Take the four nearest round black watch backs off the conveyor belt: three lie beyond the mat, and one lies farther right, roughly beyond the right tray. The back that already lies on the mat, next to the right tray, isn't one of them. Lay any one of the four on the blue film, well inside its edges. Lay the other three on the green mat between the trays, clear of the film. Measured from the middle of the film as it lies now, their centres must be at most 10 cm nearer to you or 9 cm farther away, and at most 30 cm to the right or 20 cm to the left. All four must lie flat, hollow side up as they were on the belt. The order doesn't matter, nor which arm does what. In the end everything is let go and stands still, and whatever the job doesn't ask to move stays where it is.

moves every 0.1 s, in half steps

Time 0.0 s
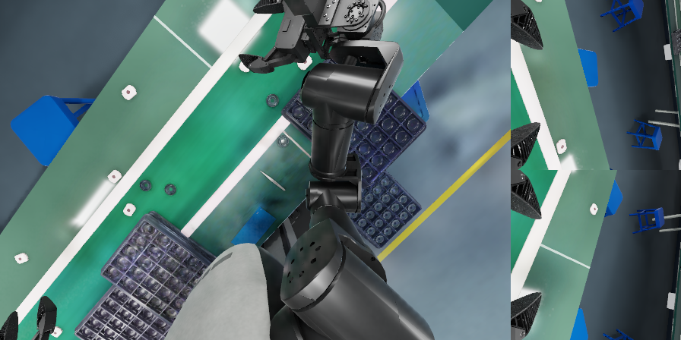C599 R492628310425559529534498594093e543621215 L341626142460557572588504546093e443618091

R511510508499502499500 L517512514499506499500
R523520517499504496500 L533524527494514497500
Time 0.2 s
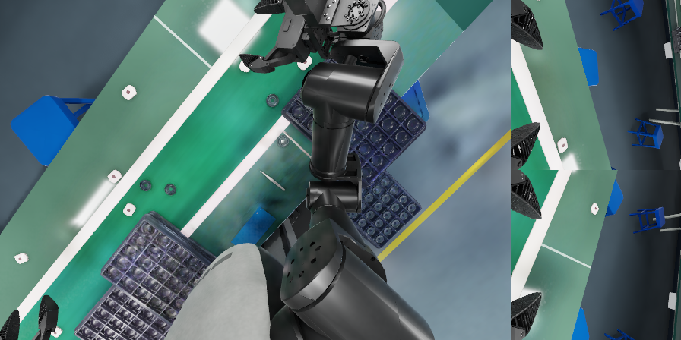C599 R493629311425560529535498594093e544621215 L342627144462557572590504544093e444618091

R544538532497508492495e545488508 L562544548490526496495
R558552541494510489495e558482513 L581558564489534494495
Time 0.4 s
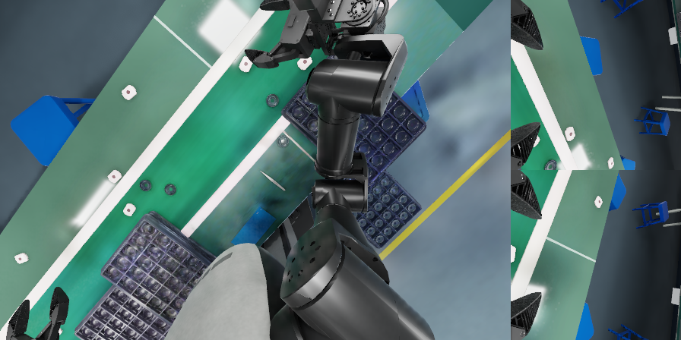C599 R497633315428562531538498593091e547620217 L349631149469561574594504535091e446617089

R572566544493512484492 L592566572487538493492e523484463
R574568548493514487493 L595568575486538494493e513480459
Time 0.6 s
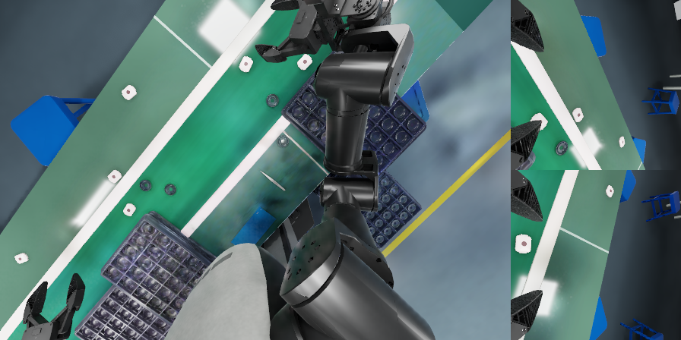C599 R504640319432566532542498591087e551618218 L357638156480564574597504523087e448616086

R575566549493514487492 L598568572484538496492
R576564551493514487494e534480528 L599568573484538496494
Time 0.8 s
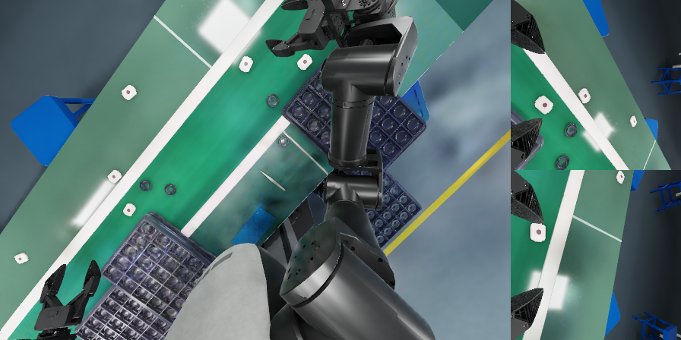C599 R512646324437570534546498589083e553617220 L367645163490568572599503510083e448615083

R574562551493514487492e533480532 L596566573483538497492
R575568547491512486494 L598566575484540499494
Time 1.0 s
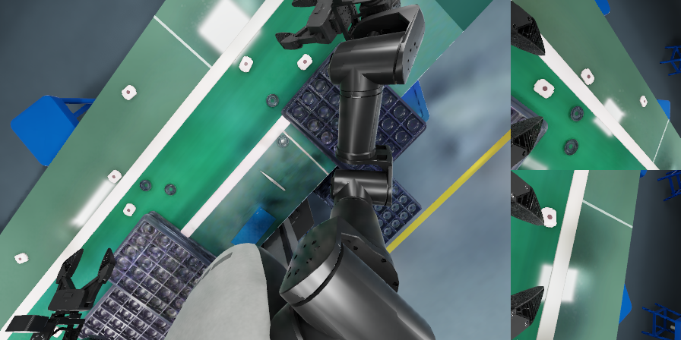C599 R520653329442573535550498586079e556615224 L376651170500573569600503497079e447614082

R571568548490512487492 L598566575486540500492
R569566549491512489494 L596568573484540499494
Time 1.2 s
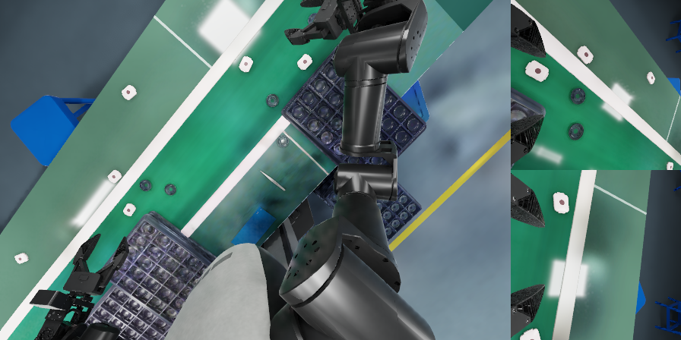C599 R527660334447577535554499584074e557613228 L385658177509576564599503484075e444614082

R568566551491512489493 L596568573486540500492
R568570548490514490495 L593568573487538501494
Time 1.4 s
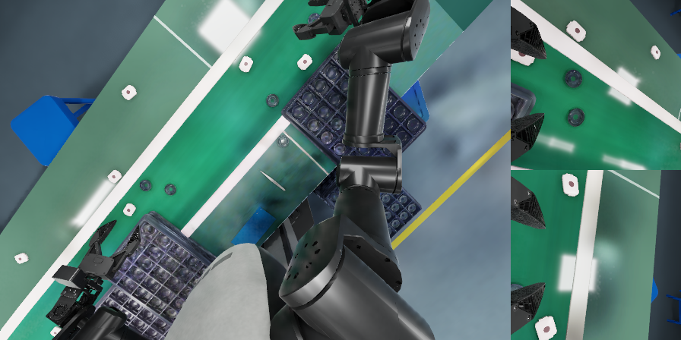C599 R532665338450579535557499582072e558612231 L392663182515579560596502474072e441614083

R565568548490514490493 L595570572486538503492
R565570545490512490494 L593570571486538503495
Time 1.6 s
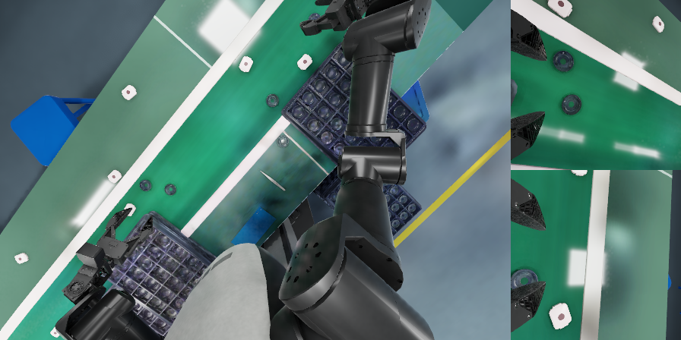C599 R541674344456583535561499579067e557609238 L403672191522582552591502459067e436615088

R559570542492510492493 L589574569486536503493
R552570538492510492495 L584578564487534504495
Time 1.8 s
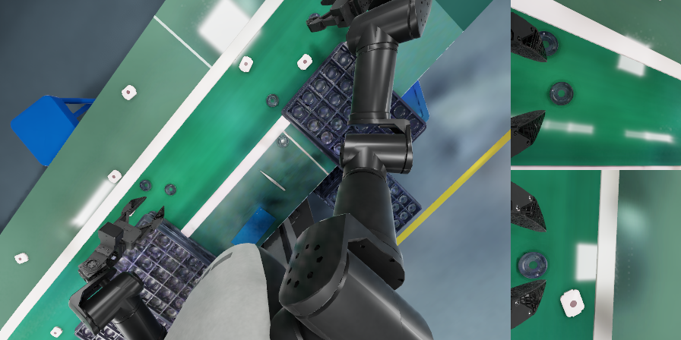C599 R547681348460585534564499577063e557605244 L411679197526585545586501448064e433617094

R533558524493508496500 L561568547493524501495
R514544511496504499500 L538556527497514500500
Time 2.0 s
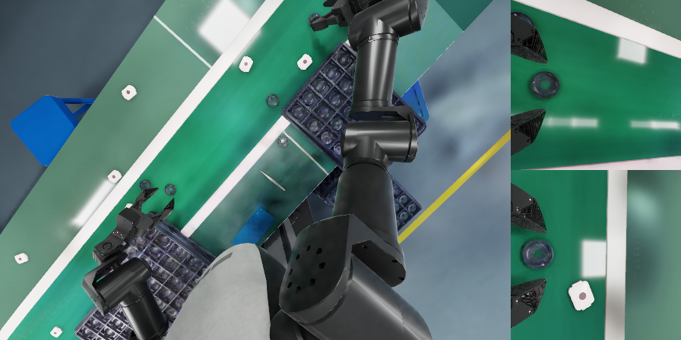C599 R550686350462586533566499575062e555602249 L416686201529586541581500442061e432618098

R504524504 L513532510
R499508501 L507510504
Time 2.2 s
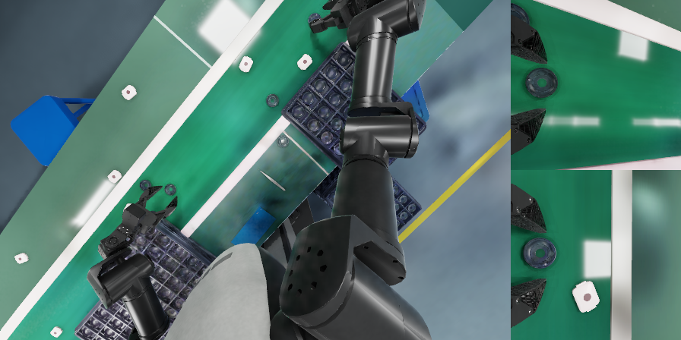C599 R550689350463587533566500575062e554601251 L418688202530586540581500441060e432619099

R499498504
hold
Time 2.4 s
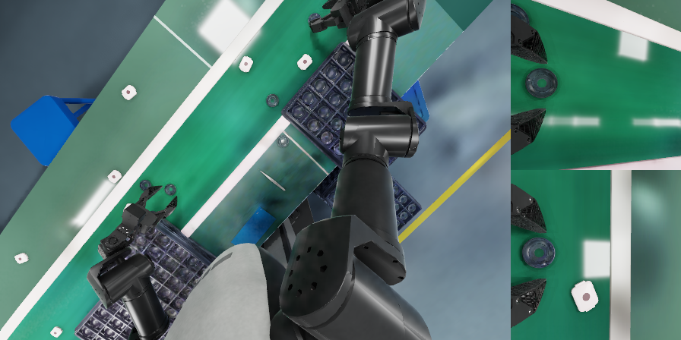C599 R550689350463587533566500575062e554601251 L417688202530586540581500441060e432619099

hold
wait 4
R500502497 L500504500
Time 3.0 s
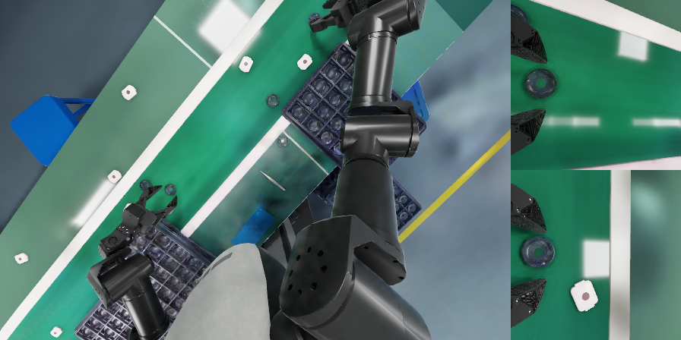C599 R550688351463587533566500575062e554601251 L417688202530586540580500441060e432619099

R500506497 L499508499
R501508496 L499508499
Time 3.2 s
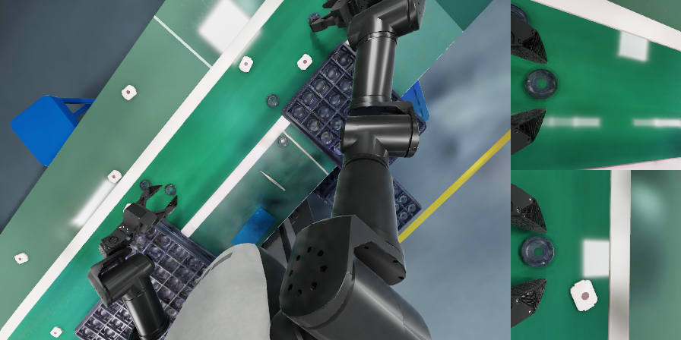C599 R550689351463587533566500575062e554601251 L417689202530587540580500441060e432619099

R501510493 L499508499
R499510493 L497508500
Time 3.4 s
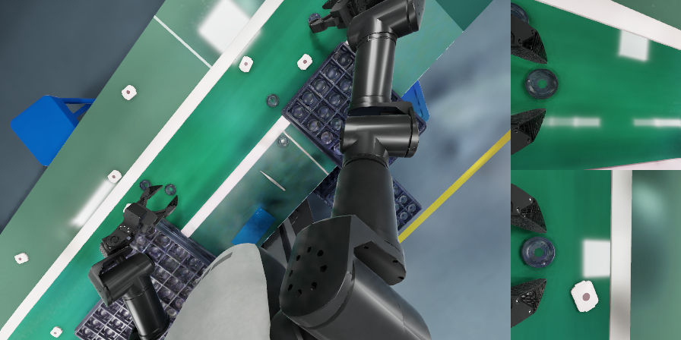C599 R550689350463587533566500575062e554601251 L417690202530587540580500440060e432619100

R499510493 L497506500
R501510493 L497506500
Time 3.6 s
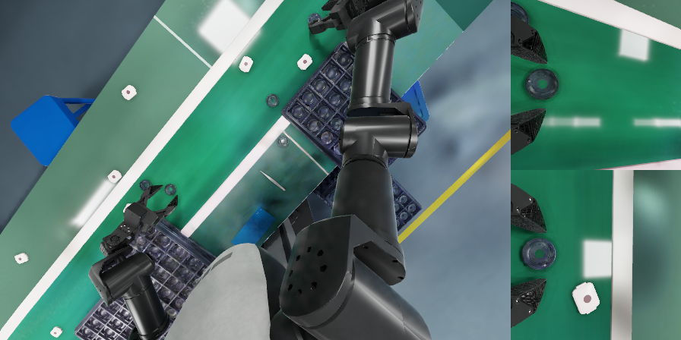C599 R550690350463587533566500575062e554602251 L417691202530587540580500440060e432619100

R501512493 L497508500
R501512493 L499508499
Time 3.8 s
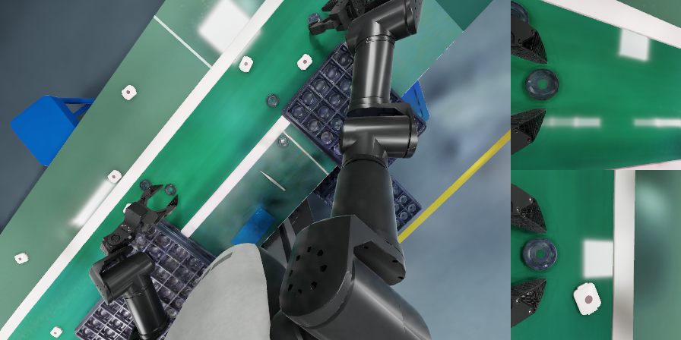C599 R550691350463587533566500575062e554602251 L417692202530587540580500440060e432619100

R501510496 L499506499
R500508497 L500506500
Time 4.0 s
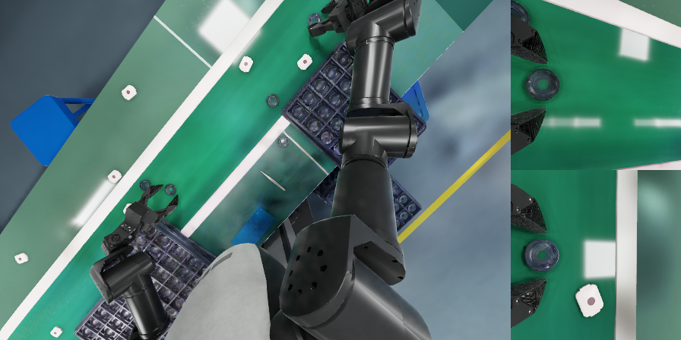C599 R550692349463587533566500575062e554602251 L417692202530587540580500440060e432619100

R500508497 L500508500
R500508500 L500508500
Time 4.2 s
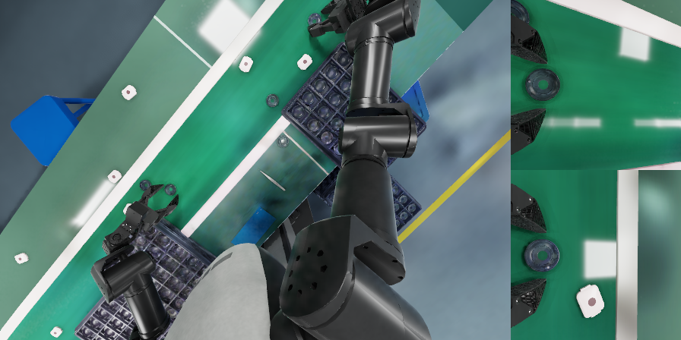C599 R550693349463587533566500575062e554602251 L417693202530587540580500440060e433619100

R500508500 L499506499
R500508500 L500506500
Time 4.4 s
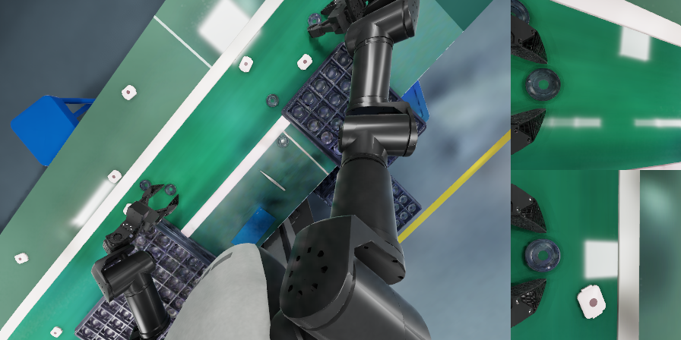C599 R550693349463587533566500575062e554601252 L417694202530587540580500440060e433619100

R500508500 L500506500
R500510497 L499508499
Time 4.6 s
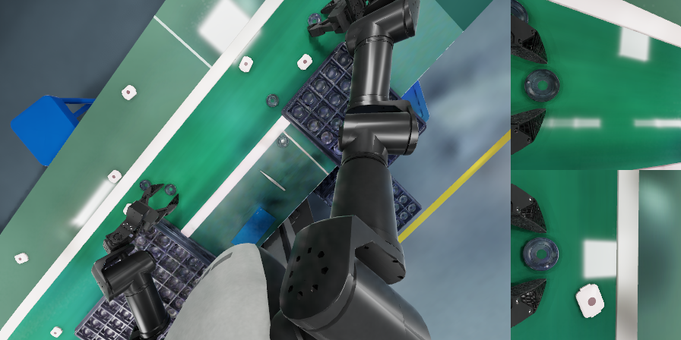C599 R550693350462586534566500575062e553601253 L417694202530586541580501440060e433619100

R501512496 L500510497
R500500500 L500500500
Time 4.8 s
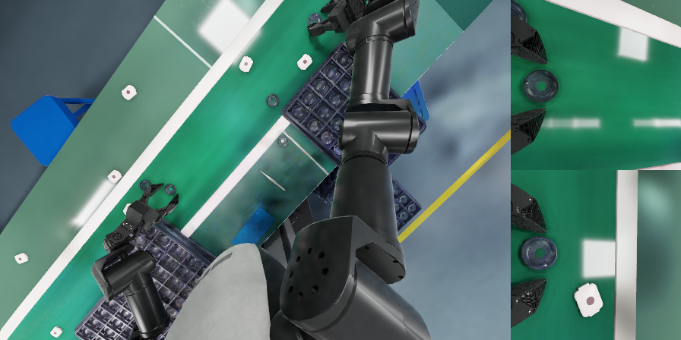C599 R550693350462586534566500575062e553600253 L417694203530586541580501440060e432619100

R500500500500500500500 L500500500500500500500
hold
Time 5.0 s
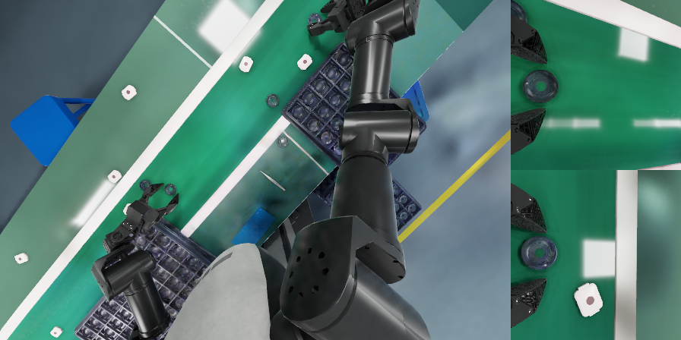C599 R550693350462586534566499575062e553600253 L417694203530586541580501440060e433619101

hold
R501504496
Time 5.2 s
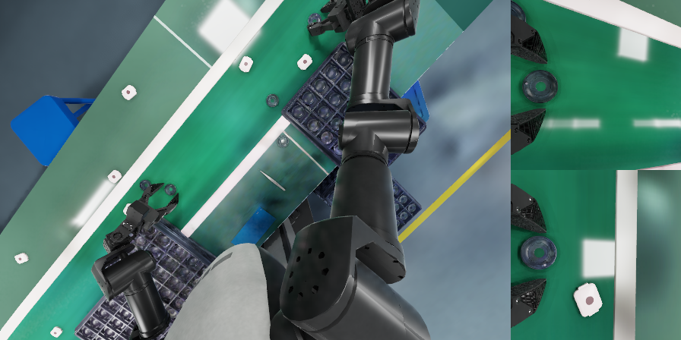C599 R550693350462586534566499575062e553600253 L417694203530586541580501440060e433619101

R500504497
R501502499
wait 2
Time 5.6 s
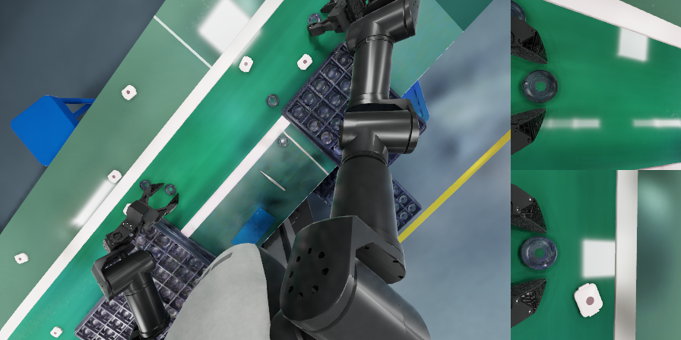C599 R550693350462586534566499575062e553600253 L417694203530586541580501440060e433619101

hold
R501496493 L499498493
R503492486497502500500 L499494490497498500500
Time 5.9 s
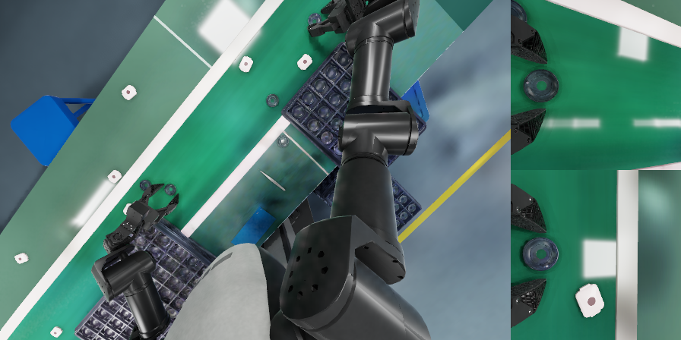C599 R550693349462586533566500575062e554601252 L417694202530586541580500440060e432619100

R501494490499500499470 L499494493497498500471
R500494500501500499470 L500494500500500500471
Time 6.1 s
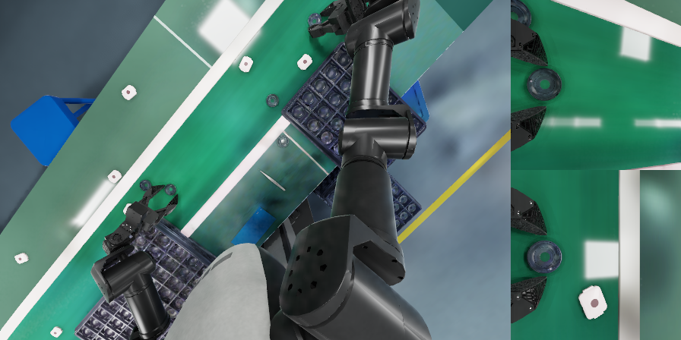C599 R551693348463587533566500575056e554602250 L417693201530587540581500441055e433619100

R500494503500500500476 L501494501500500500477
R500496500500500500488 L500496500500500500489
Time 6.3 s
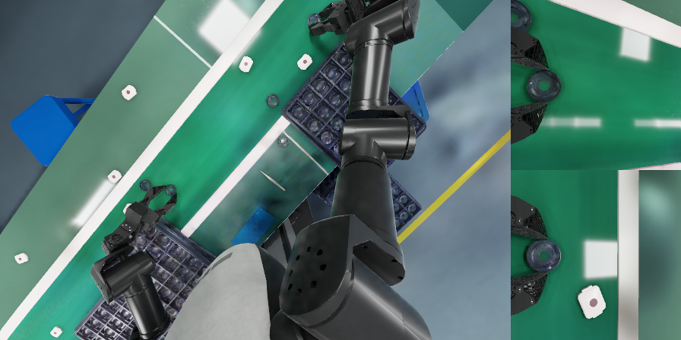C599 R550693348463587533567500575044e554603250 L417693201530587540581500441043e433619100

R500486500500500500488 L500486500500500500488
R499476501500498500488 L501476501500500500488
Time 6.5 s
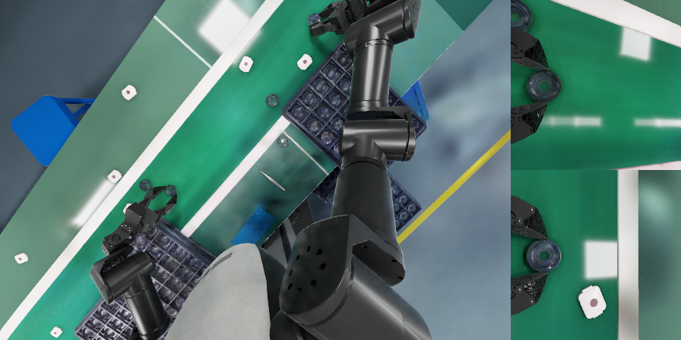C599 R550691348463587533567500575044e555603249 L417692201530587540581499441043e432619100

R500480503 L499480504
R501490504 L499490504
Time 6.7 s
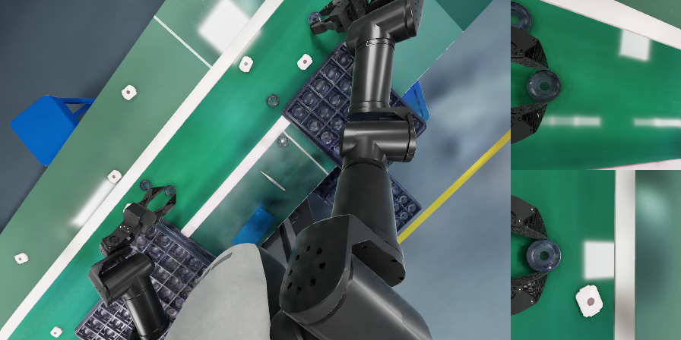C599 R550690348462587533566500575044e555603249 L417690201530587540581499441043e432619099

R501496501 L499496501
L499496501
L499496501
L499498501
L499498501
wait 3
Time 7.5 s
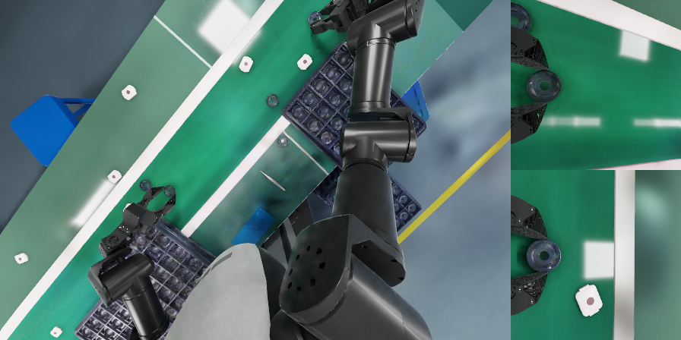C599 R550690348462587533566500575044e555603249 L417690201530587540581500441043e432619099

R489484489 L503490500
R477468475500496500490 L506480497
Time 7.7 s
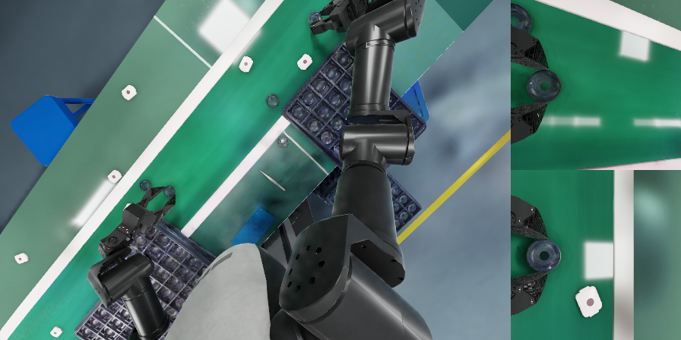C599 R549688347462587532566501575044e556605246 L417689201530587540581500441043e433619099

R445472442503488500490 L521478484
R422484417501482499490 L535480473
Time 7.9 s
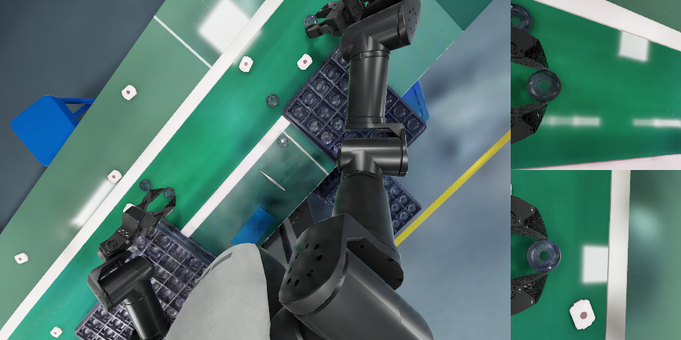C599 R545685343462587532564500577044e556608241 L418687200529587540581500441043e433619098

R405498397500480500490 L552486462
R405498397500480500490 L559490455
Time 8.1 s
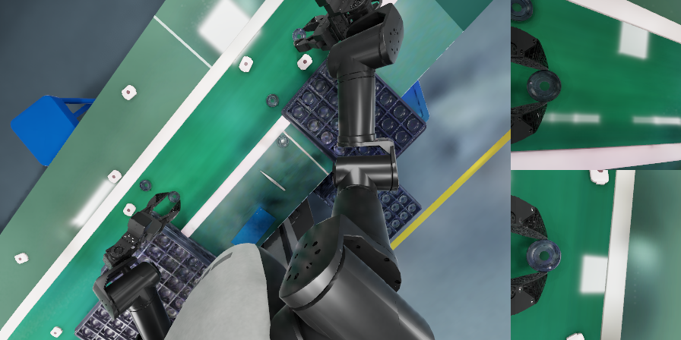C599 R534684330459587529557500582044e556613229 L424685196529587540581500441043e437617092

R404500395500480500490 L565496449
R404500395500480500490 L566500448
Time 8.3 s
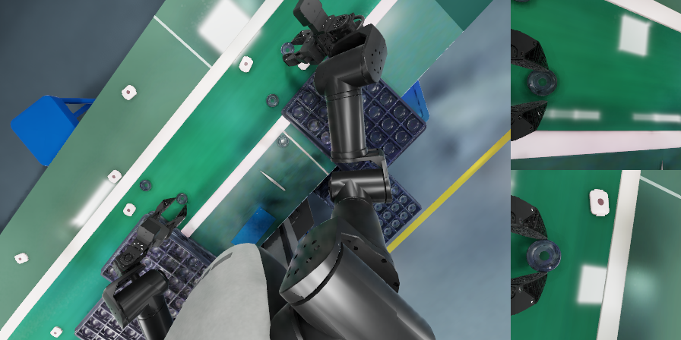C599 R524684320457587526552500586044e555616220 L430684191529587540581500441036e440616087

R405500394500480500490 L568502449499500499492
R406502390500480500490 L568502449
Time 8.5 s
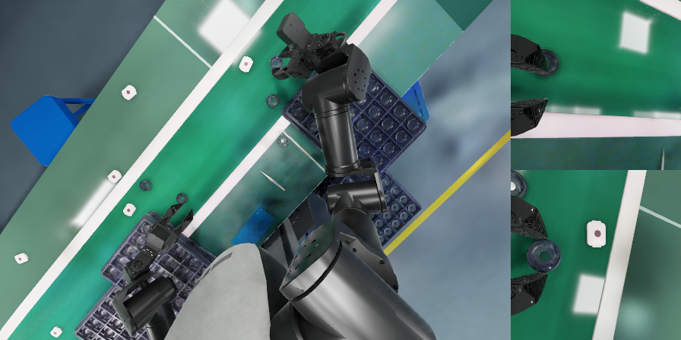C599 R518684312456587524548500588044e555618214 L435685187529587540581500441032e443614083

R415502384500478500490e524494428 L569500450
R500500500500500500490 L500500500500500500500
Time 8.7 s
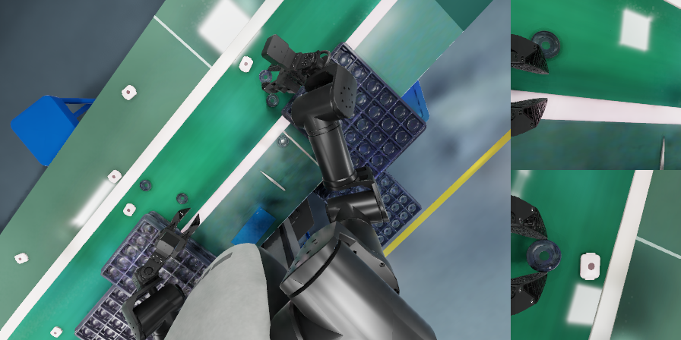C599 R509685301454587520541500591044e556618208 L441685182530587540581499441032e447612078

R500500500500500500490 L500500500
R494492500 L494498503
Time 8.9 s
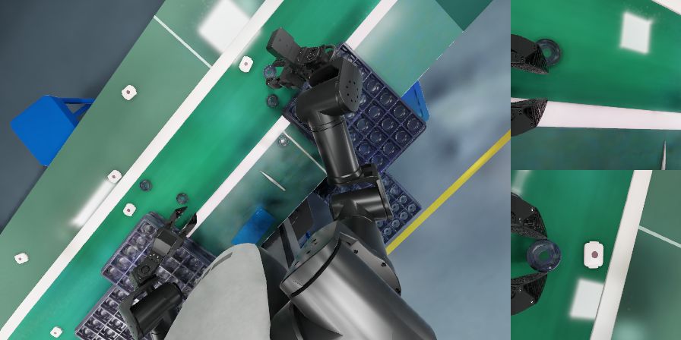C599 R510684303455587522543499590044e557617209 L439684183528587540581501442032e446612079

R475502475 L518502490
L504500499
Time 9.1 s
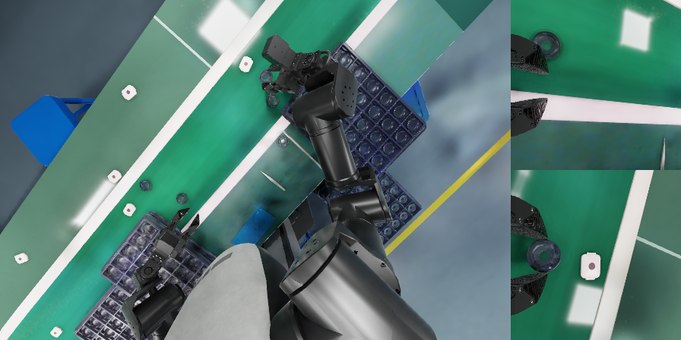C599 R509684302455587521542500591044e557617207 L440685182529587540581500442032e447612078

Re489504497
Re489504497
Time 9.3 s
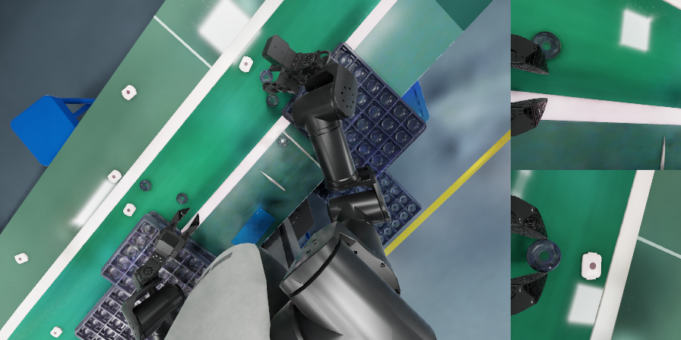C599 R509684301455587521541499591044e556617207 L440684183529587540581500442032e447612078

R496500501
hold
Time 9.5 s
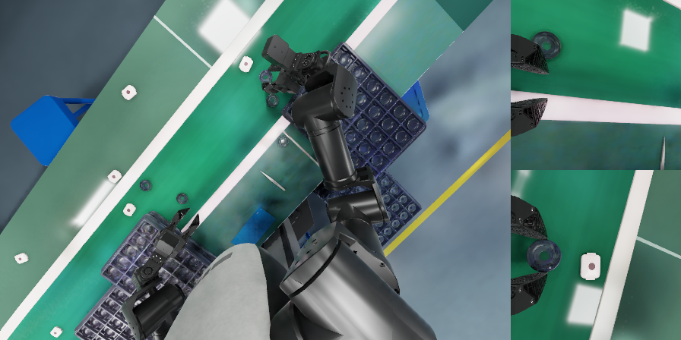C599 R509684301455587521542500591044e556618207 L440685182529587540581500442032e447612078

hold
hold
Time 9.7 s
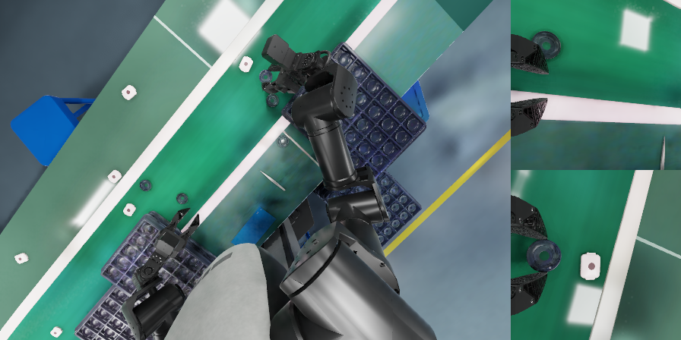C599 R509684302455587521542500591044e556618207 L440685182529587540581500442032e447612078

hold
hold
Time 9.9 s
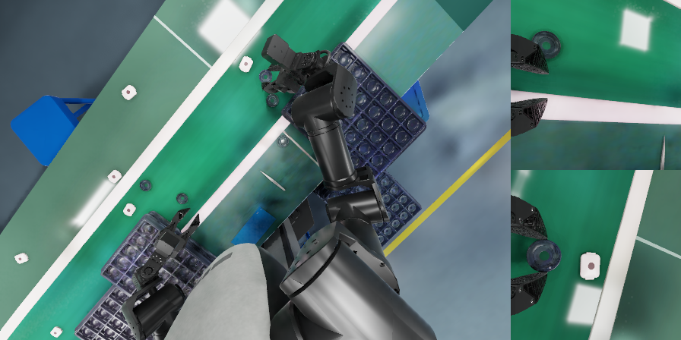C599 R509684302455587521542500591044e556618207 L440685182529587540581500442032e447612078

hold
R491500472500496500490 L499500501
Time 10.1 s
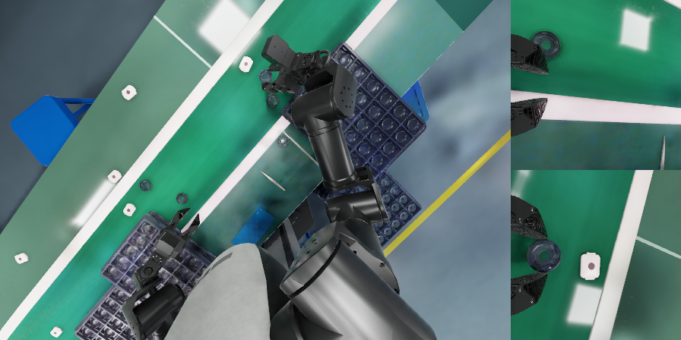C599 R508684301455586521541499591044e556618206 L440685182529587540581500442032e447612078

R483500446500492500490 L496502504
R470502402500484500490 L493504507
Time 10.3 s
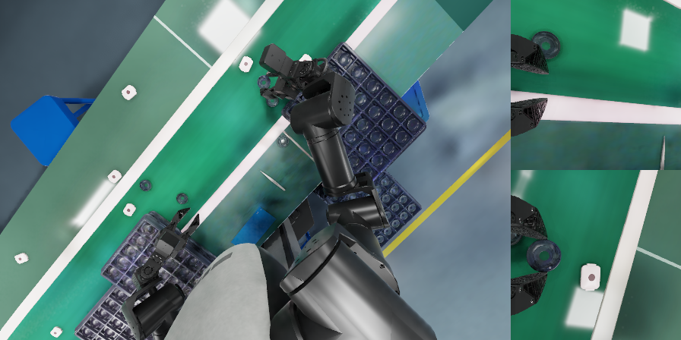C599 R506684295454586520538499593044e557617201 L440685183529587540581500441032e447612078

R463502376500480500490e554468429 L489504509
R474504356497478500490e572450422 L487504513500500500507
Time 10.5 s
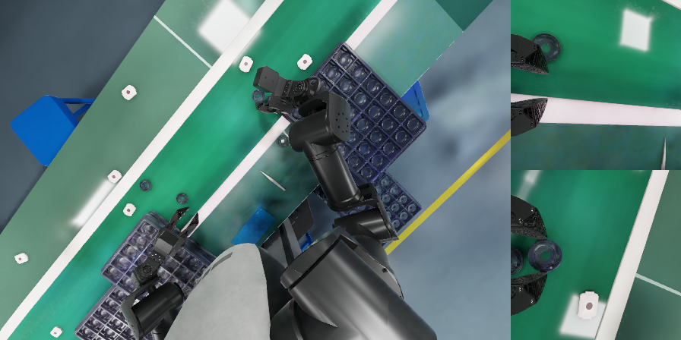C599 R502684283452586517532499595041e562614194 L439685183529587540581500441032e446612079

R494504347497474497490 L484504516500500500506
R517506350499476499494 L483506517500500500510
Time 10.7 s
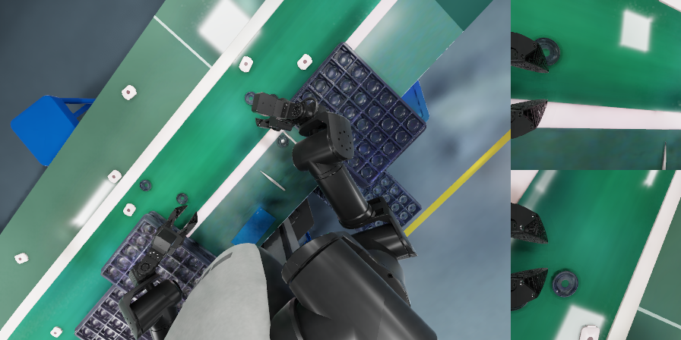C599 R502684268451586513523499597032e568608186 L438686185529587540581500441036e445613081

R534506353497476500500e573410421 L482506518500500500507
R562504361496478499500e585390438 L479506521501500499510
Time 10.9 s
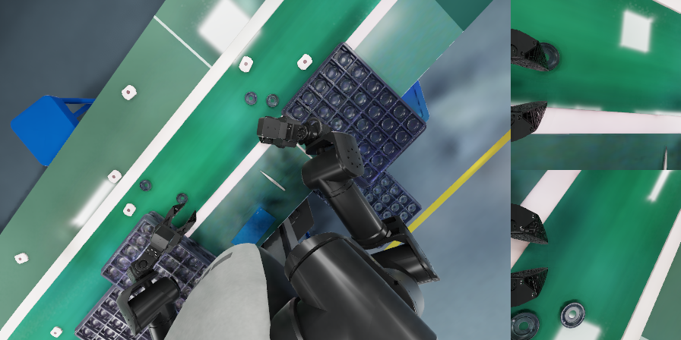C599 R505684255449586509515499599032e574601179 L436686187529587540581500441041e445614082

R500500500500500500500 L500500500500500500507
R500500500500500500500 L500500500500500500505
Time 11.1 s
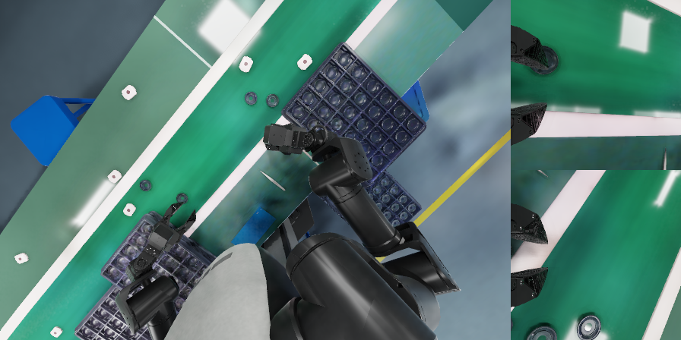C599 R509686252452587507516501599032e577597177 L436686187529587540581500441045e444614083

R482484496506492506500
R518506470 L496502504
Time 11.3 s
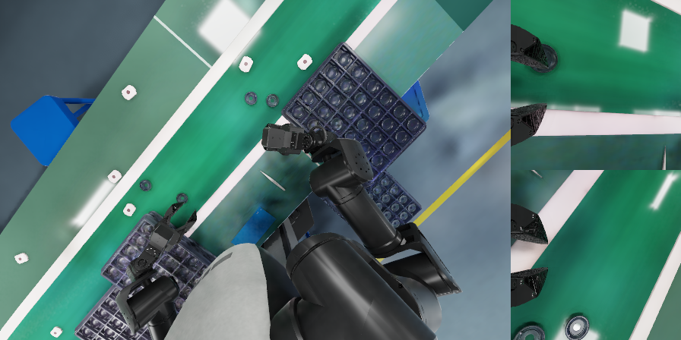C599 R506684252449586507513499599032e578596177 L436686187530587540581500441047e444614083

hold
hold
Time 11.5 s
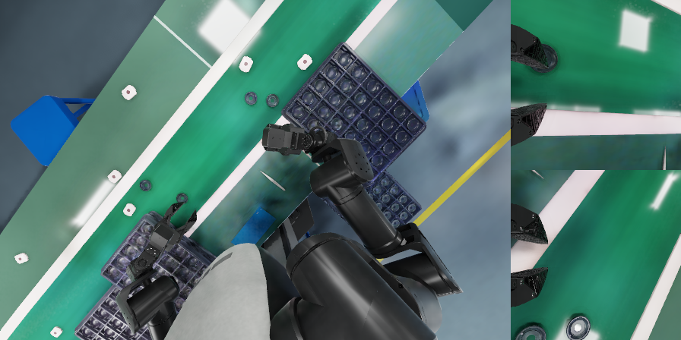C599 R507684252449586507513499599032e578596177 L436686187530587540581500441047e444614083

hold
R492500523500498500505 L492500506500500500513
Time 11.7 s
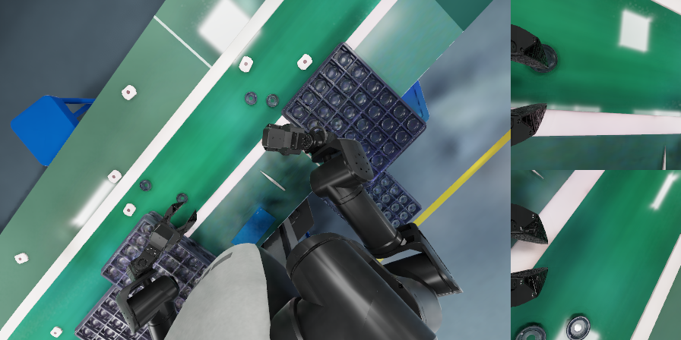C599 R506684252449586507512499599032e578597178 L436687187530587540581500441048e444614083

R485502544500498500505 L487502510500500500513
R472502585500500500514e504534598 L479506516500500500510
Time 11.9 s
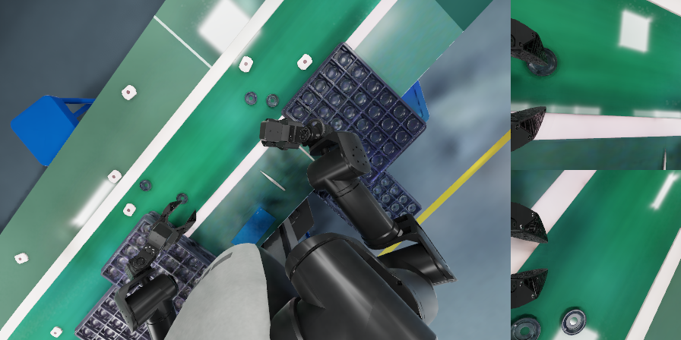C599 R505684257449586506512500599036e578600184 L435687188530587540580500441057e443615084

R463504610499500499512e499540626 L475508520
R458504627501496499519 L469508523
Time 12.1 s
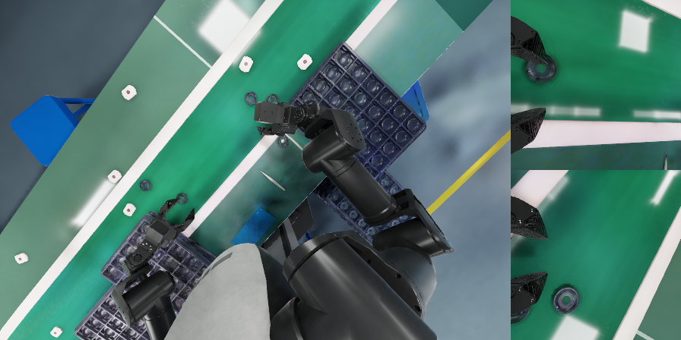C599 R502685269450586506512500599045e577603197 L432688190530587540580499440059e442616087

R455508622500498500513 L470508524
R466516593501500499513 L476506518
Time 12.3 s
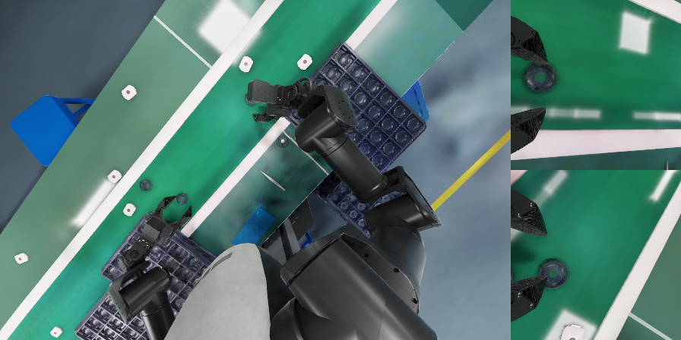C599 R498686280450587506511500599055e574607207 L430689192530587540580500440059e441617089

R475524562500498500507 L482504513
R489520525 L490502507
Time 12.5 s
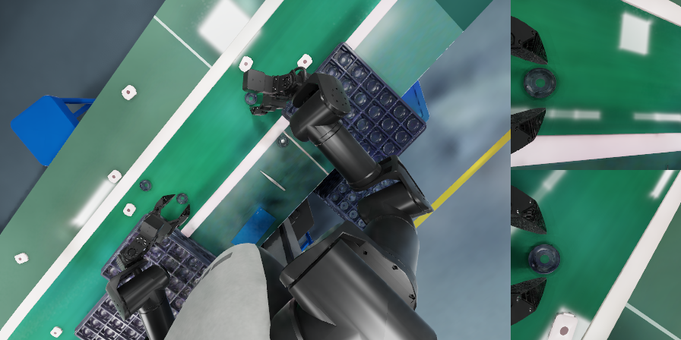C599 R496688285450587506511500599059e571609212 L429689193530587540580500440059e440617090

R497506508 L494500503
hold
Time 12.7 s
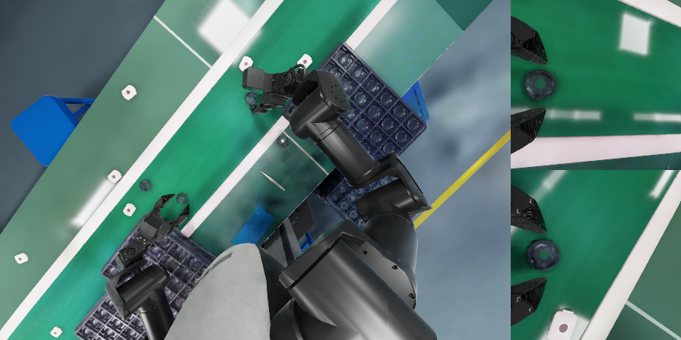C599 R496689286450587505511500599059e571609213 L428689193530587540580500441059e440617090

hold
R499512499 L496510499
R497524497 L492522497
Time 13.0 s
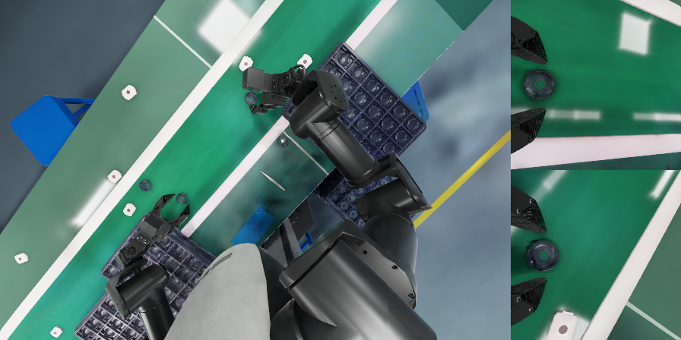C599 R496690286450587505510500599059e570609213 L428690193530587540580500440059e440617090

R500524497 L493522496
R500516497 L496516499
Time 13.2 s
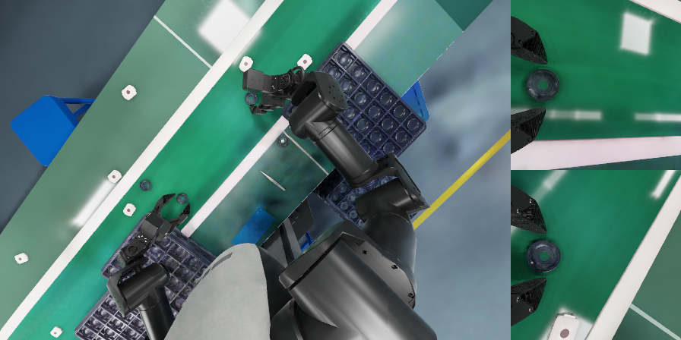C599 R496692286450587505510500599059e570610213 L428692193530587540580500440059e440617090

R499508499500502500472 L499506501500498500471
R497502500500502500472 L497502500500498500471
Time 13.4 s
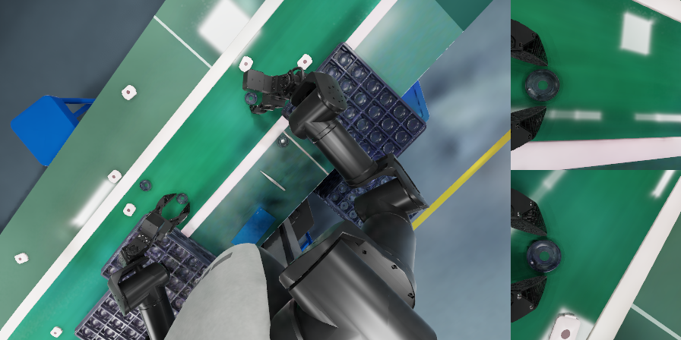C599 R496693286450587505511500599049e570610213 L428693193530587540581499441049e440617091

R499498499500500500477 L497498500501500501478
R500498500500500500489 L497498500501500501488
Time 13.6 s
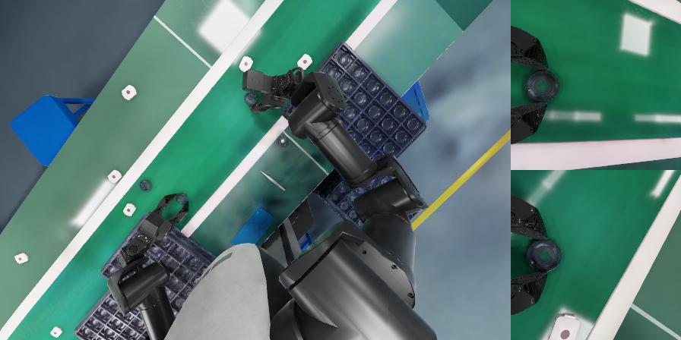C599 R495692286450587505511500599044e570610213 L427693193530587540581500441044e440617091

R500488500500500500489 L500488500500500500488
R500478500500500500489 L499478499500500500488
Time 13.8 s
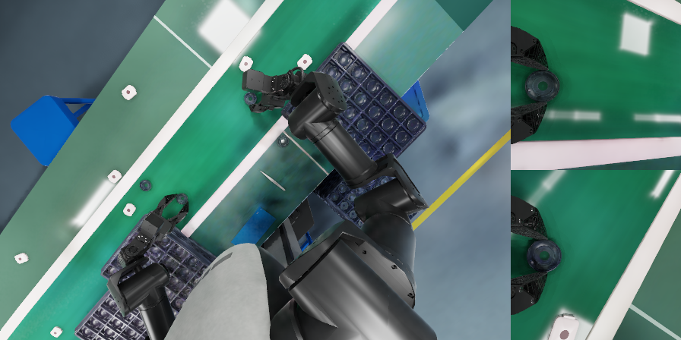C599 R495691285450587505511501599044e570610213 L428691193530586540581500441044e440617090

R501482501 L497484500
R501494501 L499494499
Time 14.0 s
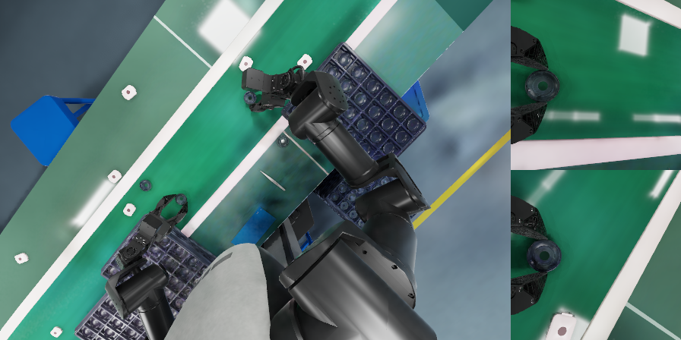C599 R495690286450586505511500599044e570609213 L427690194530586541581500441044e440617090

hold
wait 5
R508484483 L508486492
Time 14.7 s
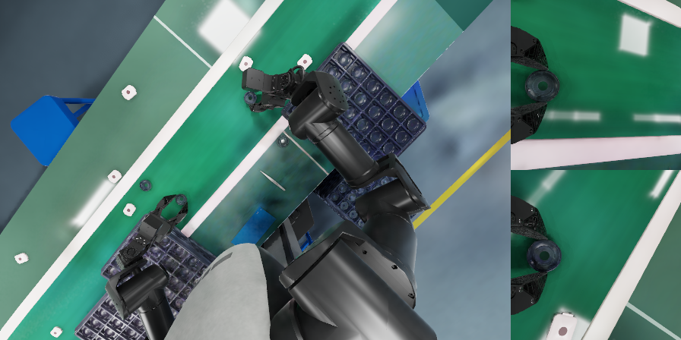C599 R495689285450587505511500599044e571609212 L428689193530587540581500441044e440617089

R514466463500498500490 L518472484
R530470419500494500490 L551472463
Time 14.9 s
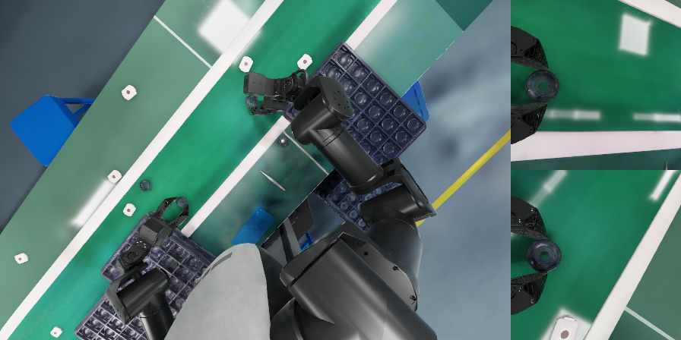C599 R497685280450586505510500600044e574607208 L430686191529587541581501441044e442616087

R545484384500492500490 L576480443
R558498363499490499490 L599492426
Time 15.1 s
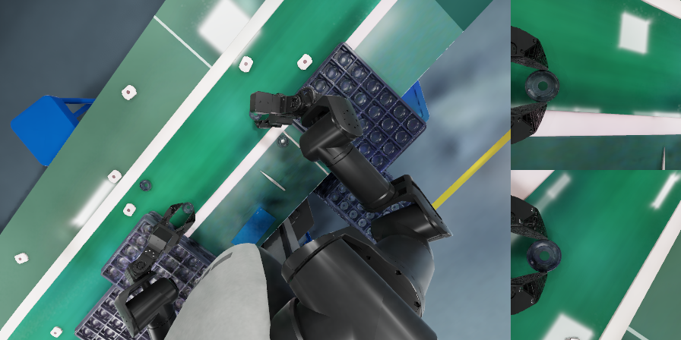C599 R500684271449586504507500600044e577604201 L435685187529587541581501441044e445614082

R561502363499490499490 L603496425
R566502366499492499490 L606500422
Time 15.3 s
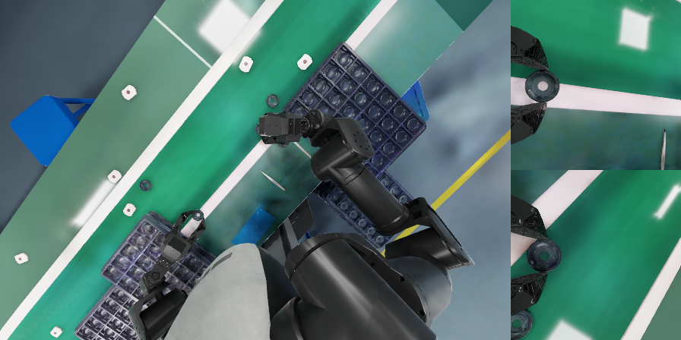C599 R506684255449586502502499600044e583595188 L447685178528587541581501441044e452608073

R572504366499492499490e552392422 L607500423
R582504373497492497490e554378443 L602502426
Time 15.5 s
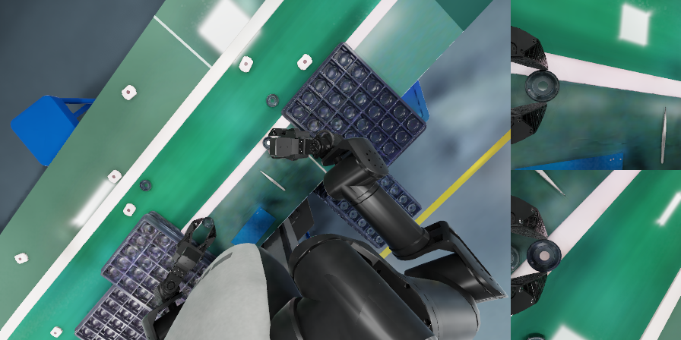C599 R511684246449586502501498600044e587587182 L454685172528587541581502441044e455603067

R589504371496490496490 L597504431
R583510391497492497490 L579514440
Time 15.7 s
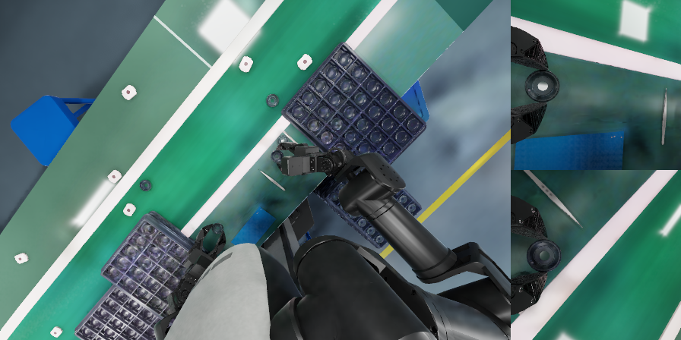C599 R519684234449586499496498600044e591576177 L463685166528587541581502441044e459597062

R579518407497496497490e525416494 L566520450
R552532442e525454525 L537528472
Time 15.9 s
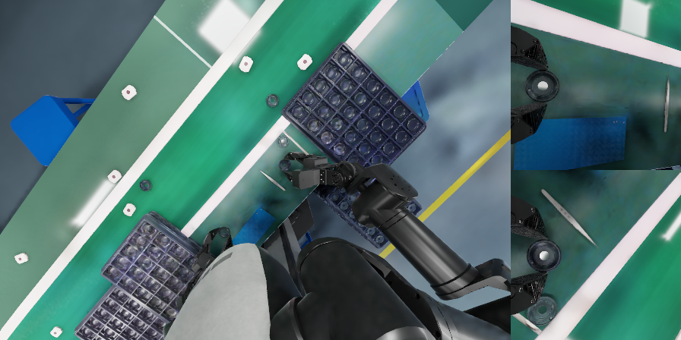C599 R528686224450586499495499600044e594567176 L470688160529587541581501441044e461593059

R531540460 L520532486
R508530483 L504524499
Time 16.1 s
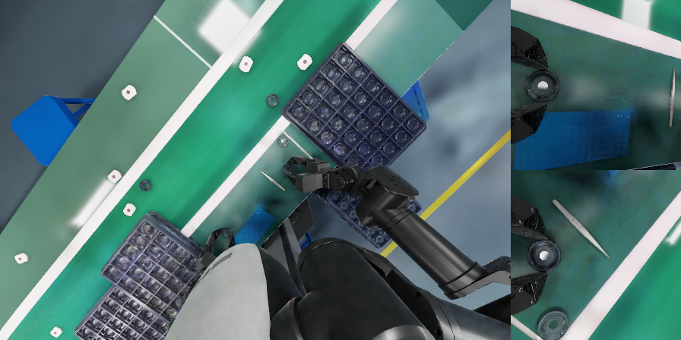C599 R530690221450587497494500600044e595566178 L471691159529587540580500441044e461592059

R501520496e509506525 L501514501
R499508501500498500518e513498530 L503506503500500500517
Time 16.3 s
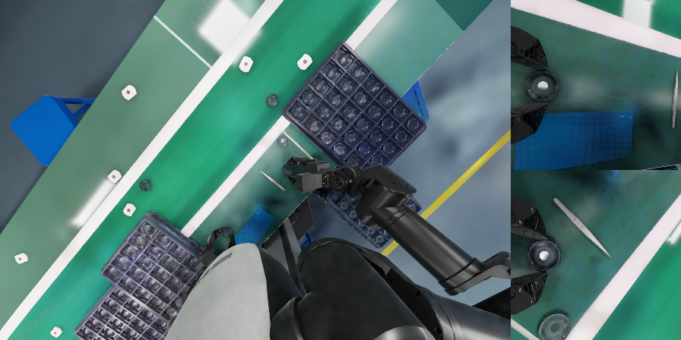C599 R530691221450587498495499600044e595567179 L471691159529587540580500441044e461593059

R500504497500498500518 L503502503500500500517
R500502497500500500514 L503500503500500500514
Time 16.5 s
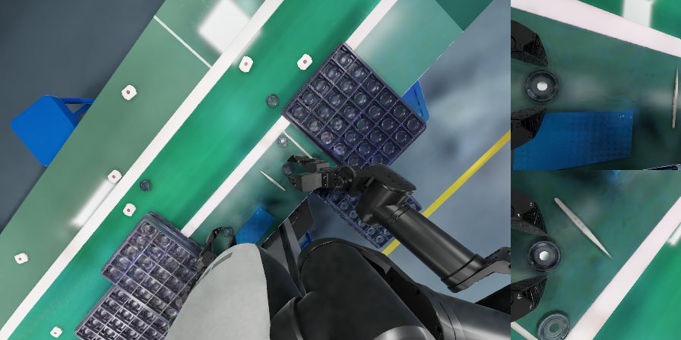C599 R530692221450587497494499600057e596567181 L471692159529587540580500441055e462593059

R500500497499500501506 L501500501500500500506
hold
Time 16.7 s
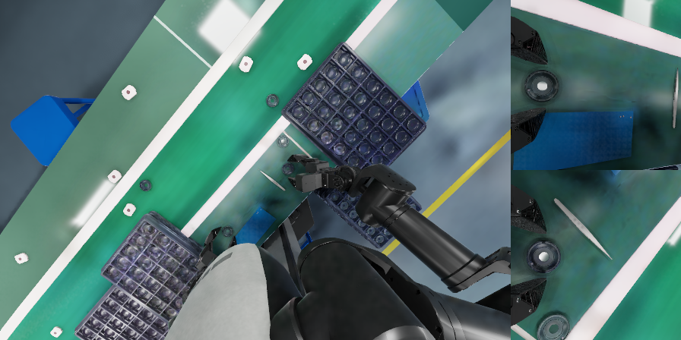C599 R530692221450587497494500600060e596567181 L471692159529587540580500441058e462593059

hold
hold
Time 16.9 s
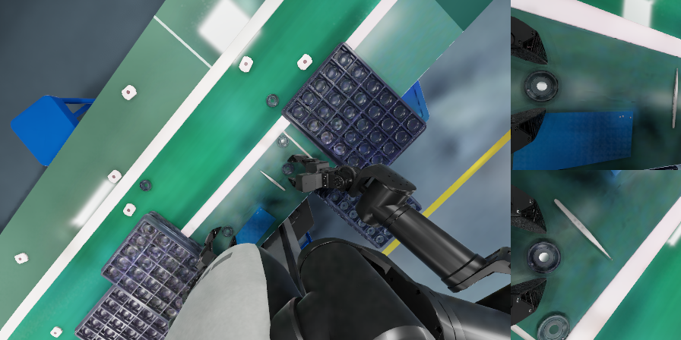C599 R530692221450586497494500600060e596566181 L471692159529587540580500441058e462593060

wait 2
R497486506 L487482507500504500500
R496472513500502500500 L476462516499508501500
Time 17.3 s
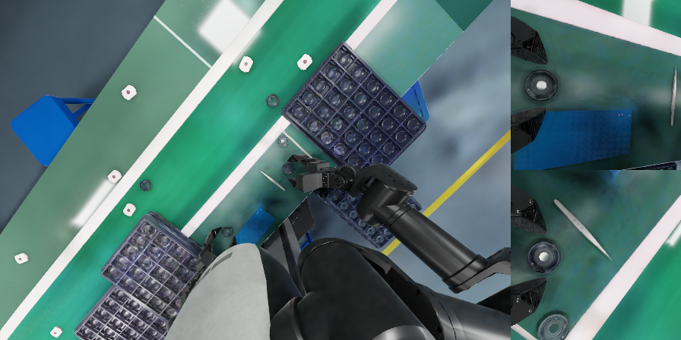C599 R530691221450586497494500600060e596566181 L471691159531587539580499440058e461593060

R483468545501508499500 L431464544497520506500
R473470572500514500500 L400474564496530507500
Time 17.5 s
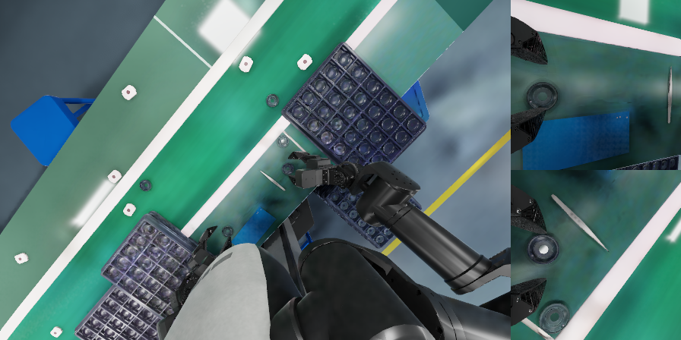C599 R529687226451587498498501600060e597566182 L465686163534588534574498432058e455599064

R461478596503516503500e499536530 L367488579497534511500
R458490605504516501500e496550538 L367496579497536511500
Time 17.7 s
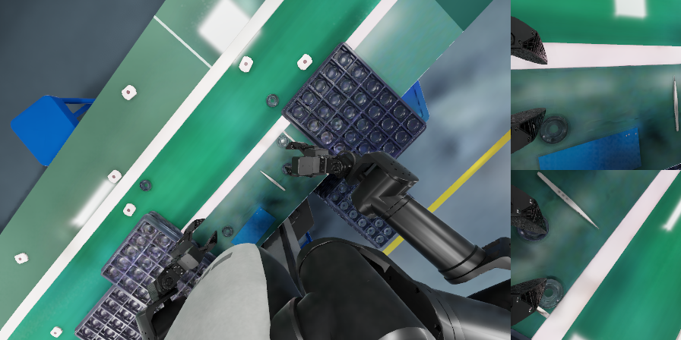C599 R527686233451587500503501600060e596568183 L456685169535589529567498426058e448605069

R456494606503516500500 L366500578496536513500
R453494606503518503500 L366500578496534513500
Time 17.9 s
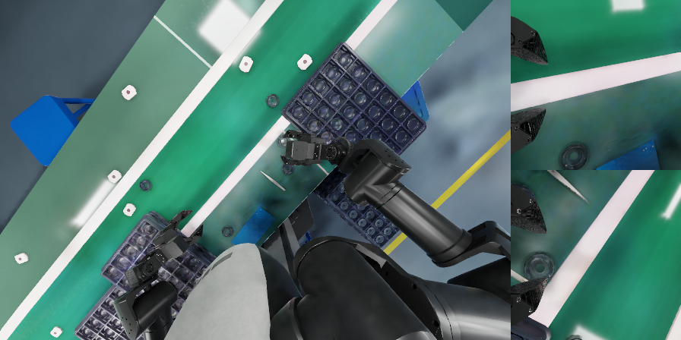C599 R522686245451587505510501599060e595576188 L440686178536591521554499416058e435611081

R453494609503518503500 L369500578496534513500
R456496609501516501500 L369500578499536513500
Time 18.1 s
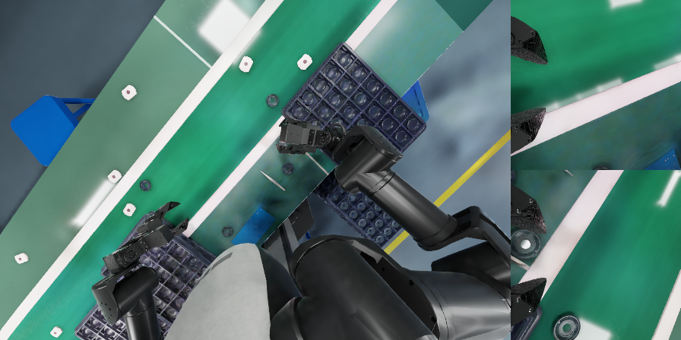C599 R518686255452587508517501599060e593582193 L428686185535592515542499409058e425613092

R459494612503516503500 L371498578499536513500
R463494610503518503500e463568548 L370498574496534513500
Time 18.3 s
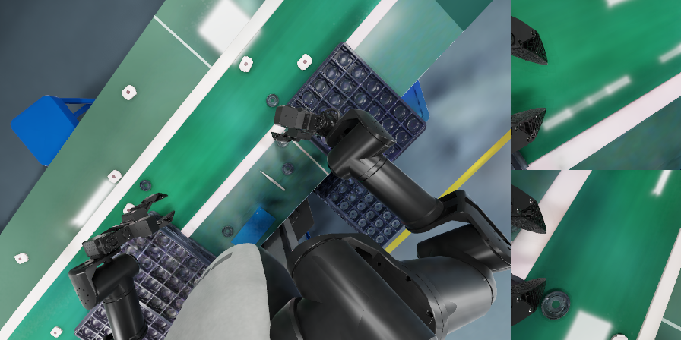C599 R515686266452587511523501597060e590588198 L416686192533594510529500404058e416613103

R485498603501518501500e465556541 L374500575497534511500
R497498602503518503500 L374504575500534511500e420458620
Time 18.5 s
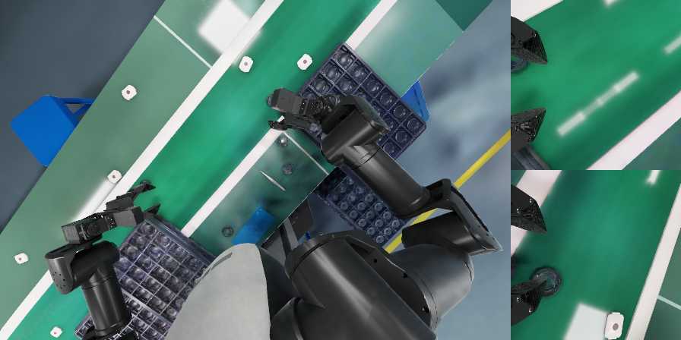C599 R514686276452587514529500596060e587594202 L404686200531595506517500401058e409610114

R510512569501512501500 L405514555499526510500e441460596
R507522538500506500500 L431522535499516507500
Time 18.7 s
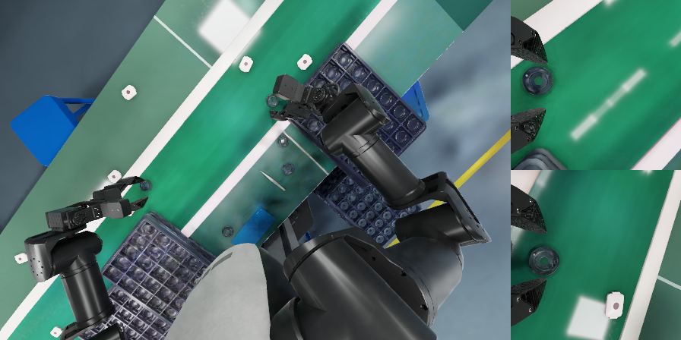C599 R515687282453587516532500595060e585596205 L395687205528596503509501400058e403607123

R504518513 L472518514497508503500
R497506503 L489506503
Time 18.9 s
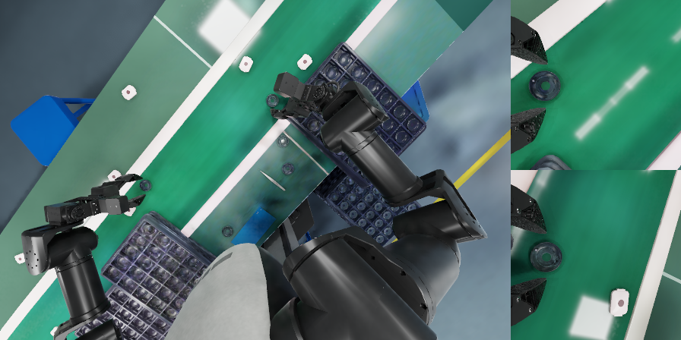C599 R516689283453587516533500594060e585597206 L393689206527596502507500400058e402606126

hold
hold
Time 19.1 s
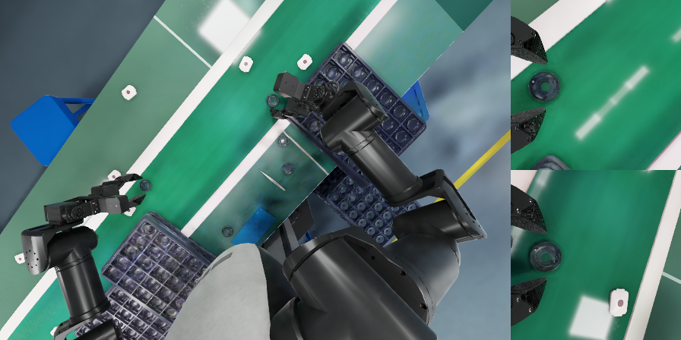C599 R516689283453587516533500594060e584597206 L393689206527596502506500400058e402606127

hold
R496512501 L499512499
R494524503 L497524497
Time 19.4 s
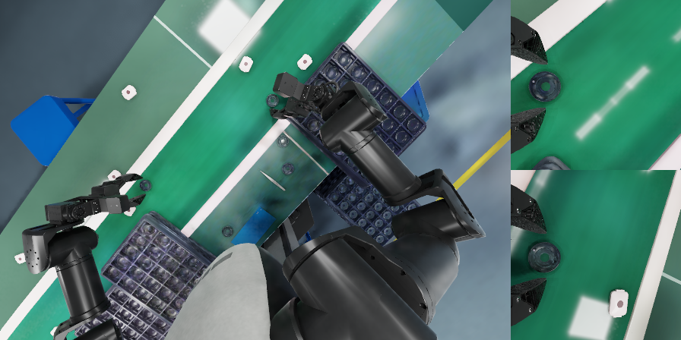C599 R515690283453587516533501594060e584597206 L393690206527596502507500400058e402606127

R497524503 L497522497
R499516501 L499516499
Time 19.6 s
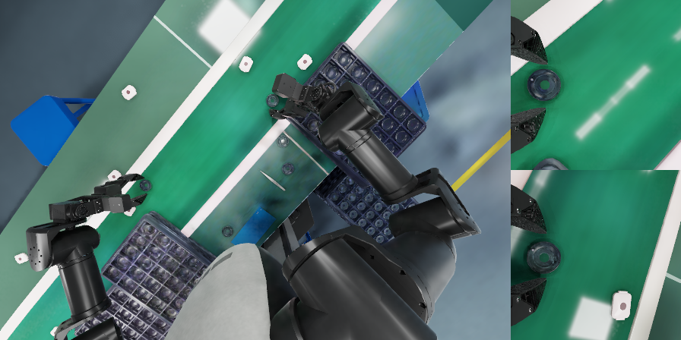C599 R515692283453587516533501594060e583598207 L392693206527596501507500400058e402606128

R501506501503500500471 L500506503501500499472
R501502501501500499471 L501502501501500499472
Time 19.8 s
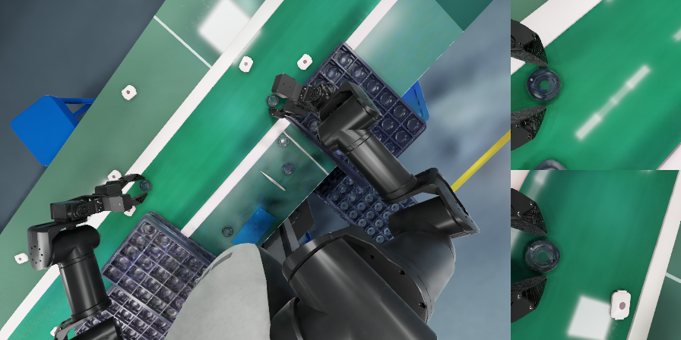C599 R515692284452586517533500594055e583598207 L392693206527596501506500400054e403606128

R501500499500500500477 L500498500500500500477
R501498499500500500489 L500498500500500500488
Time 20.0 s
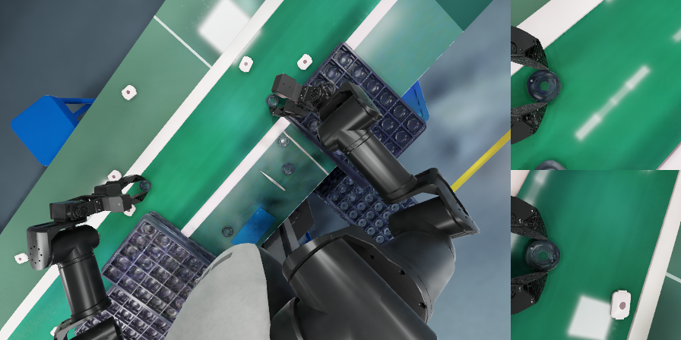C599 R515692284453586517533500594043e583598207 L392693206528596502506500400044e402606128

R501488499500500500489 L500488500500500500488
R501478499500500500489 L500478500500500500488
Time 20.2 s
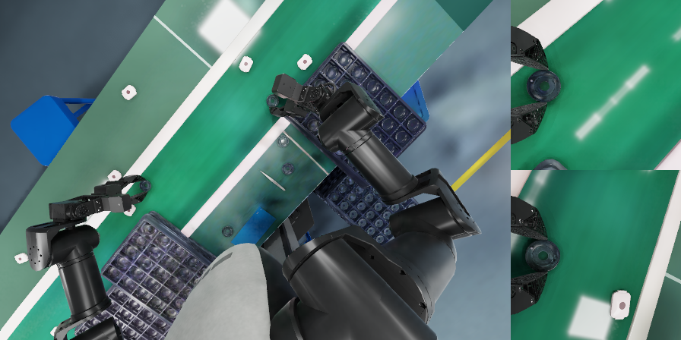C599 R515691283453587517533500595043e584598206 L393692206528596501506500400044e402606128

R501484501 L500482500
R501494501 L499494499
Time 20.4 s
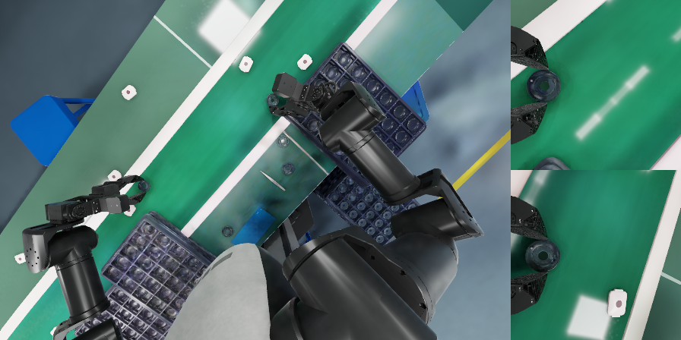C599 R515690284452586517533500595043e584597206 L393690206527596502506500400044e402605127

hold
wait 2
R497484483499496499490 L507486493500496500490
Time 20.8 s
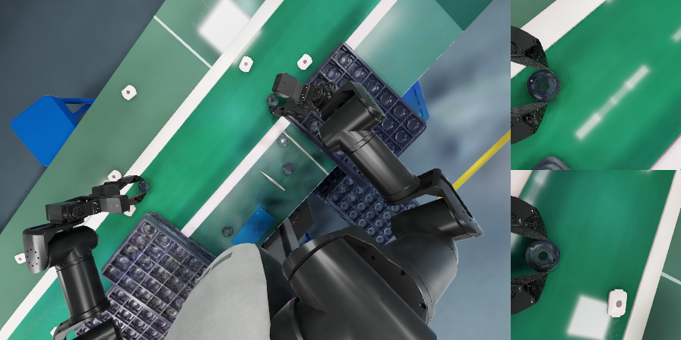C599 R515689283453587516532500595043e584597206 L393690206527596502507500400044e402606126

R490466467499492499490 L516470487
R473468428500480500490 L542470466503490500490
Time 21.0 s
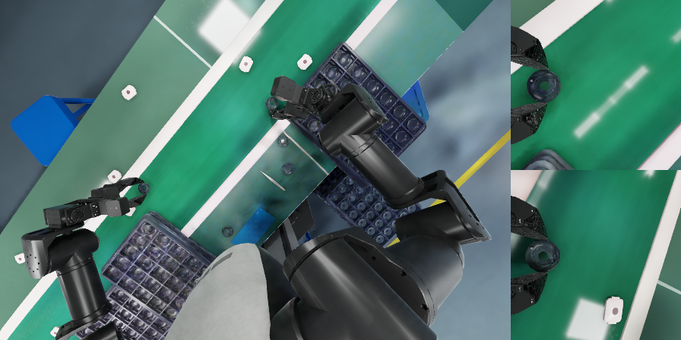C599 R513686279452587514528500596043e586595204 L395686204527596503510500400044e403607122

R464480394501472501490 L564478445503482500490
R460496367500466500490 L585492424499480499490
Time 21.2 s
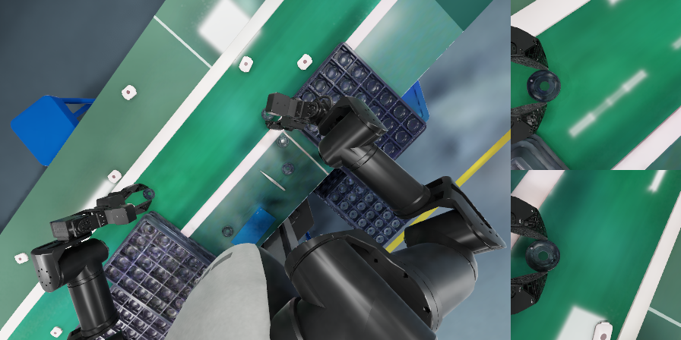C599 R509684268451586510518499598043e589591202 L401685198527596505517500401044e406609112

R459502363499466499490 L590496423499480499490
R459502360497466500490e516472476 L593498423500478500490e538498400
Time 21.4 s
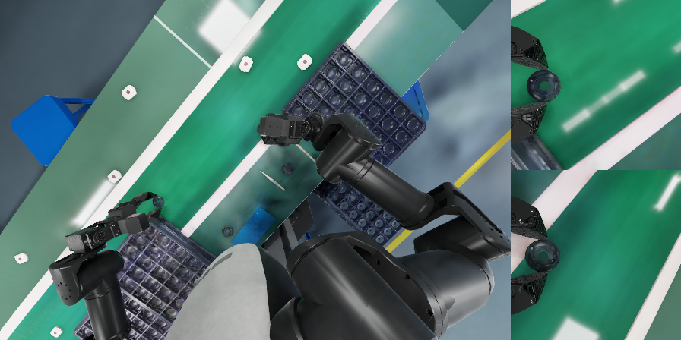C599 R505684255450587504506499600043e591588199 L410685190526596507525500403044e410609102

R460500361497464500490e513474479 L592500425501478499490e538490402
R466500359497466500490 L593500421500480500490
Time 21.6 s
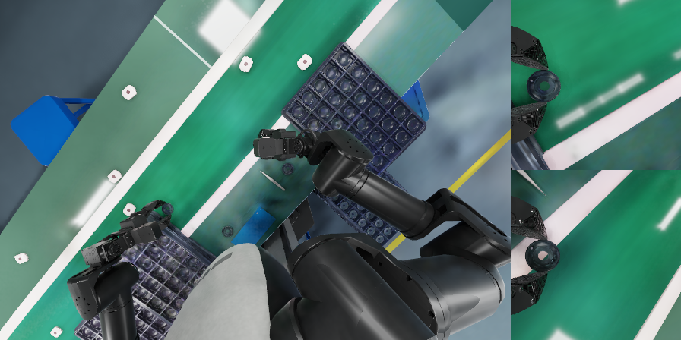C599 R502684245450587499497499600043e592586197 L416685185526596509531500405044e413609095

R469500359499466501490 L595500419499480499490
R477500356497464500490 L595498422500478497490
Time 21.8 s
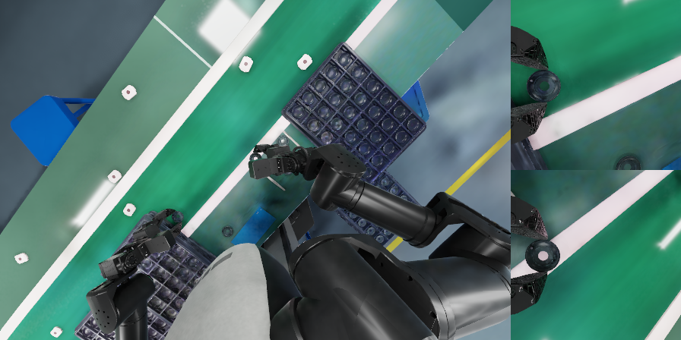C599 R499684228451587492482499598043e594583198 L427685176524596511541500409044e419607084

R484500354497464500490 L593498423500478497490
R488498356499464501490 L595500422500478497490
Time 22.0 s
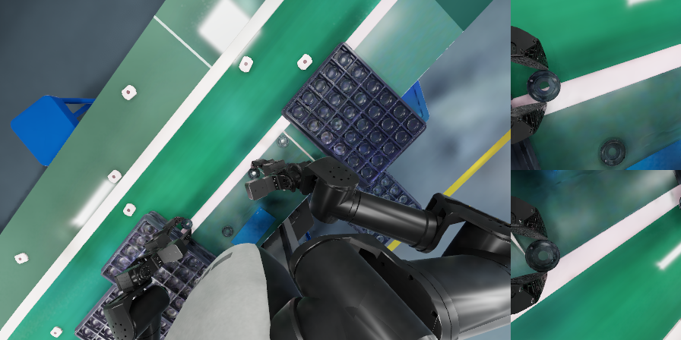C599 R497684215453587486470499595043e595580199 L435685168523596514548501413044e425605077

R496498352497464500490 L595500422500478497490
R501498352497466500490 L599500418497480497490
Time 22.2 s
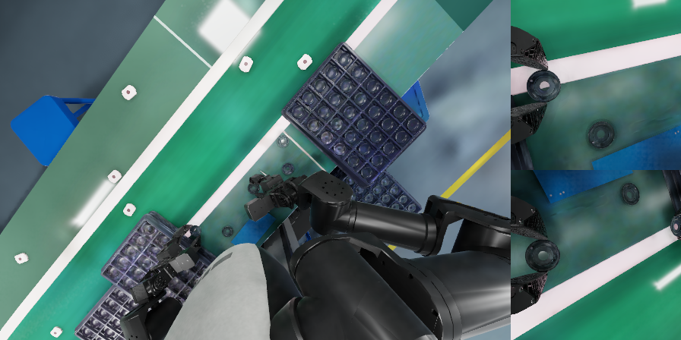C599 R497684201455587480458499591043e596579200 L443685161521596516556502417044e431601070

R504498354497466500490e501498496 L600498419497480497490
R508498356497466500490e496506490 L593502426499480496490
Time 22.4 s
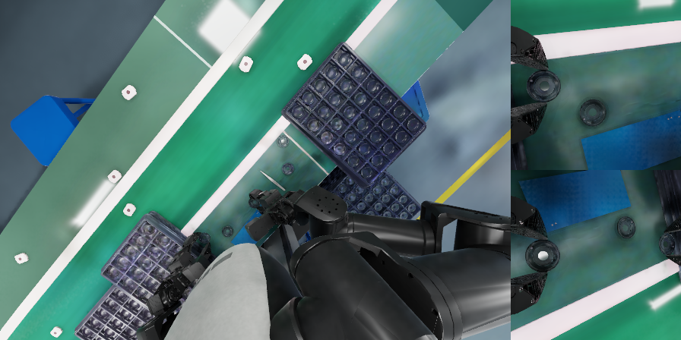C599 R498684187458587475447499585043e596579200 L452685154520596518562502421044e436597064

R507500360497468500490 L586506431499482496490e562454449
R507506380497472500490 L566516445499486496490e554464463
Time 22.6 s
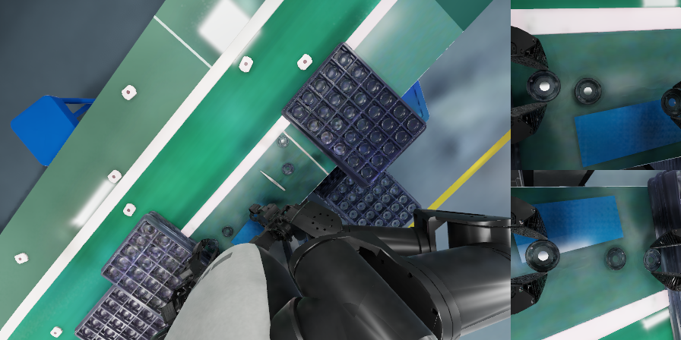C599 R499685174461587470438499578043e595581199 L459686148520596519566501425044e442594060

R506510398497476500490 L554522457499488496490
R501522436499486501490 L524526476500494500490
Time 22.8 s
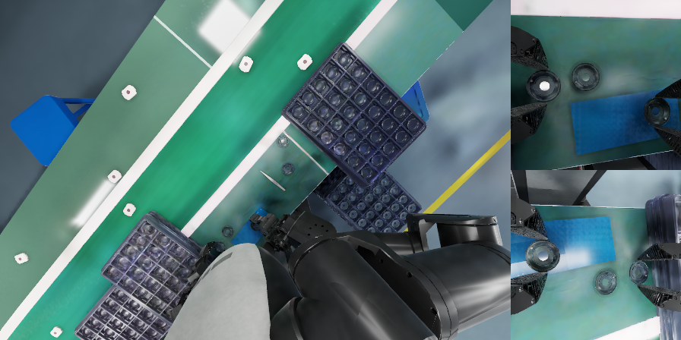C599 R499686165463587467432500574043e594583198 L463688144520596520569501427044e445591058

R500530463499492501490 L513528487
R500526489 L500520497
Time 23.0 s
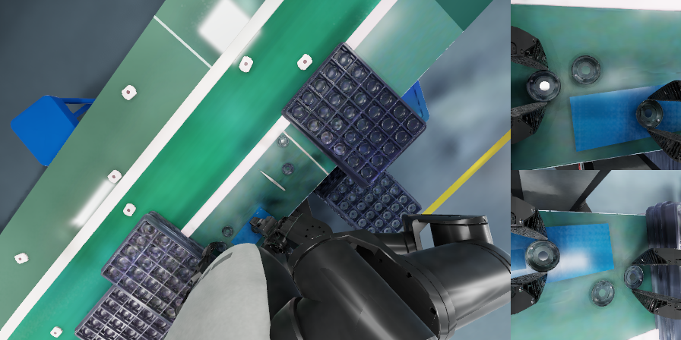C599 R500689163464587466431500572043e593584197 L465691143520596519569500427044e446591057

R497516497 L497512500
R496506499500500500518 L497506503500498500517
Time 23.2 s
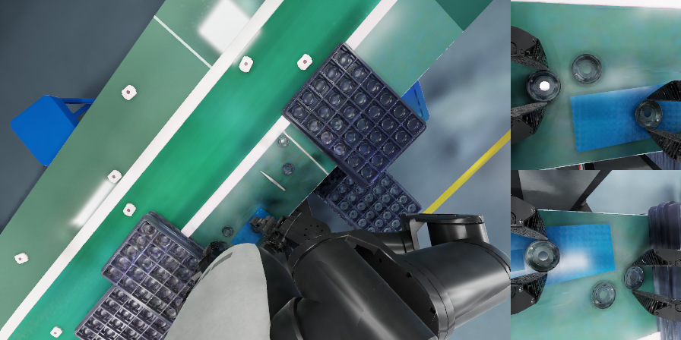C599 R500690162464587466431500572044e592585197 L464691143520596519569500428045e446591058

R497502500500500500518 L497504503500500500517
R497500500500500500515 L497500503500500500513
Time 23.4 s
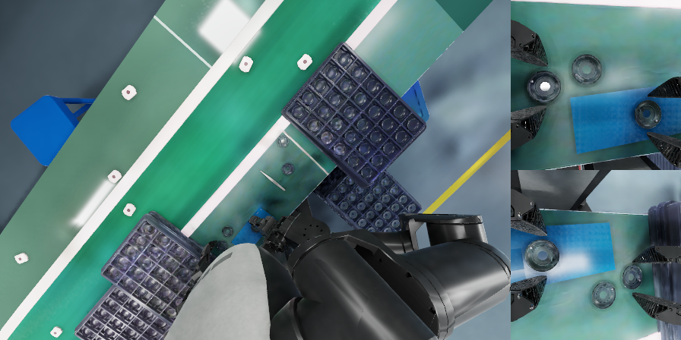C599 R499691162464587466431500572054e592585197 L464692143520596519569500428053e446592058

R499500501500500500506 L497500503500500500506
hold
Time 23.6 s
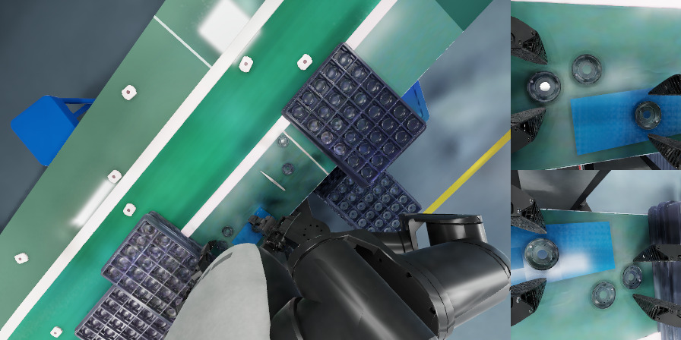C599 R499691162464587466431500572060e592585197 L464692143520596519569500428058e446592058

hold
hold
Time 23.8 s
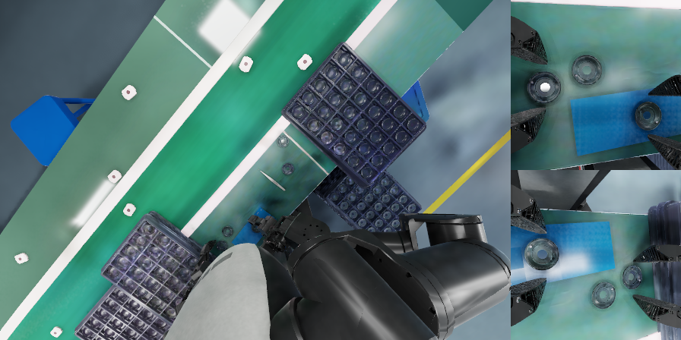C599 R499691162464587466431500572060e592586197 L464692143520596519569500428059e446592058

hold
hold
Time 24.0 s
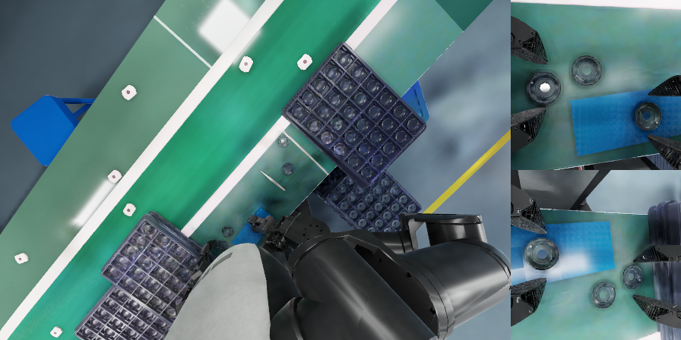C599 R499691162464587466431500572060e592585197 L464692144520596519569500428059e446592058

R506480508 L494478500
R510460518 L487458501
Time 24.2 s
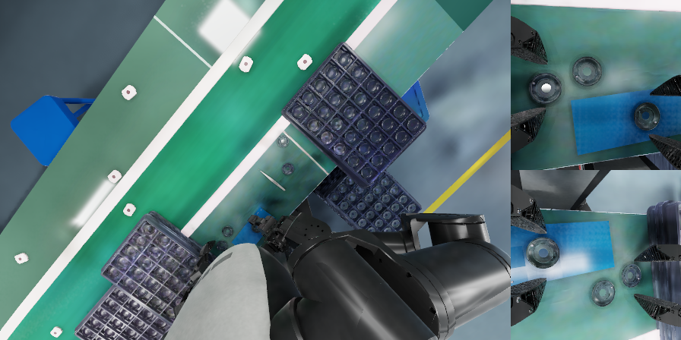C599 R500688164464587466431500572060e593584199 L463689144520596519569500428059e445591057

R530460555 L455436506
R547468589 L428426507
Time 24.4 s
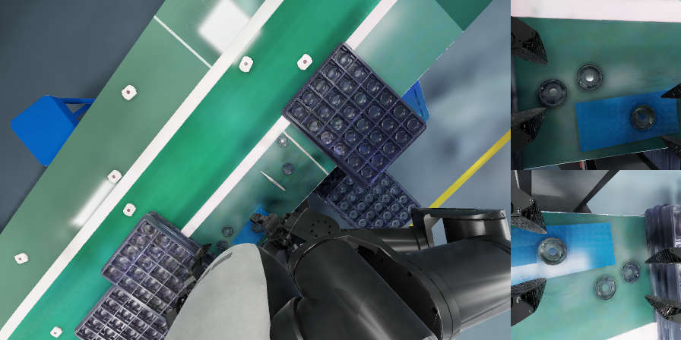C599 R503684169464586465431501572060e596579204 L459683144521596519569499428059e441589057

R547484592 L424440511
R534492571 L439458510
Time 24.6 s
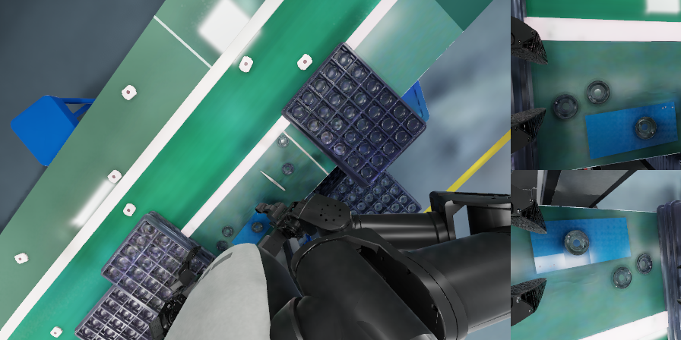C599 R507683178464587465431500572060e598574211 L452677145521596519569499428059e436587056

R520496534 L467480504
R507498516 L483492503
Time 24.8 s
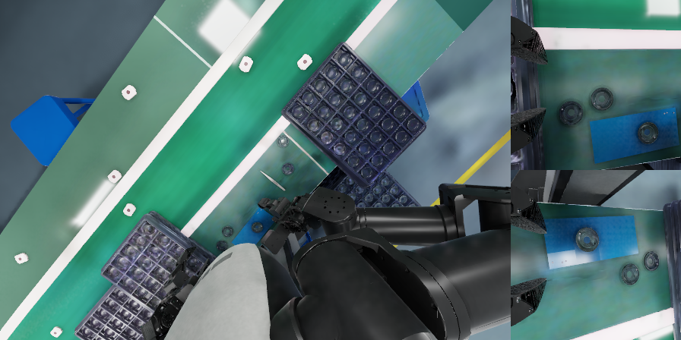C599 R509683181464587466431500572060e598572213 L449676145520596519569500428059e435586056

hold
Le508502497
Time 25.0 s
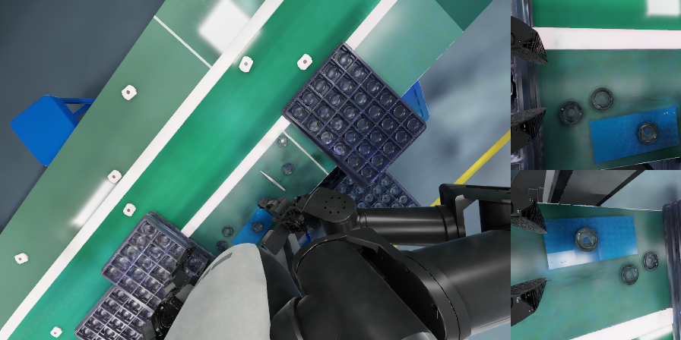C599 R509683181464587466431500572060e598572213 L449676145520596519569500428059e435586056

Le510502499
hold
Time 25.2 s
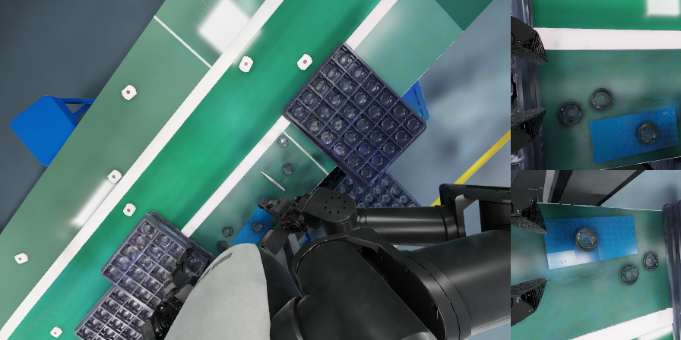C599 R509682181464587466431500572060e598572213 L449675146520596519569500428059e435586056

hold
hold
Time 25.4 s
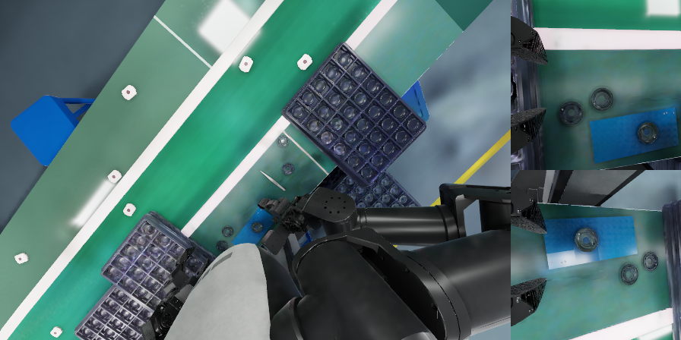C599 R509682181464587466431500572060e598572213 L449675146520596519569500428059e435586056

hold
hold
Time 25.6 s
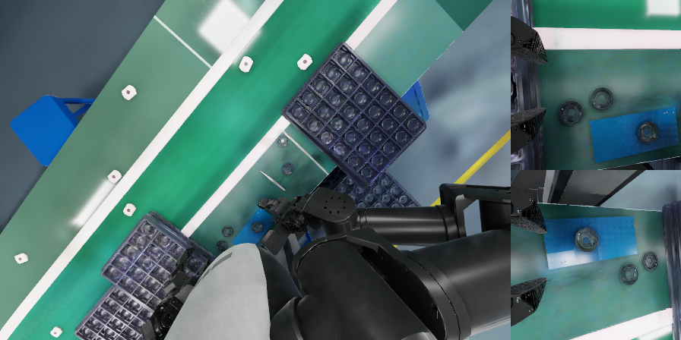C599 R509682181464587466431500572060e598572213 L449675145520596519569500428059e435586056

hold
hold
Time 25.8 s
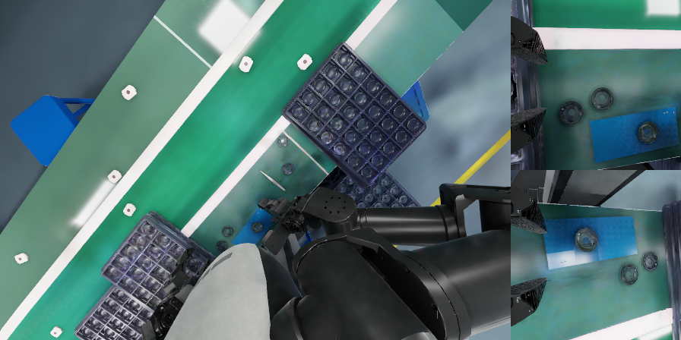C599 R509682181464587466431500572060e598572213 L449675145520596519569500428059e436586056

hold
hold
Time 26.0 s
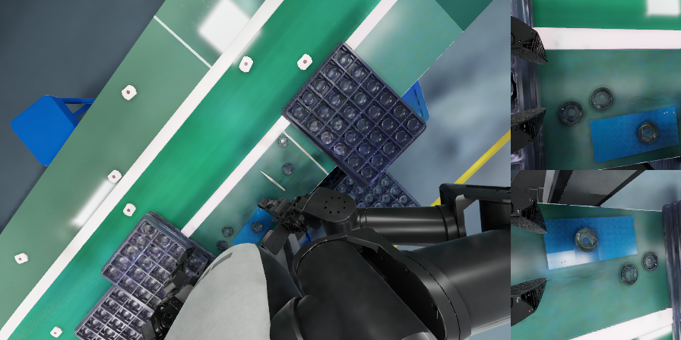C599 R509682181464587466431500572060e598572213 L449675145520596519569500428059e436586056

hold
hold
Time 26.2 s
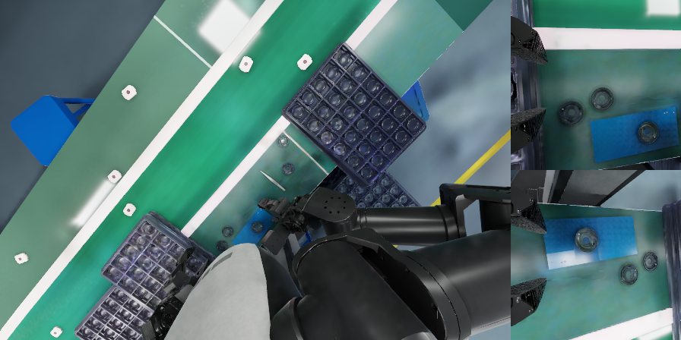C599 R509682181464587466431500572060e598572213 L449675145520596519569500428059e436586056

hold
hold
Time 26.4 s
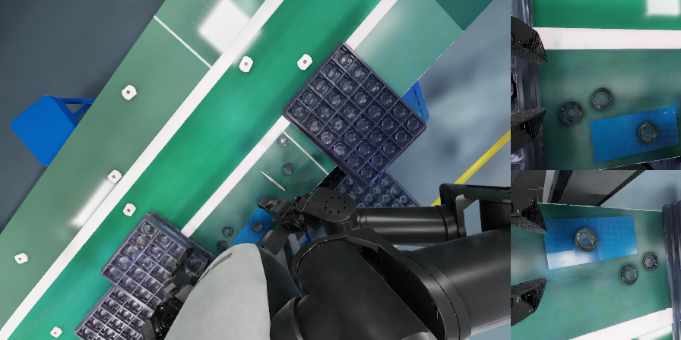C599 R509682181464587466431500572060e598572213 L449675145520596519569500428059e436586056

done
